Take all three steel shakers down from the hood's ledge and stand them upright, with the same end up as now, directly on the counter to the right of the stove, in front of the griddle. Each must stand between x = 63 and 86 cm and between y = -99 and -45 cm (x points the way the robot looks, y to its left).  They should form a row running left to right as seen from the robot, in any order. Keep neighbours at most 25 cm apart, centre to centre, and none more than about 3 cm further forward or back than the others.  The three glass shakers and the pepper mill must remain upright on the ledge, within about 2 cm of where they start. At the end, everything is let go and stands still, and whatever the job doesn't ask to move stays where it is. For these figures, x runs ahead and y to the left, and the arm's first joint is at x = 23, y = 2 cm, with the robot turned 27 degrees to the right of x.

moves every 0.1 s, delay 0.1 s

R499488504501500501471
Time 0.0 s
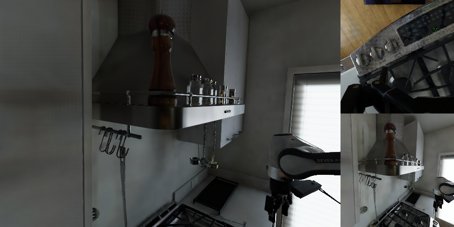C505 R611623408500600496412498452088e667540306

R497476508503499502471
R495456514506498504474
R494438519508497506483
R494424521510495508492
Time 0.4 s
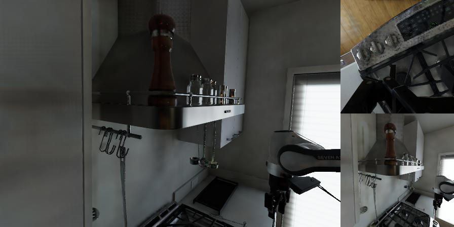C505 R610618410498600500412498452063e668540305

R495417521511494510500
R494415521512493511500
R493415520513493512500
R491416520513492513500
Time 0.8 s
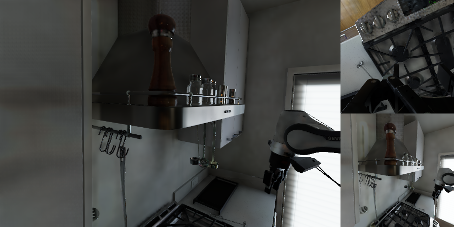C505 R608595419488598514415497448059e670541303

R490416520514492514500
R489417522516491514500
R488417525517491515500
R486417526518491515500
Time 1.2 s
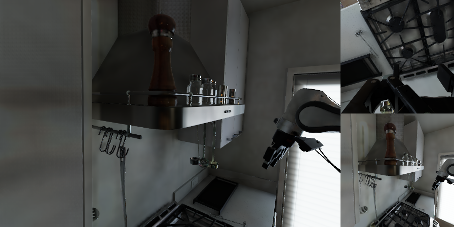C505 R606571425475593528419495442059e672542302

R486417526518490516500
R486416527519490515500
R486416527519490515500
R485416528518491514500
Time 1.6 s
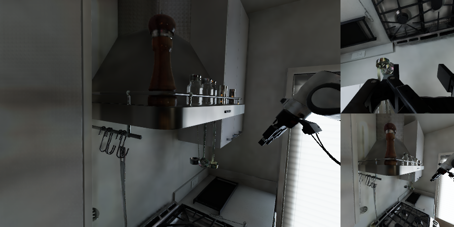C505 R603548432458581542424495435059e675542303

R483417530517491514500
R482417532517492513500
R481416533516492512500
R479416534515493511500
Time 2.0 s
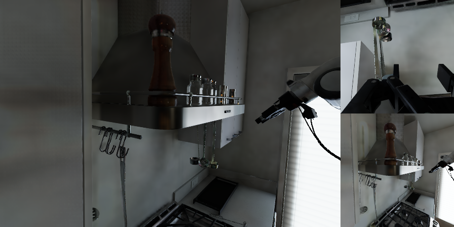C505 R600524438445565552429496430059e676541308

R478415534514493510500
R477420534512494508500
R476423533511495506500
R476433531508496504500
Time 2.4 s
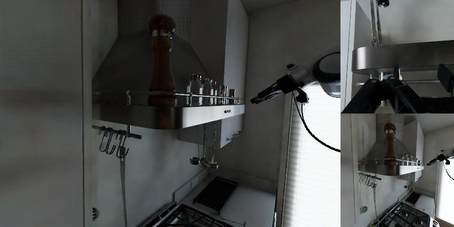C505 R595502446436552557433498426059e672539318

R475442528505497501500
R481461520502497499500
R487475513501498498500
R492485508
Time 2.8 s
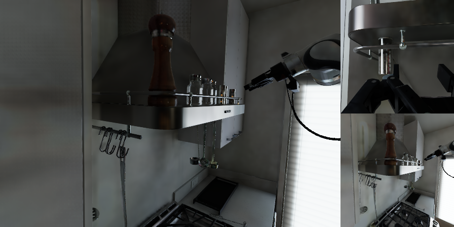C505 R589488452433547558434499425059e665536328

R496490503
R498493500
R499494499
R499496500
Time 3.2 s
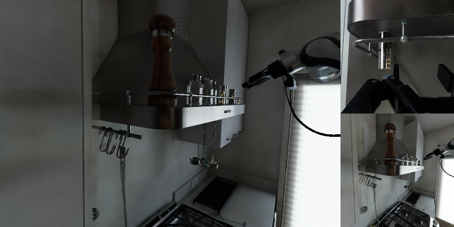C505 R588486453433547558434500425059e662536332

R499497501
hold
hold
hold
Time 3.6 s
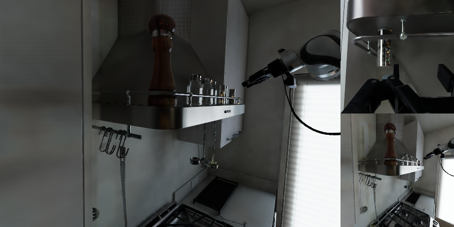C505 R588485453433547557435500424059e661536333

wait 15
R502502509501501501500
R504503519502503502500
R506502526503504503500
R505501529504505504500
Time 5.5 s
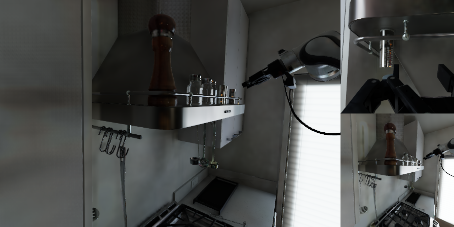C505 R589486455433547558435500424059e661536333

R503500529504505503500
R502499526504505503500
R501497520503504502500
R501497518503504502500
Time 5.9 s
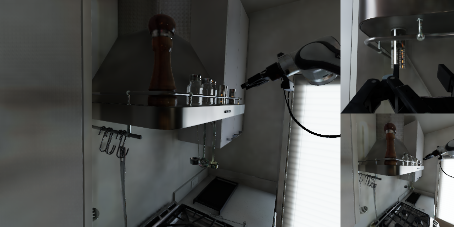C505 R590487461434544561432499427059e660536334

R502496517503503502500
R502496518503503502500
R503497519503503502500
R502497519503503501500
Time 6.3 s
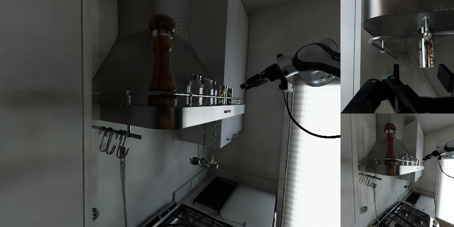C505 R591487464434543562431499428059e660536335

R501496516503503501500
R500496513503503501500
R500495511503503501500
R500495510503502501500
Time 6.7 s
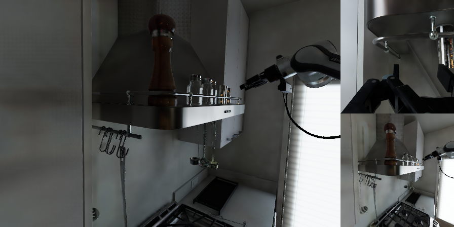C505 R591487466435542563430499428059e659536336

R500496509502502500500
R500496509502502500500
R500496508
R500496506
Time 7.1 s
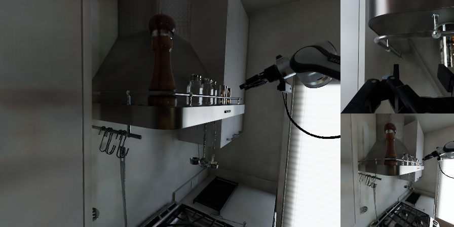C505 R591487467435541564430499429059e659536336

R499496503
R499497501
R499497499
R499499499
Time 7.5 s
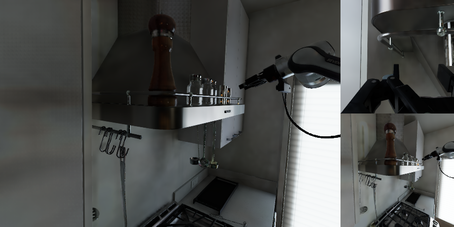C505 R591486468436541565429500430059e658536337

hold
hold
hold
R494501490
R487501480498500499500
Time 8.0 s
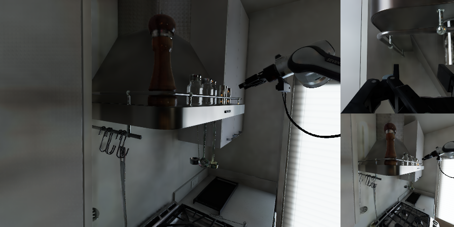C505 R591486468436541565429501430059e658536337

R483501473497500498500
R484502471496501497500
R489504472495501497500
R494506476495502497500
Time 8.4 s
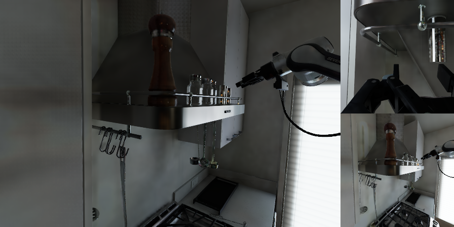C505 R584484463435541564430502429059e657536336

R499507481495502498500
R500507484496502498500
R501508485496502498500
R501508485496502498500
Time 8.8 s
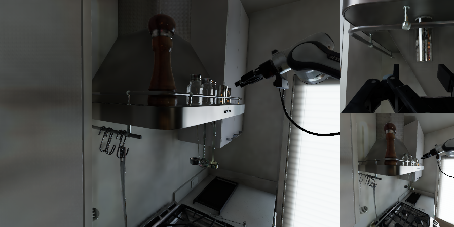C505 R582484459436543564430502429059e657536334

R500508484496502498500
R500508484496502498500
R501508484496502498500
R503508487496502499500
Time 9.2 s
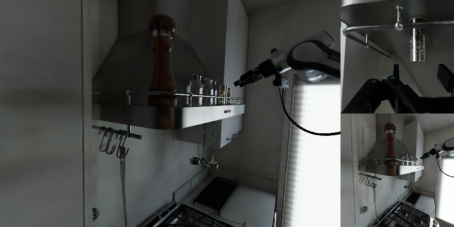C505 R580484457437544563430502429059e657536334

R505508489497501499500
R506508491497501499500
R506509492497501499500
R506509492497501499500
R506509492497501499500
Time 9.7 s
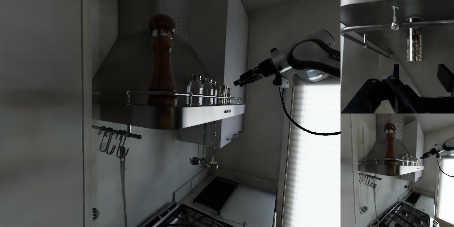C505 R580484456437545563430501429059e658536333

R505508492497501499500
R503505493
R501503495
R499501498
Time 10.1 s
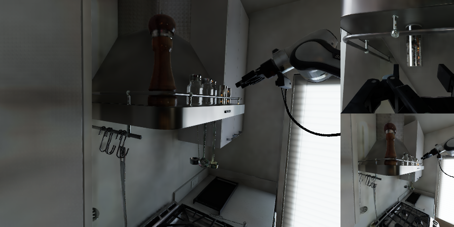C505 R581486454438547563429500429059e659536332

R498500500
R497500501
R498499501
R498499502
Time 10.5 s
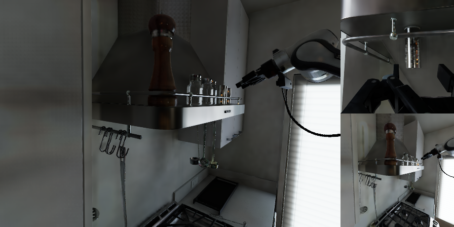C505 R581486453438547562429500429059e659536331

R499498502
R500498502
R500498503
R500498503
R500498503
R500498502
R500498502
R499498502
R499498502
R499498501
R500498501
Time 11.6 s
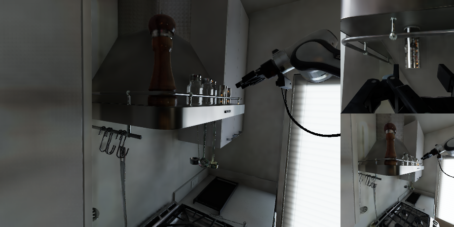C505 R581486453438547562429500429059e659536331

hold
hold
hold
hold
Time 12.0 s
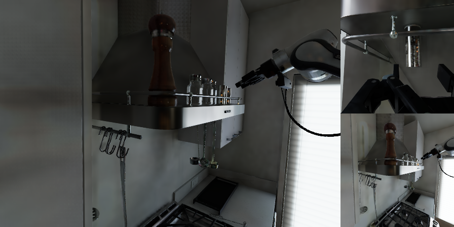C505 R581486454438547562429500429059e659536332

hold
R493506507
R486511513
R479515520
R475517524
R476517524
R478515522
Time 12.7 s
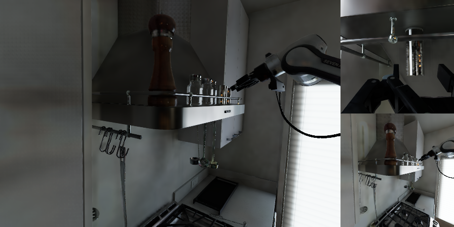C505 R576490459438548562429500430059e656536335

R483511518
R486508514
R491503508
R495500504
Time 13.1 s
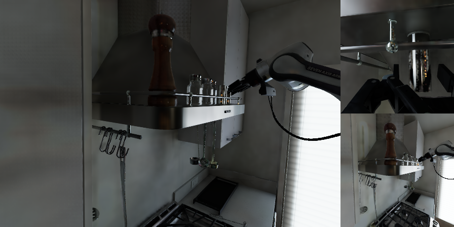C505 R570495464439548563429501430059e653536338

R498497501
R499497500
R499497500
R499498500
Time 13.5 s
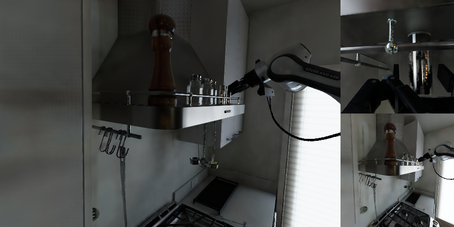C505 R570495465439548563429501430059e653536338

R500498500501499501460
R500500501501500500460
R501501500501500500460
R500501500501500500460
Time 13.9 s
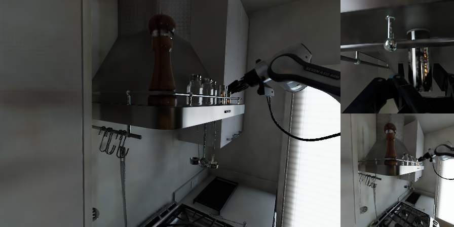C505 R569494465438547563429500430042e653536338

R500502500500500499462
R500503500500499499468
R500503499500500499468
R500503499500500499468
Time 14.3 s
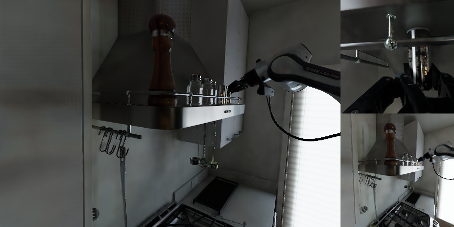C505 R569494465438546563429500430032e653536338

R501503500
R501503500
R501503500
R501503500
R501497500
R501491500
R501482500
R501473500
R501464500
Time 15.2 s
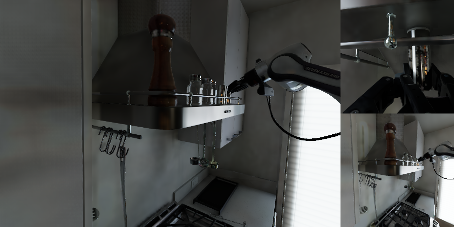C505 R569493465438547563429501429032e652536339

R500458501
R499466502
R498475504
R497484504
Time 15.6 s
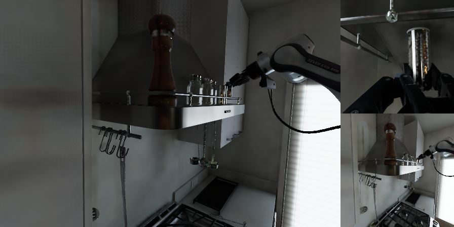C505 R570486464438547563429501429032e648537344

R498489503
R499490501
R501491499
R502489498
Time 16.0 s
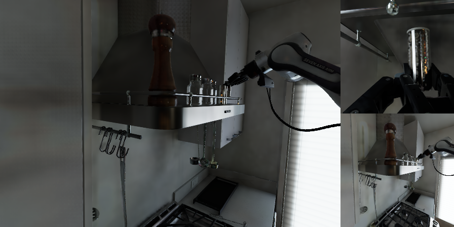C505 R569485465438548562429502429032e646538347

R502487497
R502488496
R501491496
R501495498
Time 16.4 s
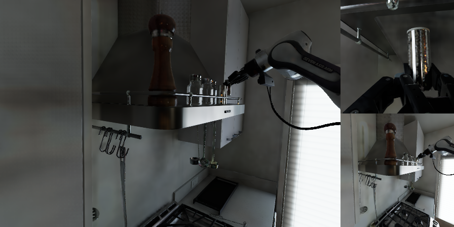C505 R569483465438548563429501430032e645539348

hold
hold
R500502501
hold
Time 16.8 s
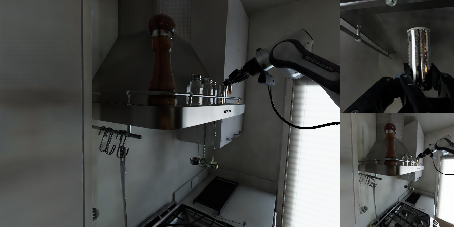C505 R570482465438547563429501430032e644539348

hold
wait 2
R515500494
R529500489
R531500487
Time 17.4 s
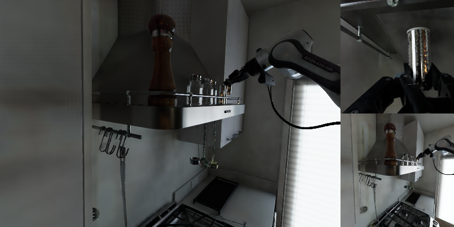C505 R571482465439547563428501430032e645538348

R538501481
R541504478
R545506476500497499490
R536508479500497499490
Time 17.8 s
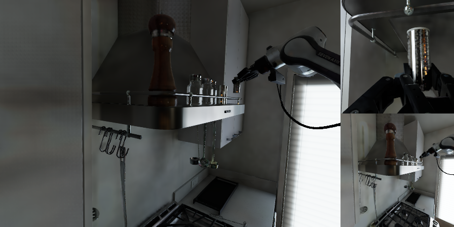C505 R581480462439546565427499432032e650537343

R536515483500496498490
R537522487500496498490
R541528492500496498490
R531524493500497499490
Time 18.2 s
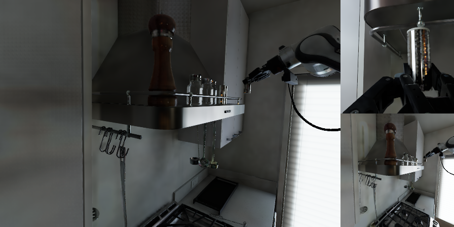C505 R593481460439547564427499432032e657536336

R526528499501497499490
R521533505502497499490
R521538513502497499490
R517534512502497500490
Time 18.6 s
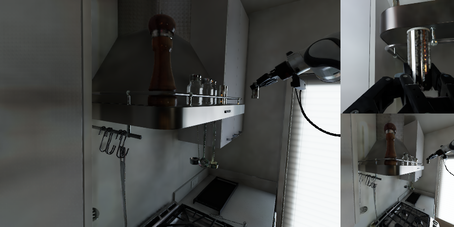C505 R602488461440548563427499431032e662536332

R516535514502497500490
R515536515503497500490
R515539518503497500490
R512533514503497500490
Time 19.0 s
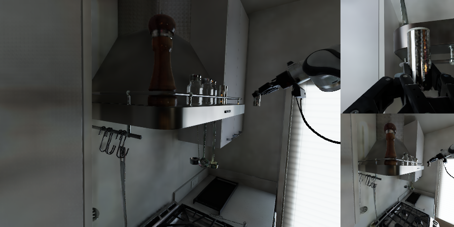C505 R608497467439548563427498431032e665536330

R511534515503498500490
R510535516503498500490
R511539518503497500490
R508533514503497500490
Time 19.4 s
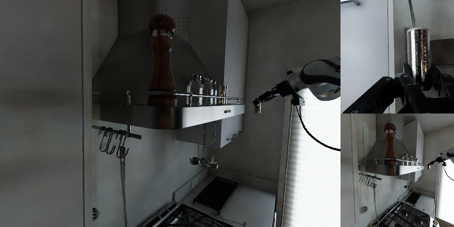C505 R613507473439548563427498431032e666536330

R508534515503497500490
R507534517503497500490
R508538521503497499490
R506532518503498499490
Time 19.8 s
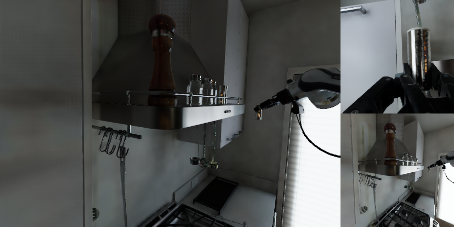C505 R618516479439548563428498431032e667537331

R506534520503498499490
R506535521503498499490
R508539524503498500490
R506533520503498499490
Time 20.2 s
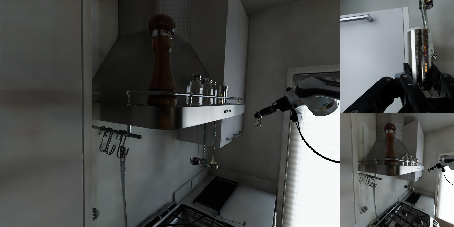C505 R622525485438548562428498431032e667537333

R506535520503499499490
R506536521503499499490
R508540523503498499490
R506535519503498499490
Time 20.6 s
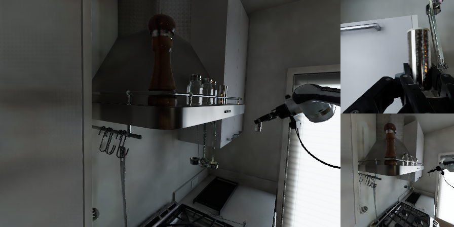C505 R626535491438548562428498431032e665537336

R507536520503499499490
R507538521503499499490
R508542523503499499490
R506537519502499498490
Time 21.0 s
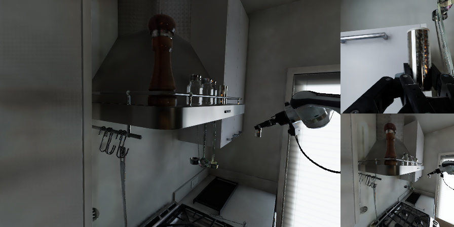C505 R629544497437547562429498430032e663537340

R506539519502500498490
R506540520
R508544521
R507539517502501498490
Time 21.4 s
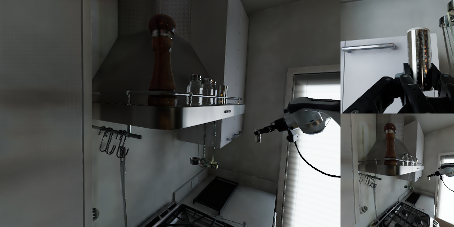C505 R633554503438547563428498430032e660537345

R507542517
R507543517501501498490
R509547519501502498490
R508541515
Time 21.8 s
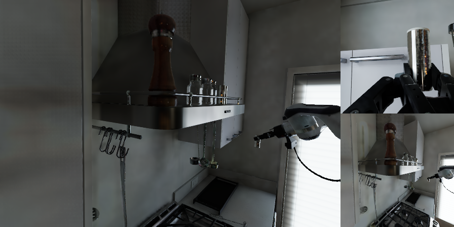C505 R636563509439546564427499432032e655538350

R510544515500502497490
R511545515500502498490
R513549516500503498490
R511543512
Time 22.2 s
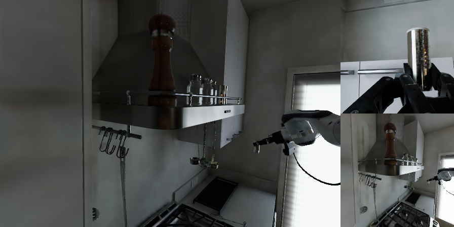C505 R638574514441546566425499434032e651540355

R511545512500502498490
R510546512500502498490
R512550513500503498490
R509544510
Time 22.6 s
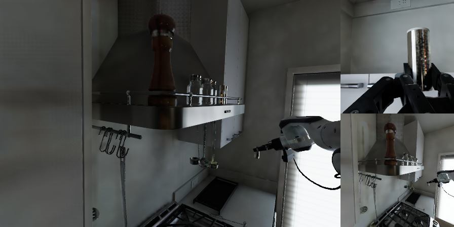C505 R642585519444546569422499437032e646543361

R509546510500502498490
R509547510500503499490
R510550511500503499490
R509543508500503499490
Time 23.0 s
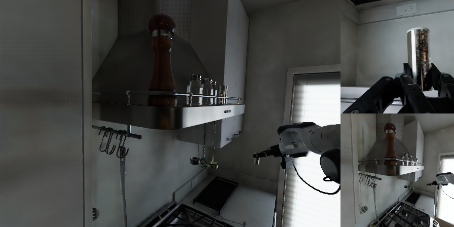C505 R644596523446546570420499439032e643546367

R509545508500503498490
R509546508500504498490
R510550509500504498490
R509543507500504498490
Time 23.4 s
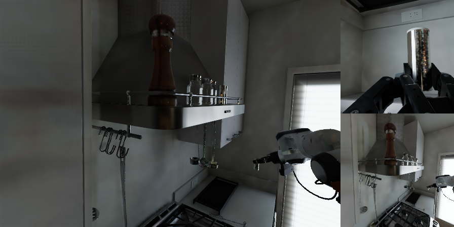C505 R647607527448546572419498442032e640550373

R510545508500505497490
R510546508500505497490
R511550509500506497490
R510542507500505497490
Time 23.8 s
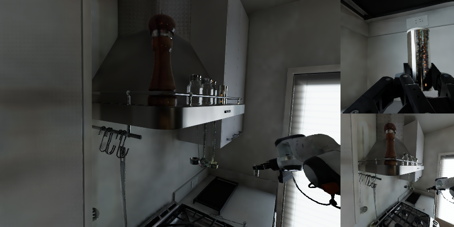C505 R649619529450546574416498445032e639554378

R510544507500505497490
R510545508500505497490
R511548509501505497490
R510542508500504497490
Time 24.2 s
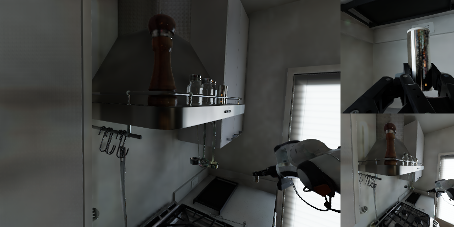C505 R651631532453546576414498448032e637558383

R510544508500504497490
R510545509500505497490
R510549509500505497490
R509542507500504496490
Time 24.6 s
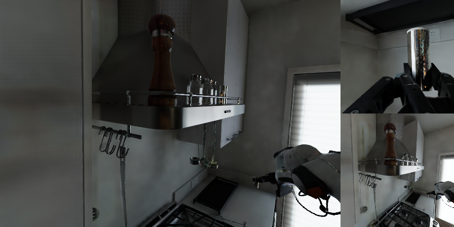C505 R653643534456545577413497451032e636564388

R509544507500504496490
R509545507500504496490
R509549508500505497490
R509542506499504496490
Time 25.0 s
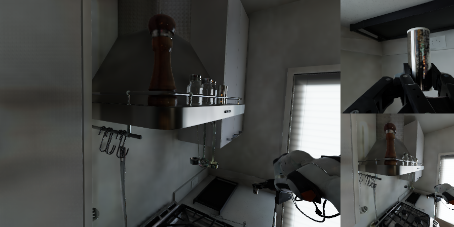C505 R654655536458545579411498454032e636570393

R509544506499504496490
R509545506499504496490
R509549506500504497490
R508542505500503497490
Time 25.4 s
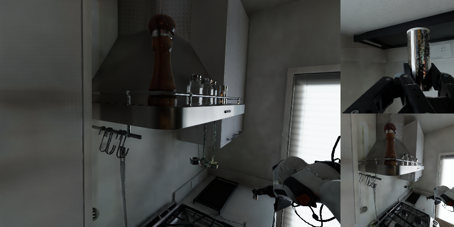C505 R656667538460546579410498456032e635577398

R508545504499502496490
R507543504499501496490
R506540504500501497490
R505537504500501497490
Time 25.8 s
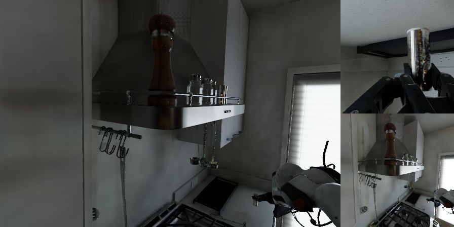C505 R657679539461546580410498457032e636585402

R504532503
R504526502
R503521501
R503517501
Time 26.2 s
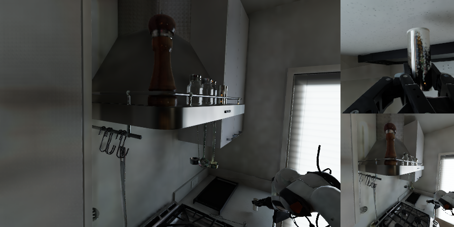C505 R658688540462547580409498458032e637591404

R503515500
R503514500
R503513499
R502513499
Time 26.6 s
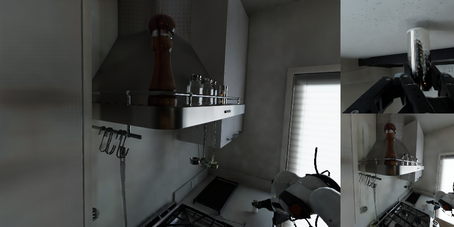C505 R658691541462547580409498458032e637594405

R502511499
R502509498
R502506498
R502504498
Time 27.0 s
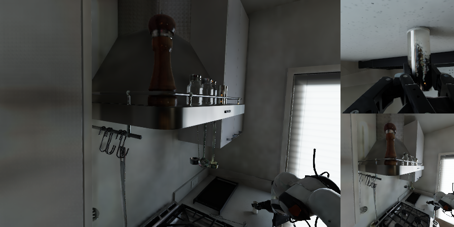C505 R658694541462547580409499458032e638596406

R502503498
R502504497
R502503497
R502503497
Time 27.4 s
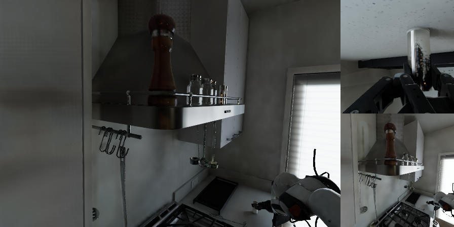C505 R658694541462546580409499458032e638596406

R501503496
R501503496
R501503496
R501503496
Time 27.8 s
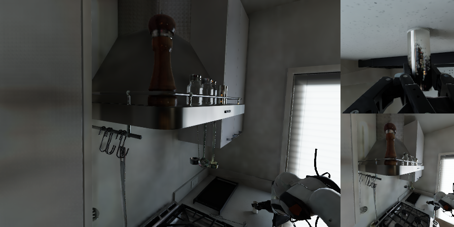C505 R658694541462546580409500458032e639596406

R501503496
R501503496
R501503496
R501503496
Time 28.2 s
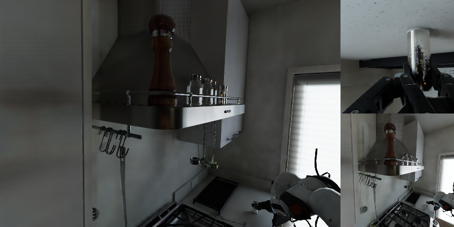C505 R658694541463546581409500458032e638595406

R501503496499500500527
R501503496499500500527
R500503497499500500527
R499500499500499500520
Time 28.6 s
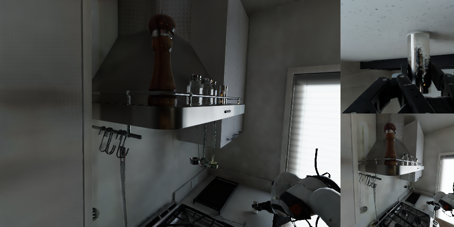C505 R659695540464547580409500459043e638595406

R498495503501499500512
R498493504
R498493504
R498493504
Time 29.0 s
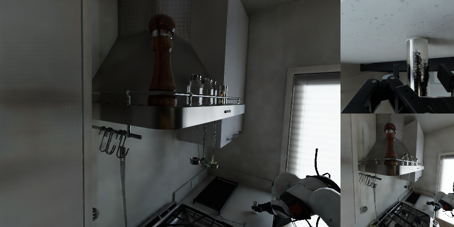C505 R659696539464548580409500459059e638595406

R498495503
R499497502
hold
hold
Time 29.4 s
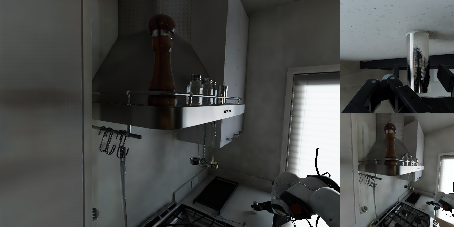C505 R659694540464547580409501459059e638595406

hold
R503492492
R506484484
R509467471
R509453459
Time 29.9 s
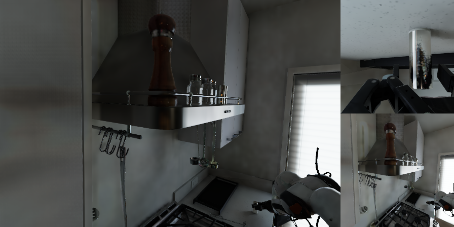C505 R660693540464547580409501458059e638593405

R499437453
R487427451500499502500
R483445459
R476445461499497502500
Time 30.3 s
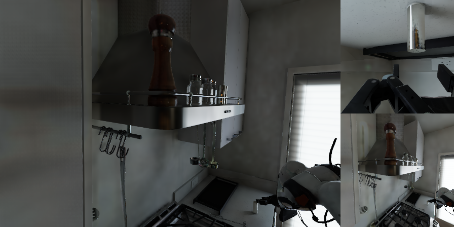C505 R662676532463547580409502458059e638578399

R473445462499495502500
R470438463499493501500
R467430463499493502500
R466426463499492503500
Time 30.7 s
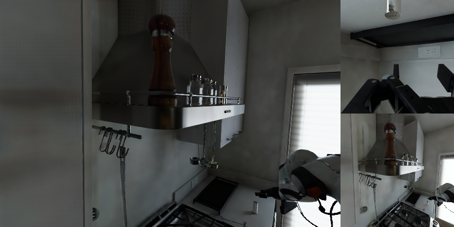C505 R654659525457546578413502451059e638564388

R466425463498492503500
R466426463498491503500
R466427464498491503500
R466429464499490503500
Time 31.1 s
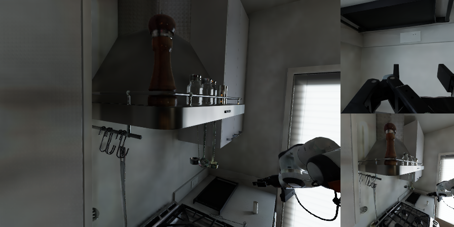C505 R644636518448545572419502441059e642551375

R467430464499490503500
R468431463499489504500
R468431462499489504500
R468431461499487504500
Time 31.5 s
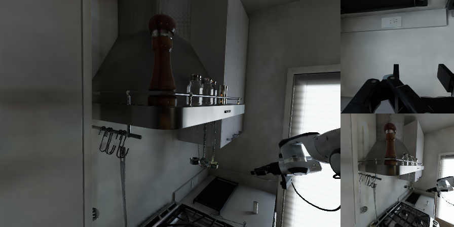C505 R635615510439544566427502431059e648543362

R466430459499486504500
R466431457499485505500
R467431457499485505500
R468431456499485505500
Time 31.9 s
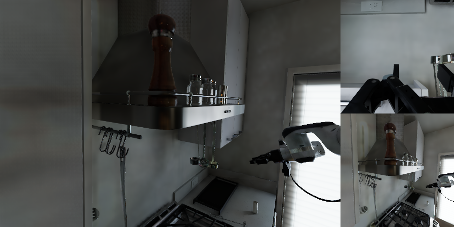C505 R626594500429543556438501421059e655538350

R469431456498484504500
R469431456498484504500
R470431457499484503500
R471432457499485503500
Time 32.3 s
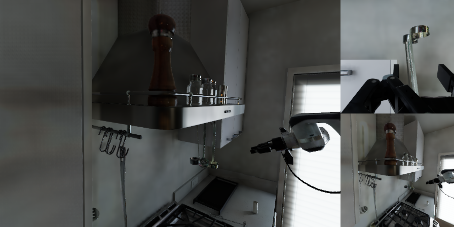C505 R618573487419540543453500412059e661537340

R472433456499485502500
R473433455498485502500
R474434454498485502500
R475434453498485502500
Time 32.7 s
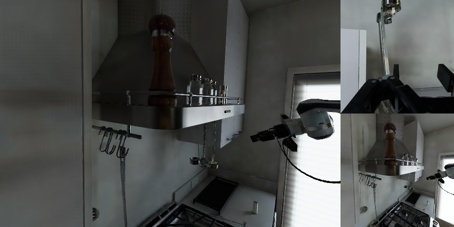C505 R611553474413538530467500405059e665537334

R475435453499486501500
R475435453499486501500
R474435454498487501500
R474435454498487500500
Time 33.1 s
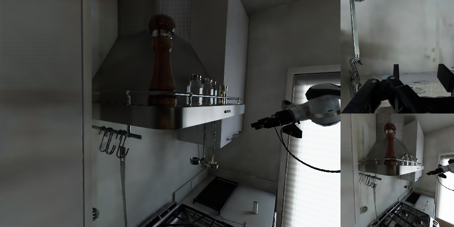C505 R605534459408536517482501402059e667537331

R474436455498488500500
R472435457499488500500
R470435458499489500500
R465434462499490500500
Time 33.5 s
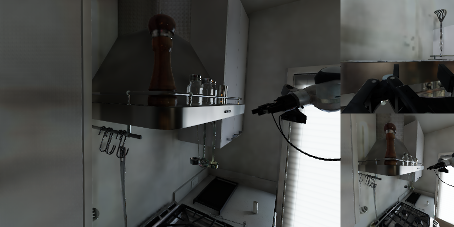C505 R598515444406534505495501400059e667537331

R459432467498490500500
R449436479498491500500
R440441492498492499500
R445459505498495498500
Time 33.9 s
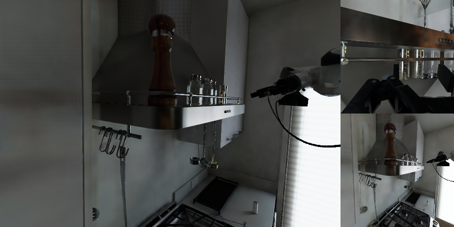C505 R589495432405532496505502400059e665537335

R454475512499498497500
R465487514499500496500
R475490510
R482490507
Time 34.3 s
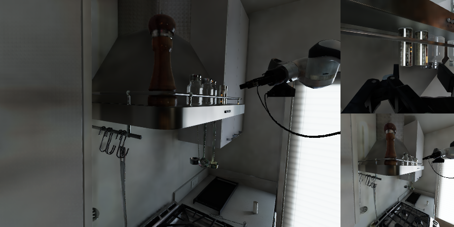C505 R578488434406533493508501400059e656537345

R485491505
R485492504
R485493505
R485493505
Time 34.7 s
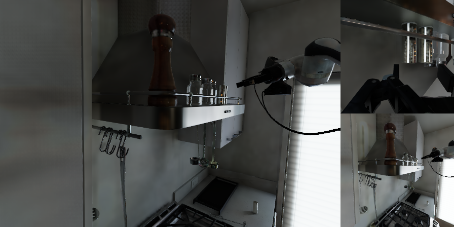C505 R575486435406534493508501400059e653538348

R488495504
R491497504
R493498503
R495497502
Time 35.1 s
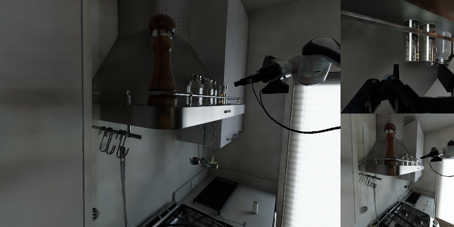C505 R572485435406534493508502400059e651539350

R495497502
R496497502
R496499503
R497500503
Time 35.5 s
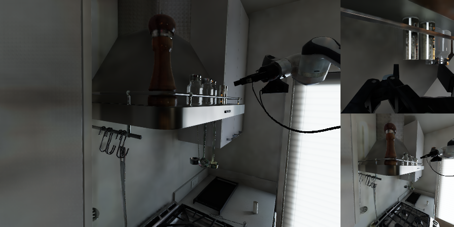C505 R572484435406534492508500400059e650539351

R498500502
hold
hold
R502499499
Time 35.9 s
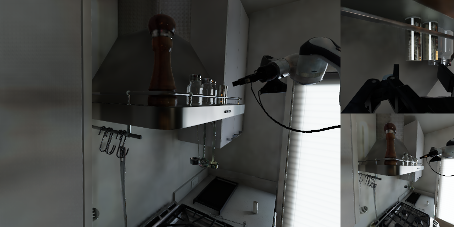C505 R571484436407535493508500400059e649539353

R502499499
hold
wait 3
R499497496500506499486
R498494494500512497486
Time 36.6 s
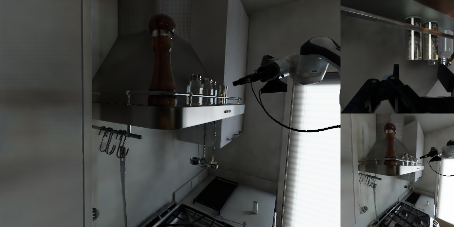C505 R571484436407535493507500400057e650539353

R497492491500517495489
R496490486499519496500
R496493485499519496500
R496498485499519496500
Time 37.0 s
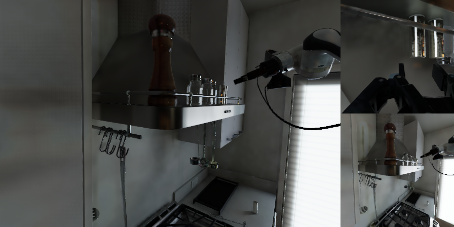C505 R571482436409541509490500401045e652538347

R495503488499513497500
R494507489500511498500
R495510491500511497500
R494511491500512497500
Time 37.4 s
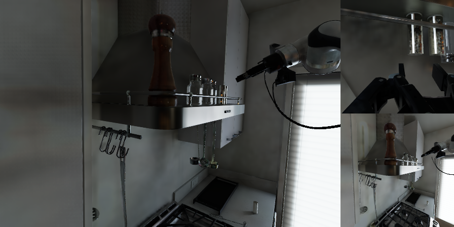C505 R571480433414545523474499403045e656536339

R495509490501509497500
R496507492502505498500
R498506495502502499500
R499505498
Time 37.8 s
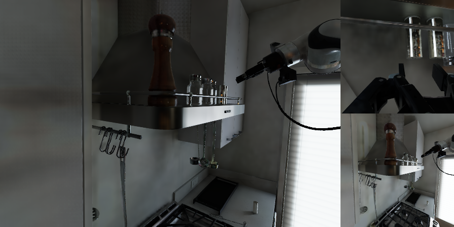C505 R570482431417547529467498406045e658536335

R498505499
R497504498
R497503497
R498502497
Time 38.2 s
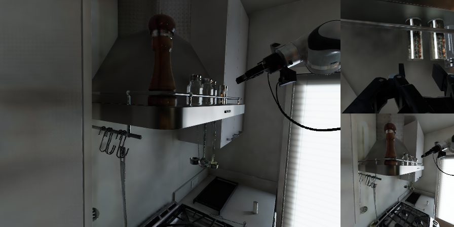C505 R570483431417547530466499406045e659536333

R500501498
hold
hold
hold
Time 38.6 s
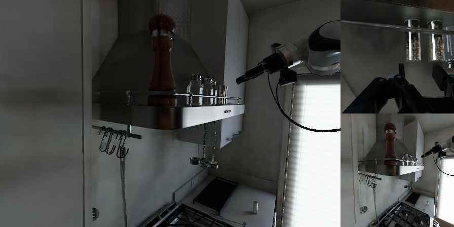C505 R570483430417547530465500406045e660536332

hold
hold
hold
hold
hold
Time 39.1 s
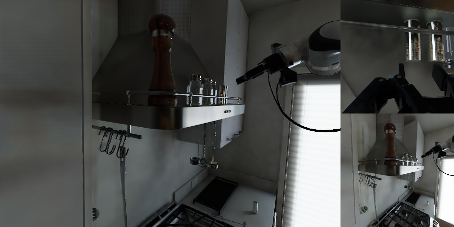C505 R570483430417547530466500406045e660536332

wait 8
R491503504
R482509507
R474514509
R468519510
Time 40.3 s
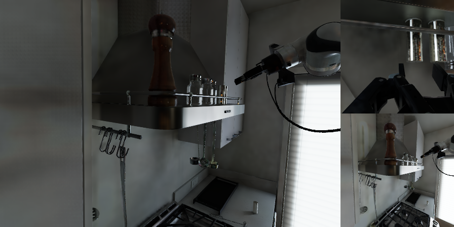C505 R567484432417547531466500406045e659536333

R470520509
R473519508
R480517506
R484514504
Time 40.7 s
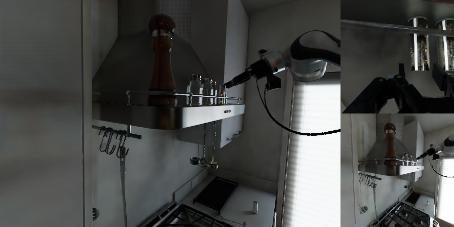C505 R558489435417547530466500406045e656536335

R491510501
R496507499
R499505497
R501504497
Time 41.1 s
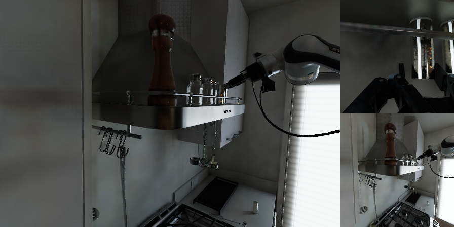C505 R555491437417547530466500406045e655536335

R501503496
R502503496
R502502496500500500460
R502501497500500500460
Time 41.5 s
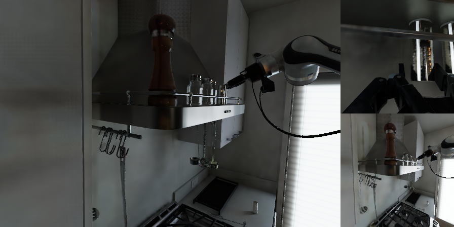C505 R554492436417547530466500406044e655536335

R502500499500500500460
R501500500500501500467
R500500502500501500468
R500500502500501500468
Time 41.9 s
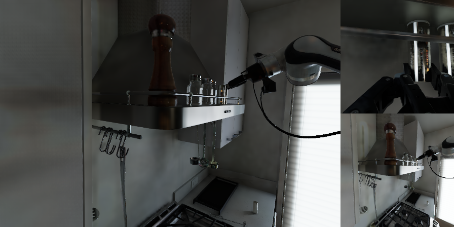C505 R555492435417547530466501406032e656536334

R500500502500500500468
hold
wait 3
R500494501
R499489501
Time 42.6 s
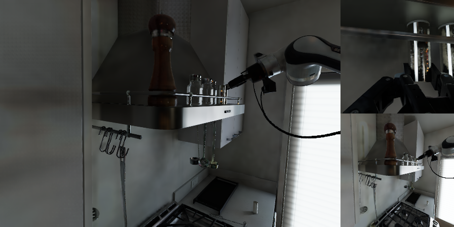C505 R555492436417547531465501406032e656536334

R499479500
R498471500
R498465500
R497462501
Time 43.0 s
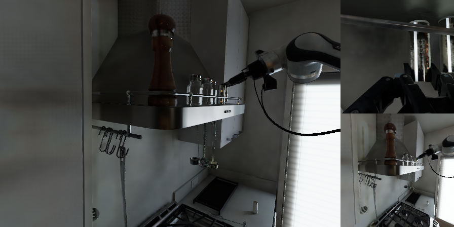C505 R556488435417546532465502406032e654536336

R496470502
R494480502
R493489502
R494493500
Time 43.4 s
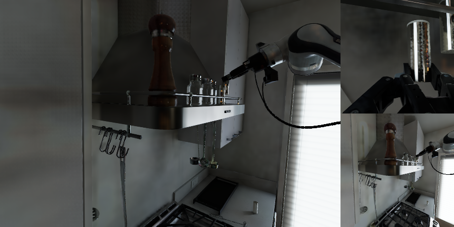C505 R556481436417546532465502406032e650537341

R497494498
R498494497
R499493497
R500492497
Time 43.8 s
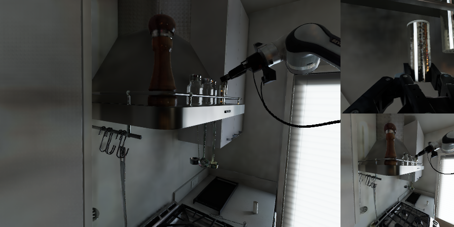C505 R555481436417547531466501406032e648537343

R500494497
R501496498
R501498499
hold
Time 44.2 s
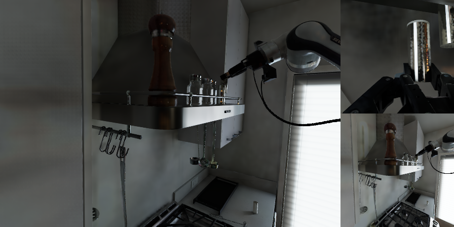C505 R555479436417547531466501406032e647538345

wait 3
R514501495
R529501491
R532501489
R541503484
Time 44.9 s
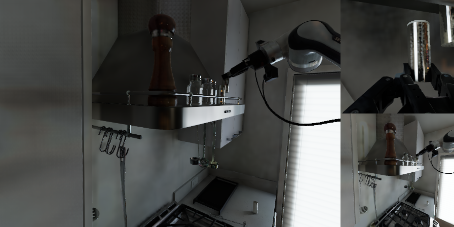C505 R558478436417547532464500407032e648537344

R545505481
R549508480
R540509483
R538519490
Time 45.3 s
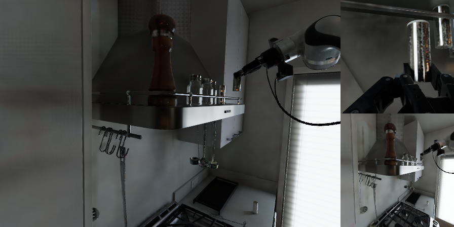C505 R570477433418546532463500407032e654536339

R535528499
R537536506
R529531505
R525533508
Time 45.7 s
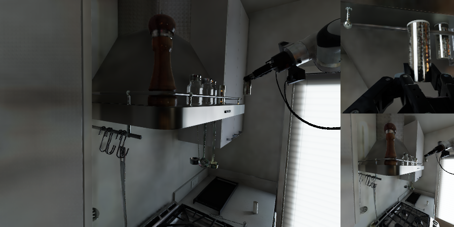C505 R581482434418548532463499407032e660536333

R522535511
R522539516
R517533515502498501490
R515534516502498502490
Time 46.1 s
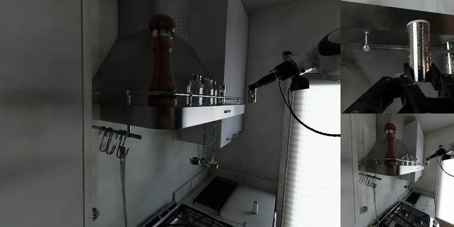C505 R588490439418549531464499407032e664536330

R514535518503499502490
R516539521503499502490
R513534517503499501490
R513535517503498501490
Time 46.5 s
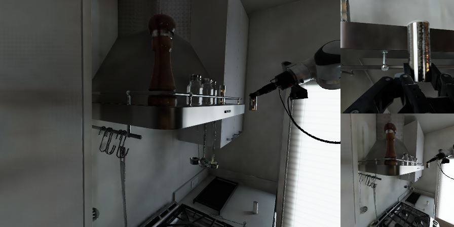C505 R593499446418549531464498407032e667537329

R513535518503498501490
R515538521503498501490
R512533518503499501490
R511534519503499501490
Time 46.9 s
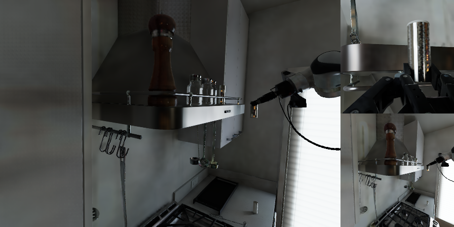C505 R598509452418549530464498407032e668537329

R510535521503499501490
R512539524503499501490
R509534521503499501490
R509536523503499501490
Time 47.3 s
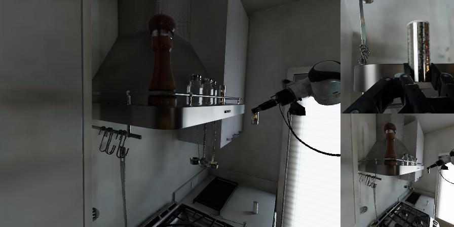C505 R603517458418548530464498407032e668537330

R509536523503499501490
R511540526503499500490
R508534522503499500490
R507535522503499500490
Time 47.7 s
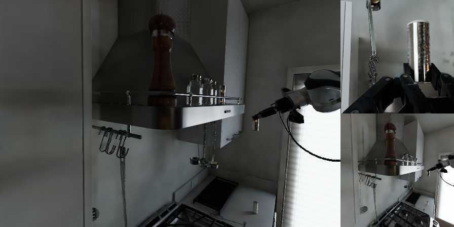C505 R608527465418548530464498407032e668537333

R507536523503498501490
R509540525503498501490
R507536521503499500490
R507538520503499500490
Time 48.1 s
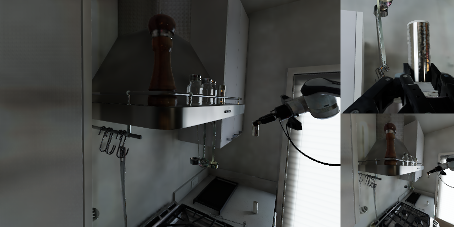C505 R612535472417547531464498407032e666537336

R507539520503498500490
R509542523503498500490
R507538519
R507540518
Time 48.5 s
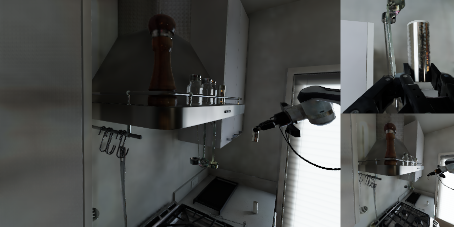C505 R616544479418547532464499407032e663537340

R507541517501498500490
R509545518
R507540514
R508542515501499499490
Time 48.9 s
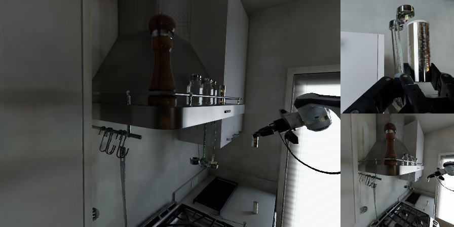C505 R620554486418547532463500407032e660538346

R509543516501500499490
R511547517
R510541513
R511544514500500500490
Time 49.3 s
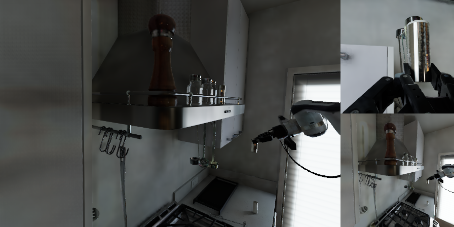C505 R623564491418547534462500407032e656539351

R511545515500501500490
R513549516
R511543512500501500490
R511545512
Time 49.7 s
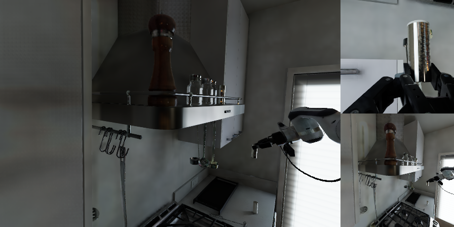C505 R626574497419547535460500408032e652541357

R511546512500501500490
R513549513500502500490
R511543510
R511545509
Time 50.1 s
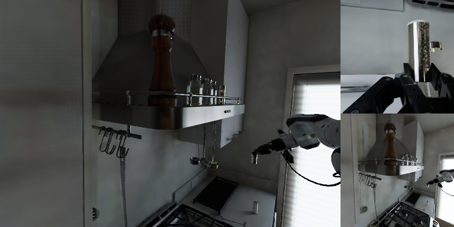C505 R629585502420547537458500409032e648543363

R510546509501501500490
R511550511501502500490
R508543508
R508545508500502500490
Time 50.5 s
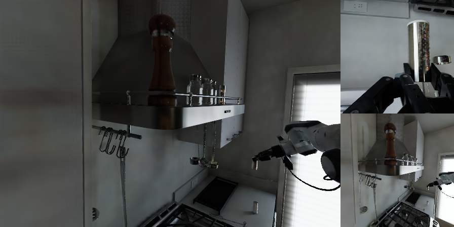C505 R633596507421547539455500410032e646547369

R509546509501502501490
R510550510501503501490
R509544507
R509546507500503500490
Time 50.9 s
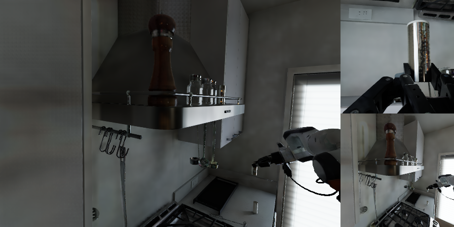C505 R635608511422547541453500412032e644550374

R509546507501503500490
R510550508501504500490
R509543506501503499490
R509546506501504499490
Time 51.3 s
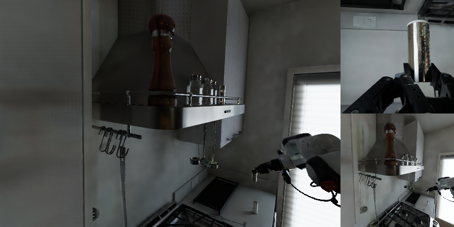C505 R638619514422546543451499413032e643555380

R509547507501504499490
R510550508501504499490
R509544506501504499490
R509546507501504498490
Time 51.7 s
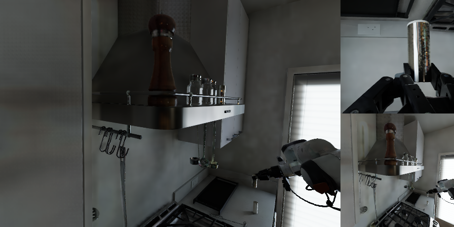C505 R640631517423546545449499414032e643559385

R509547508501504498490
R509550509501504498490
R508543508501503498490
R509545508501503498490
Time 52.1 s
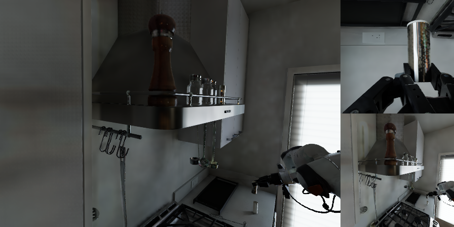C505 R642643519425546547447499415032e642564390

R509546509501504498490
R509550510501504498490
R507543508500503498490
R507545507500503498490
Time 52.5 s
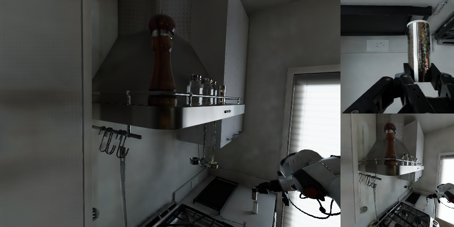C505 R644655521426546549445499417032e643570394

R507546508501502498490
R508550508501503498490
R507543507501502497490
R507546506501502497490
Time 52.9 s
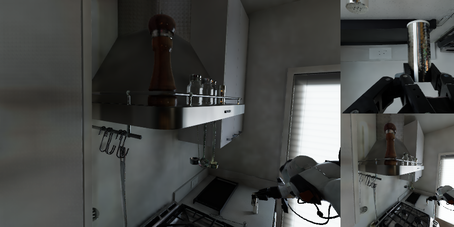C505 R645667523426546549444498417032e644577399

R506544506501502497490
R505542506501502498490
R505539505
R505534504
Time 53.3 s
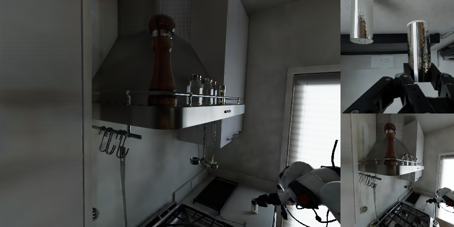C505 R646678524426546550443498418032e645584403

R505528503501501497490
R504523503501501497490
R503519503501501497490
R503517502
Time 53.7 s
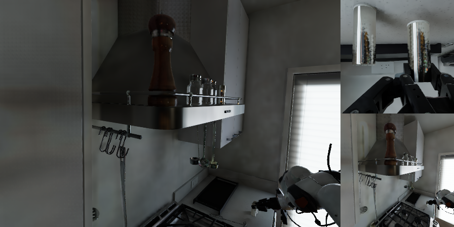C505 R647686525426546550443498418032e646589405

R503516502501502498490
R503516501501502498490
R504516501501502498490
R504514501501502497490
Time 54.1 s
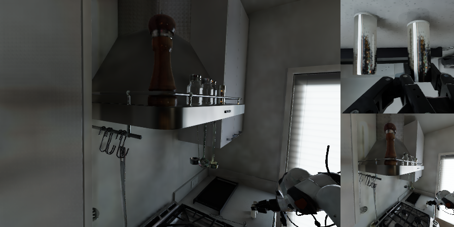C505 R647689525426546550444498417032e647591406

R504510501501502497490
R503507501501502497490
R502506500
R502505500
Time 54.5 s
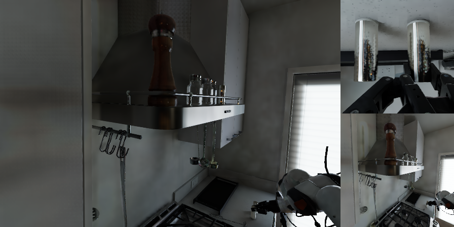C505 R647690525426546550443498418032e647592406

R502506499
R502504499
R502502498
R502502497
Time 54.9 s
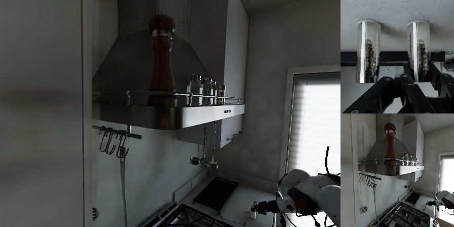C505 R647691526428546551442500418032e647592406

R501502496
R500502495
R500502495
R500502495
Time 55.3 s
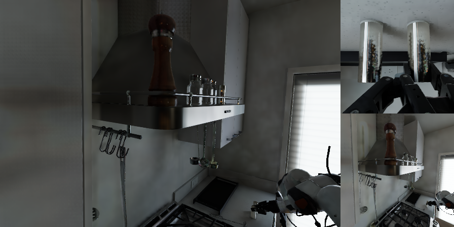C505 R648691527428546552442501419032e648592406

R500502495
R500502495
R500502496
R499502497
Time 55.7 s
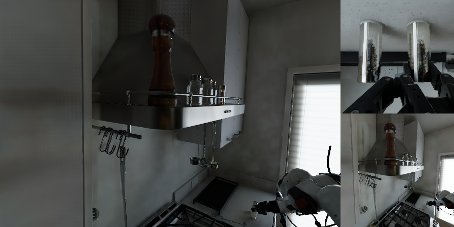C505 R648691526428547552442501419032e648592406

R499502498
R499502499
R499502499
R499502499499499500527
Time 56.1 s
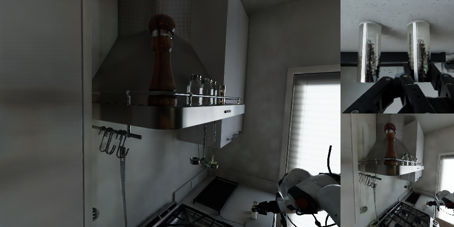C505 R648691526428547552442501419032e648591406

R499502499499499500527
R499502499499499500527
R499499502500500501520
R499496505501500501512
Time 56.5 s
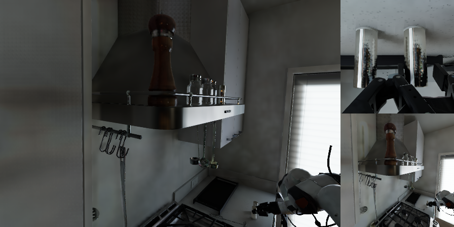C505 R648693524428548550442500418051e648591406

R499495506
R499495506
R499495506
R500496505
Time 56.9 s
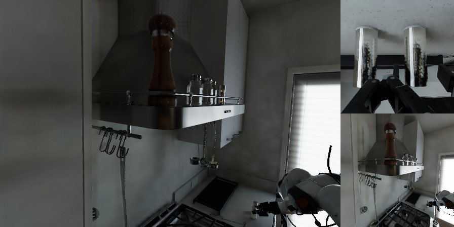C505 R648693524428548550443500418059e648591406

R500498503
R501499502
hold
hold
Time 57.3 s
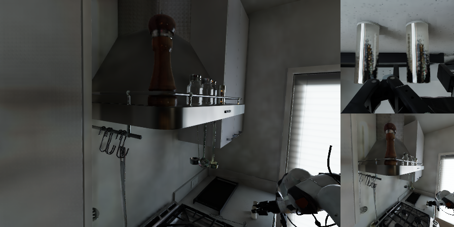C505 R647692525428547551443501418059e648591406

R508492495
R515484490
R522467481
R525452472
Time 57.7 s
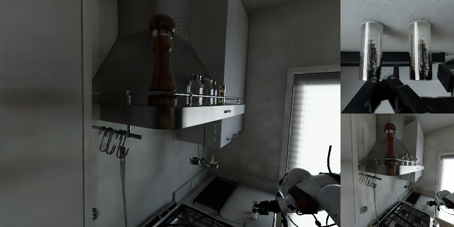C505 R650690525428547551442501418059e648590406

R512435464
R498422459
R489439464
R475439462498497502500
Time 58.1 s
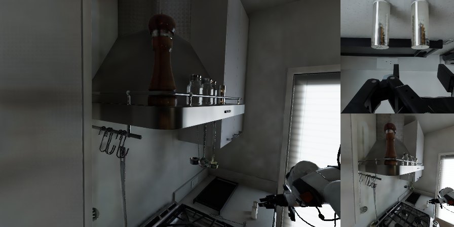C505 R656675521429547552442502418059e649580401

R468441460497494501500
R462436459497492500500
R460429458497491500500
R470446465498494501500
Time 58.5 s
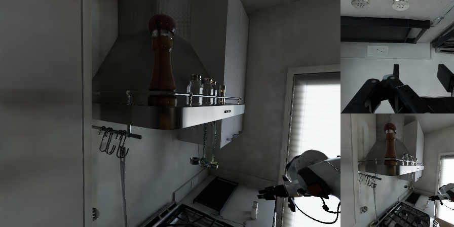C505 R649657515426547548447502415059e648567393

R470446464498493501500
R470447462498492501500
R465440460498489501500
R461432459498488501500
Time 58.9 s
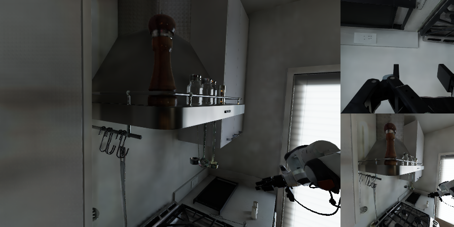C505 R641640510422547542454502411059e647557383

R460428458498487501500
R461428457498487501500
R463429455498487500500
R464431455498488500500
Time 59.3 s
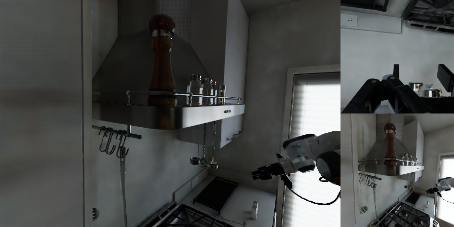C505 R630619502417547532465502406059e648549373

R465431454498488500500
R465432454498489500500
R466432454498490500500
R467433453498491500500
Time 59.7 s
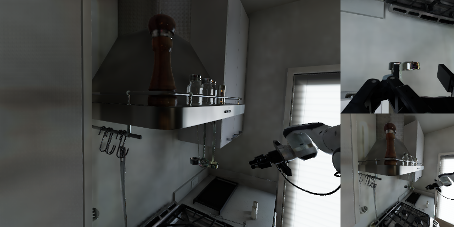C505 R621598492414546523475501403059e651543362

R468433451499493499500
R469434450499495499500
R470434448499497499500
R471435448
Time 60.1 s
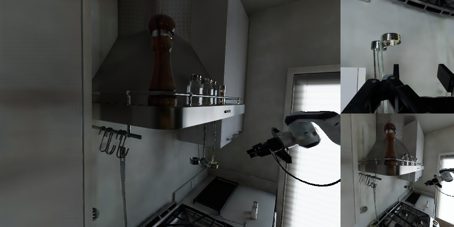C505 R612577481413546517481501402059e655539351

R473438447
R474440447
R475443445
R476444444
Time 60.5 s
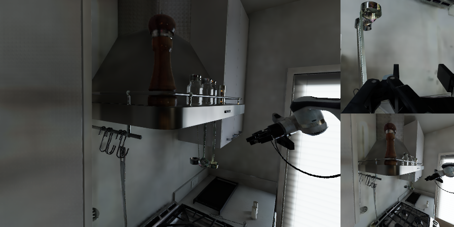C505 R604556468413546515483500401059e660537338

R476445444
R477446444
R477446445
R477445447
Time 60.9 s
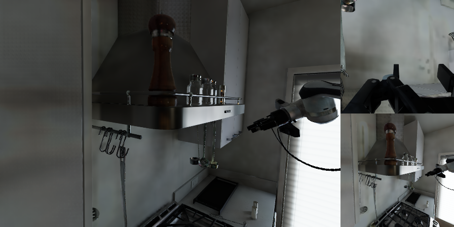C505 R597537453412546515483500401059e665536327

R477444449
R477443450
R476442452
R474442453
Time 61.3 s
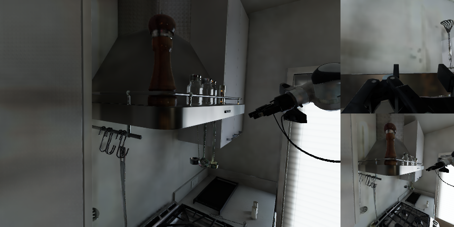C505 R591519438412545516482500402059e667537320

R470442456
R467443459499500497500
R460445468499500497500
R454447478499500496500
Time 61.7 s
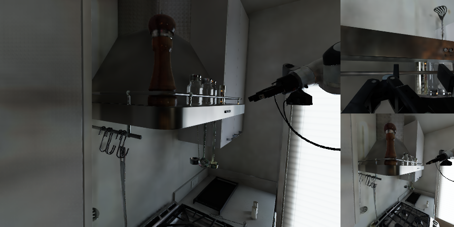C505 R582500424412544516482500402059e666537318

R450457494500500496500
R447465507500500496500
R461480512500500496500
R476490511500500496500
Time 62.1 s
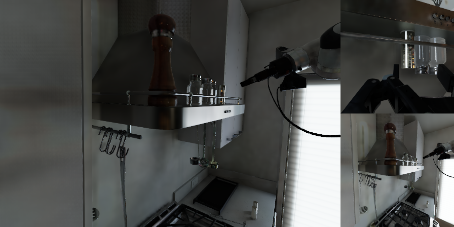C505 R569486420412544516482499402059e661536325

R489496507500500496500
R497498501501500497500
R500498498
R502499497
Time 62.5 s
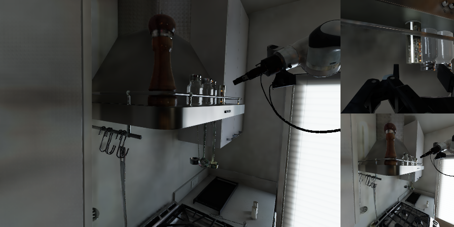C505 R565484422412545515483500401059e657536331

R501500498
hold
R499502501
R499502501
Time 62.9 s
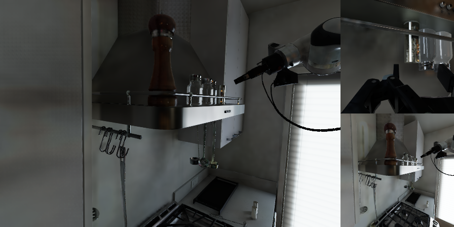C505 R565484422413547516482501402059e657536331

hold
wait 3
R491505501
R482510503
R474515505
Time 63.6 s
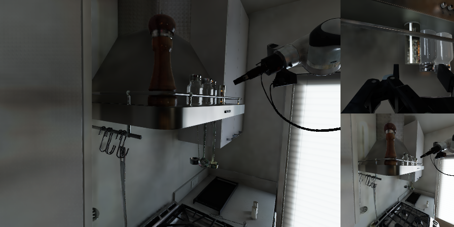C505 R564485422413547515483500401059e656536332

R467519508
R467519508
R470518507
R476515506
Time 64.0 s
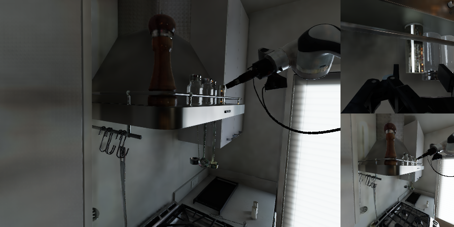C505 R556489423413548514484500401059e655536333

R481512505
R488508503
R493505502
R496503502
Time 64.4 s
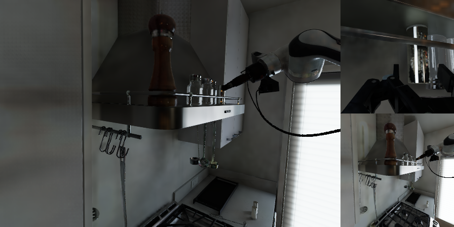C505 R551492424413548514484500401059e653536333

R497502502
R497502502
R498503500
R500503499500501500460
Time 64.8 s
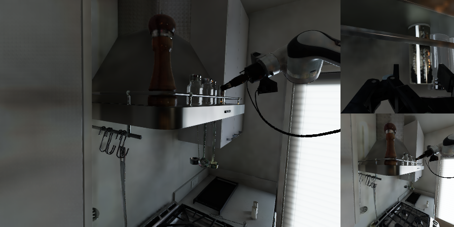C505 R550493425413547515483500401059e653536333

R502502498500501500460
R503500498500501500460
R503500499500500500460
R502500500500500500462
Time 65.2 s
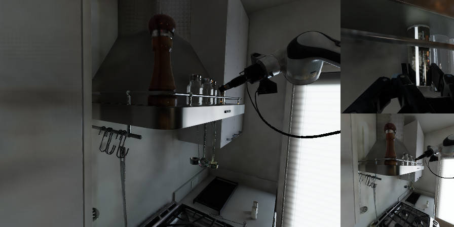C505 R550493424413547516482500402035e654536332

R501500501500500500468
R501500501500500500468
R501500501500500500469
hold
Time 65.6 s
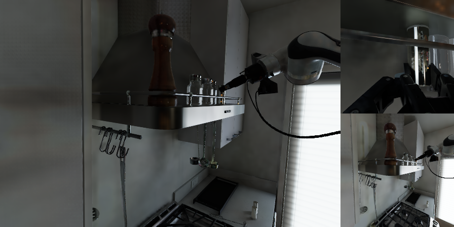C505 R550493424413547516482500402032e654536331

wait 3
R499495501
R498489502
R497480502
R496471502
R496464502
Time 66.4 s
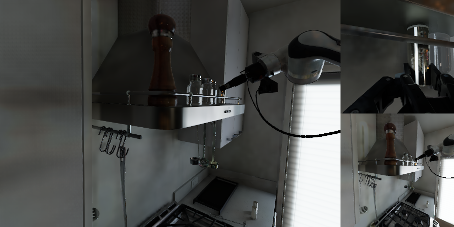C505 R550491425413546517482501402031e653536332

R495461503
R495470504
R495480505
R494489505
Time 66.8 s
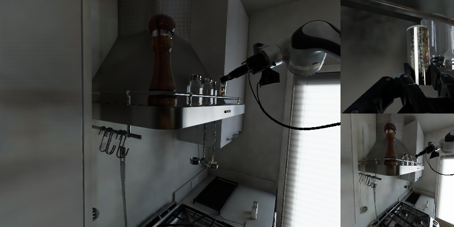C505 R551483424413546517482501402032e650536338

R494494504
R495495502
R496495501
R497493500
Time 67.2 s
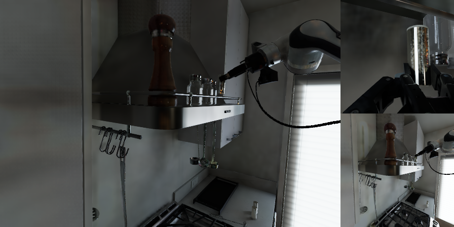C505 R550483426413547516482501402031e648537341

R498491498
R499490496
R500492495
R500495496
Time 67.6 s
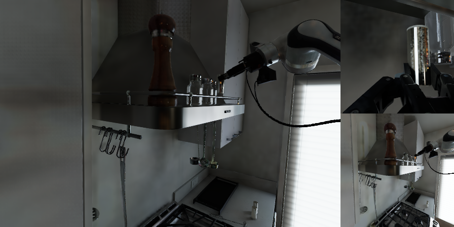C505 R549481426413547516482500402031e646537344

R500499497
hold
R500502500
R500502500
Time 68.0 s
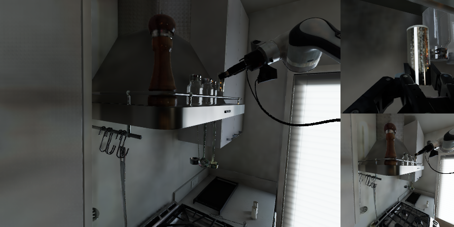C505 R549480425413547516482500402031e646538344

R500502500
R500502500
R500502500
hold
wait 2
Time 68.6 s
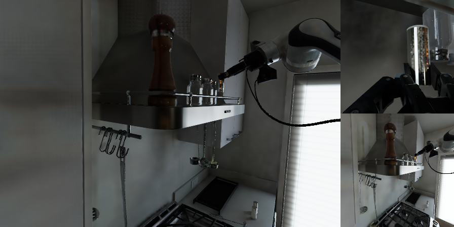C505 R549481425413547516482500402031e646538344

hold
hold
hold
hold
hold
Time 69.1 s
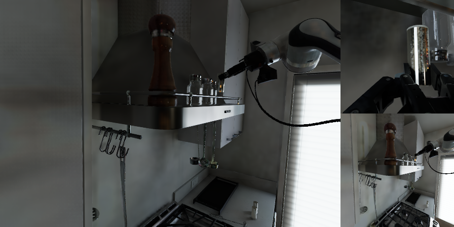C505 R549481425413547515482500402031e646537344

hold
hold
hold
hold
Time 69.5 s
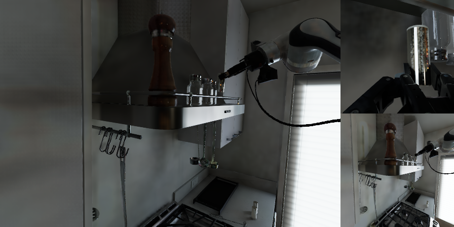C505 R549481425413547516482500402031e646537343

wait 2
R515500496
R529499492
R532499491
R540501487
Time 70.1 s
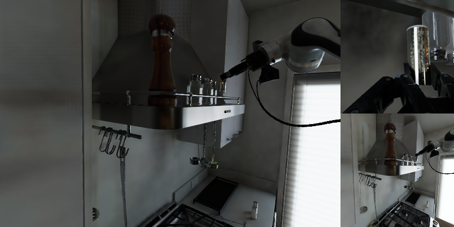C505 R552480425413546517481500402031e648537341

R545505485
R550508484
R541509486498498498490
R538517493498498498490
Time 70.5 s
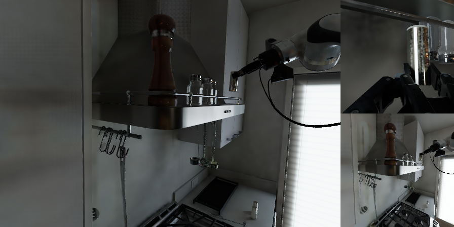C505 R564479423413545518480501402031e654536335

R535525500499497498490
R536532507499497499490
R529528506499497499490
R527530508
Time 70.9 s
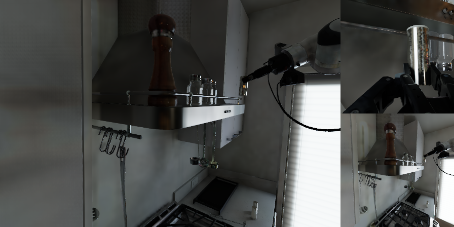C505 R574484424413546518480501402031e659536330

R524532510
R524536514
R519529512
R518529514
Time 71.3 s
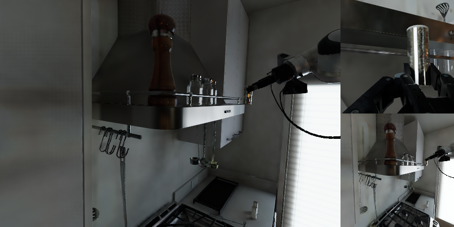C505 R581494429413547517481501402031e662536327

R517529517
R518532521
R515526518
R515527519
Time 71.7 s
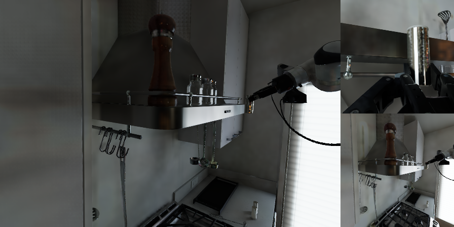C505 R586503435414548516482500402031e664536326

R515527519
R517530522
R514524518
R515525520
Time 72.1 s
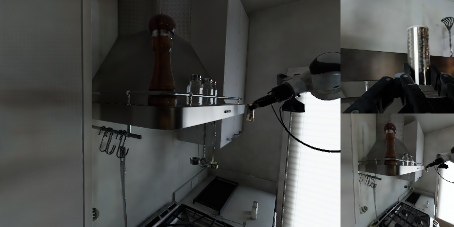C505 R590513441414548516482500402031e665536326

R515526522
R516529526
R513524523
R513525524
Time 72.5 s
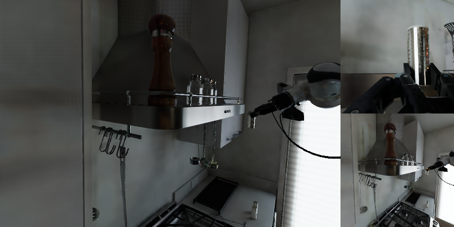C505 R595522447413548515482500402031e665536327

R514526525
R516529528
R513523524
R513525525
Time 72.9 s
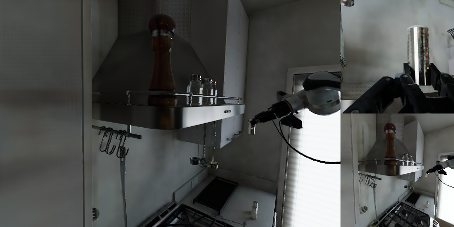C505 R599531454413547515482500402031e665536329

R513526526
R516530528
R513524524
R514525524
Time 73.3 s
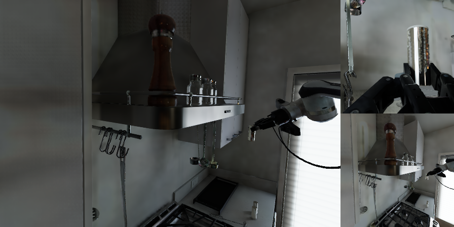C505 R603541460413547515482500402031e663536333

R514526524
R515530526
R513525522
R513527522
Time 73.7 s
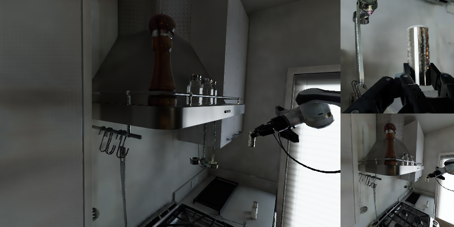C505 R607550466413547516482500402031e662536337

R513528523500500500490
R515532524500501501490
R513525520
R513527521501501501490
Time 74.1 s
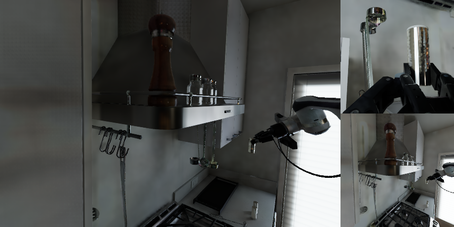C505 R610560472414548517481500402031e660537342

R514528522501502500490
R515532524501503500490
R513526521501503500490
R513528521501503501490
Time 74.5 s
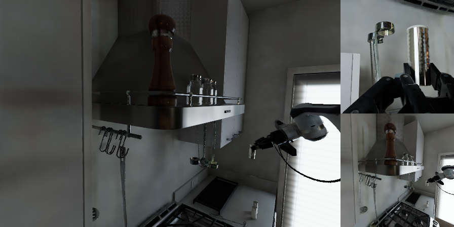C505 R614570478414548519478499402031e658537346

R513530522501504501490
R514534524501504501490
R512528520501503501490
R512529521501504501490
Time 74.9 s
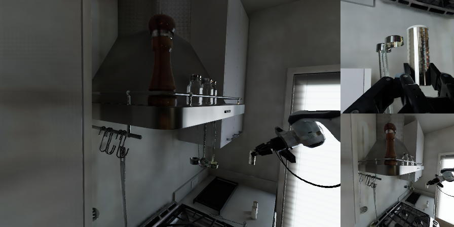C505 R617580483415548522475499403031e656538350

R513531521502504501490
R514535523502505501490
R512528519501504500490
R512530519501504500490
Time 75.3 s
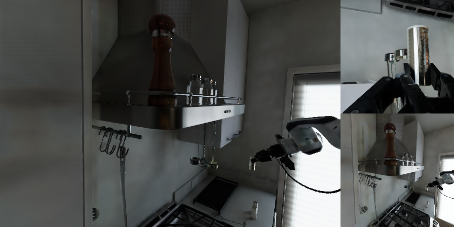C505 R620591487416548526470499405031e654540354

R512531520501505500490
R513536521502505501490
R512529518501504501490
R512532518501504501490
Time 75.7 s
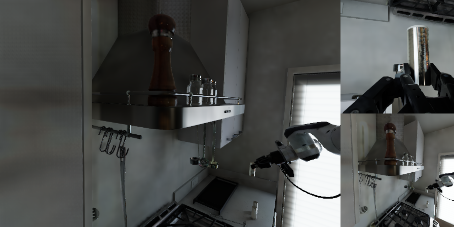C505 R623602492417548530466499406031e652541358

R512533519501505501490
R512537520502506501490
R510530517502505501490
R510532516502504500490
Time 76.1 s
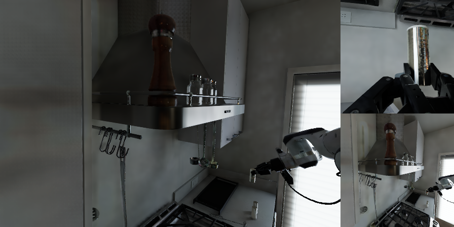C505 R626613495419548534461499408031e651543363

R509533516502505500490
R510537518502505501490
R508530515501504501490
R508533516501504501490
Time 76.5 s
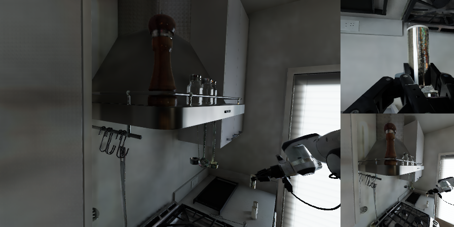C505 R629624498421548538456500410031e649546368

R509535517501505501490
R509539518502505501490
R508532515502504501490
R508534515502504501490
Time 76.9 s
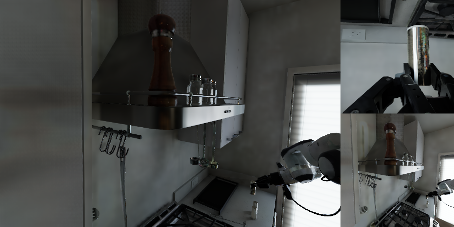C505 R631636501423548542452499412031e647549373

R508535516502504501490
R508539517502505501490
R507532515502504501490
R507534515502503501490
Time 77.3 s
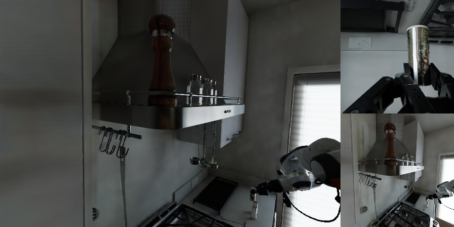C505 R633648503425548545448499415031e645553378

R507536516502503501490
R508539518502504501490
R507532518502503501490
R507534519502502501490
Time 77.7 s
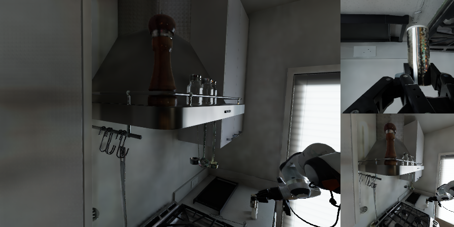C505 R635660504427549548445499417031e644558384

R506536521502502501490
R507540522502502501490
R506533520502501501490
R505536519
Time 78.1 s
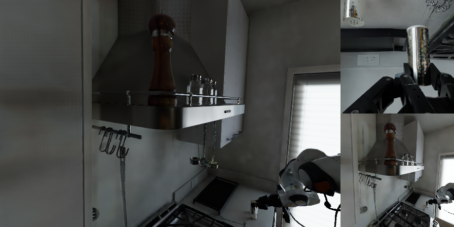C505 R636671506428549549443499418031e644563389

R504534519503500502490
R503532519503500502490
R503529518503500502490
R503524517503499502490
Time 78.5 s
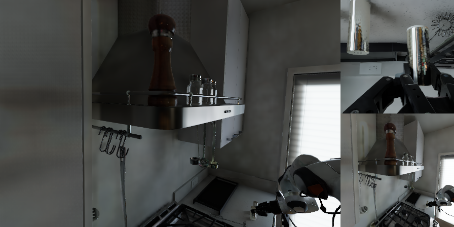C505 R637682507429550550442499419031e644570394

R502518517503499503490
R501513516503499503490
R501509515503499503490
R500507514503499504490
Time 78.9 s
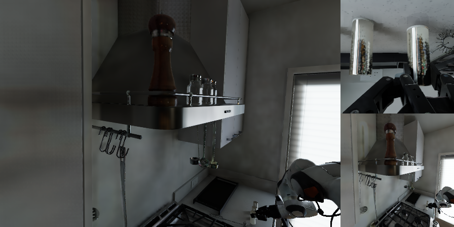C505 R638690508430551550442500419031e644575398

R500505513503499504490
R500505513503499504490
R500505513503499504490
R500503513504499504490
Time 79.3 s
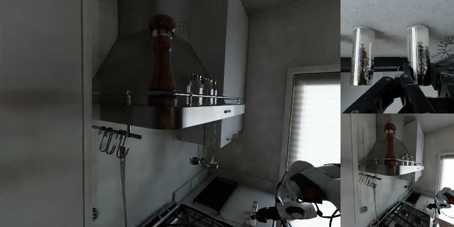C505 R638693508430551550442500419031e644577399

R499502511503499504490
R499502510503499503490
R499502509503499503490
R499502509502499503490
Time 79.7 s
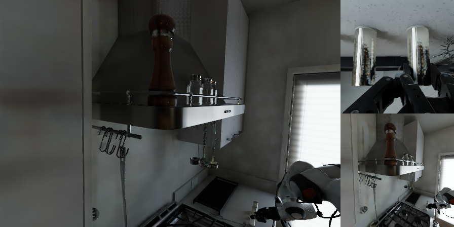C505 R638693509430550550442500419031e644578400

R499502509502499503490
R500502508502499503490
R501502505
R501502503
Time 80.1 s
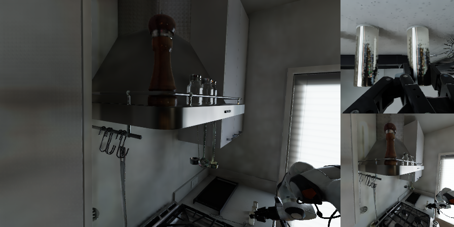C505 R638693511428548551442500418031e645579400

R500502501
R500503500
R499503499
R500503499
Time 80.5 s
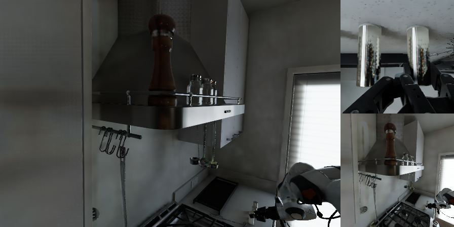C505 R638693512428547551442500418031e646580401

R500503499
R500503498499500500527
R500503498499500500527
R500503498499500500527
R500500500500500500521
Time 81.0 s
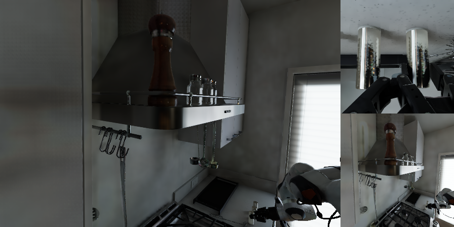C505 R638694511428547551442500418042e646580401

R500495502501500500512
R500491503
R500492502
R500494500
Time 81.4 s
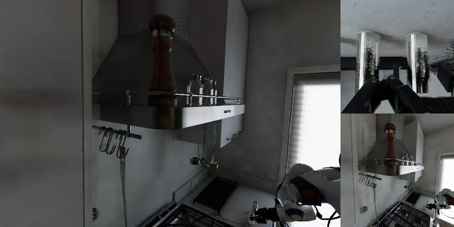C505 R638695512428547550443500418059e646581402

R500495499
R500496498
R500496498
R500497497
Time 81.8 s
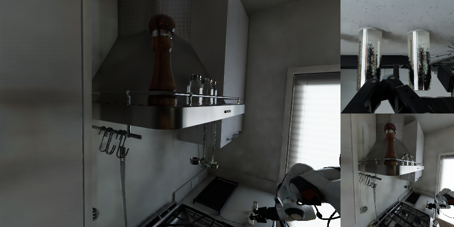C505 R638694512428547551443500418059e646581402

R500499497
R506494492
R512488488
R520477482
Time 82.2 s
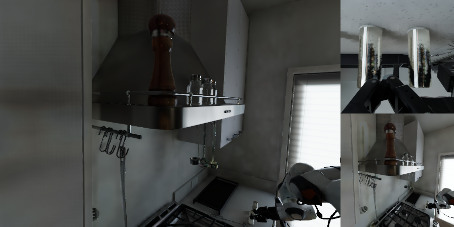C505 R639693512428547551442500418059e646580401

R527468477
R529457473
R529450471
R525449472
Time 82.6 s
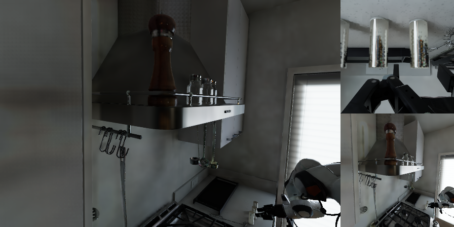C505 R647685508429547552441501419059e649573397

R521451473
R511466479497499501500
R504481484497499501500
R498494489496499501500
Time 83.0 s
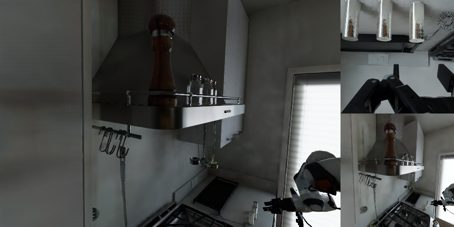C505 R654671503429546553441503419059e652564391

R497502492496499501500
R497504494496498500500
R497503496497498500500
R498502498
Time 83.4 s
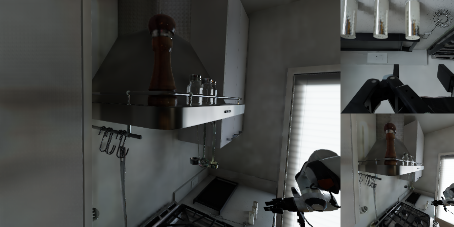C505 R654670501428546552442502419059e652562389

hold
hold
hold
R501500502
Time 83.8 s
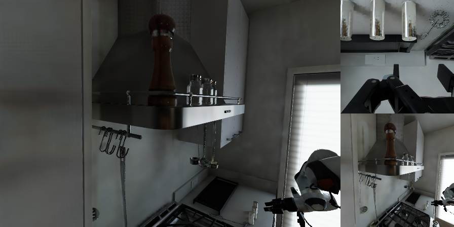C505 R653670500428547551443500418059e652562389

R501500502
R501501502
R500501502
R500501502
R500501502
R500501502
R500502501
R500502501
R500502501
hold
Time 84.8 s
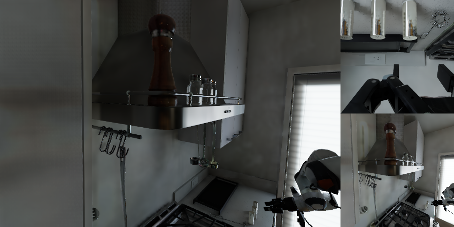C505 R653670501428547551443501418059e652562389

hold
hold
hold
hold
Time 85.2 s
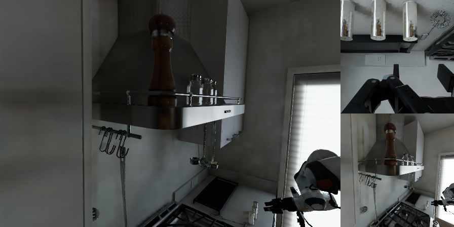C505 R653671501428547551443501418059e652563390

hold
hold
hold
hold
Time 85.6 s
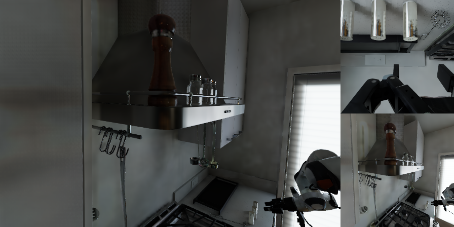C505 R653670501428547551443501418059e652563390

hold
hold
hold
hold
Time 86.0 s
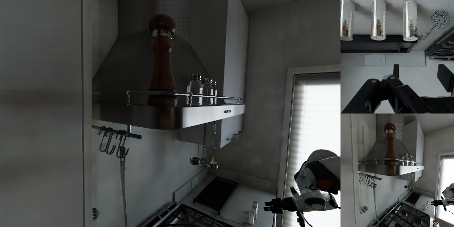C505 R653670501428547551443501418059e652563390

hold
hold
hold
hold
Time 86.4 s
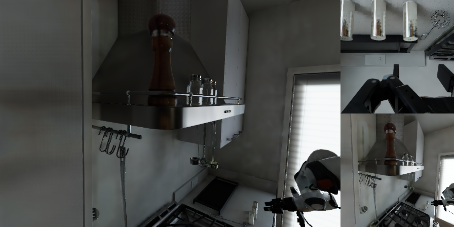C505 R653670501428547551443501418059e652563390

done
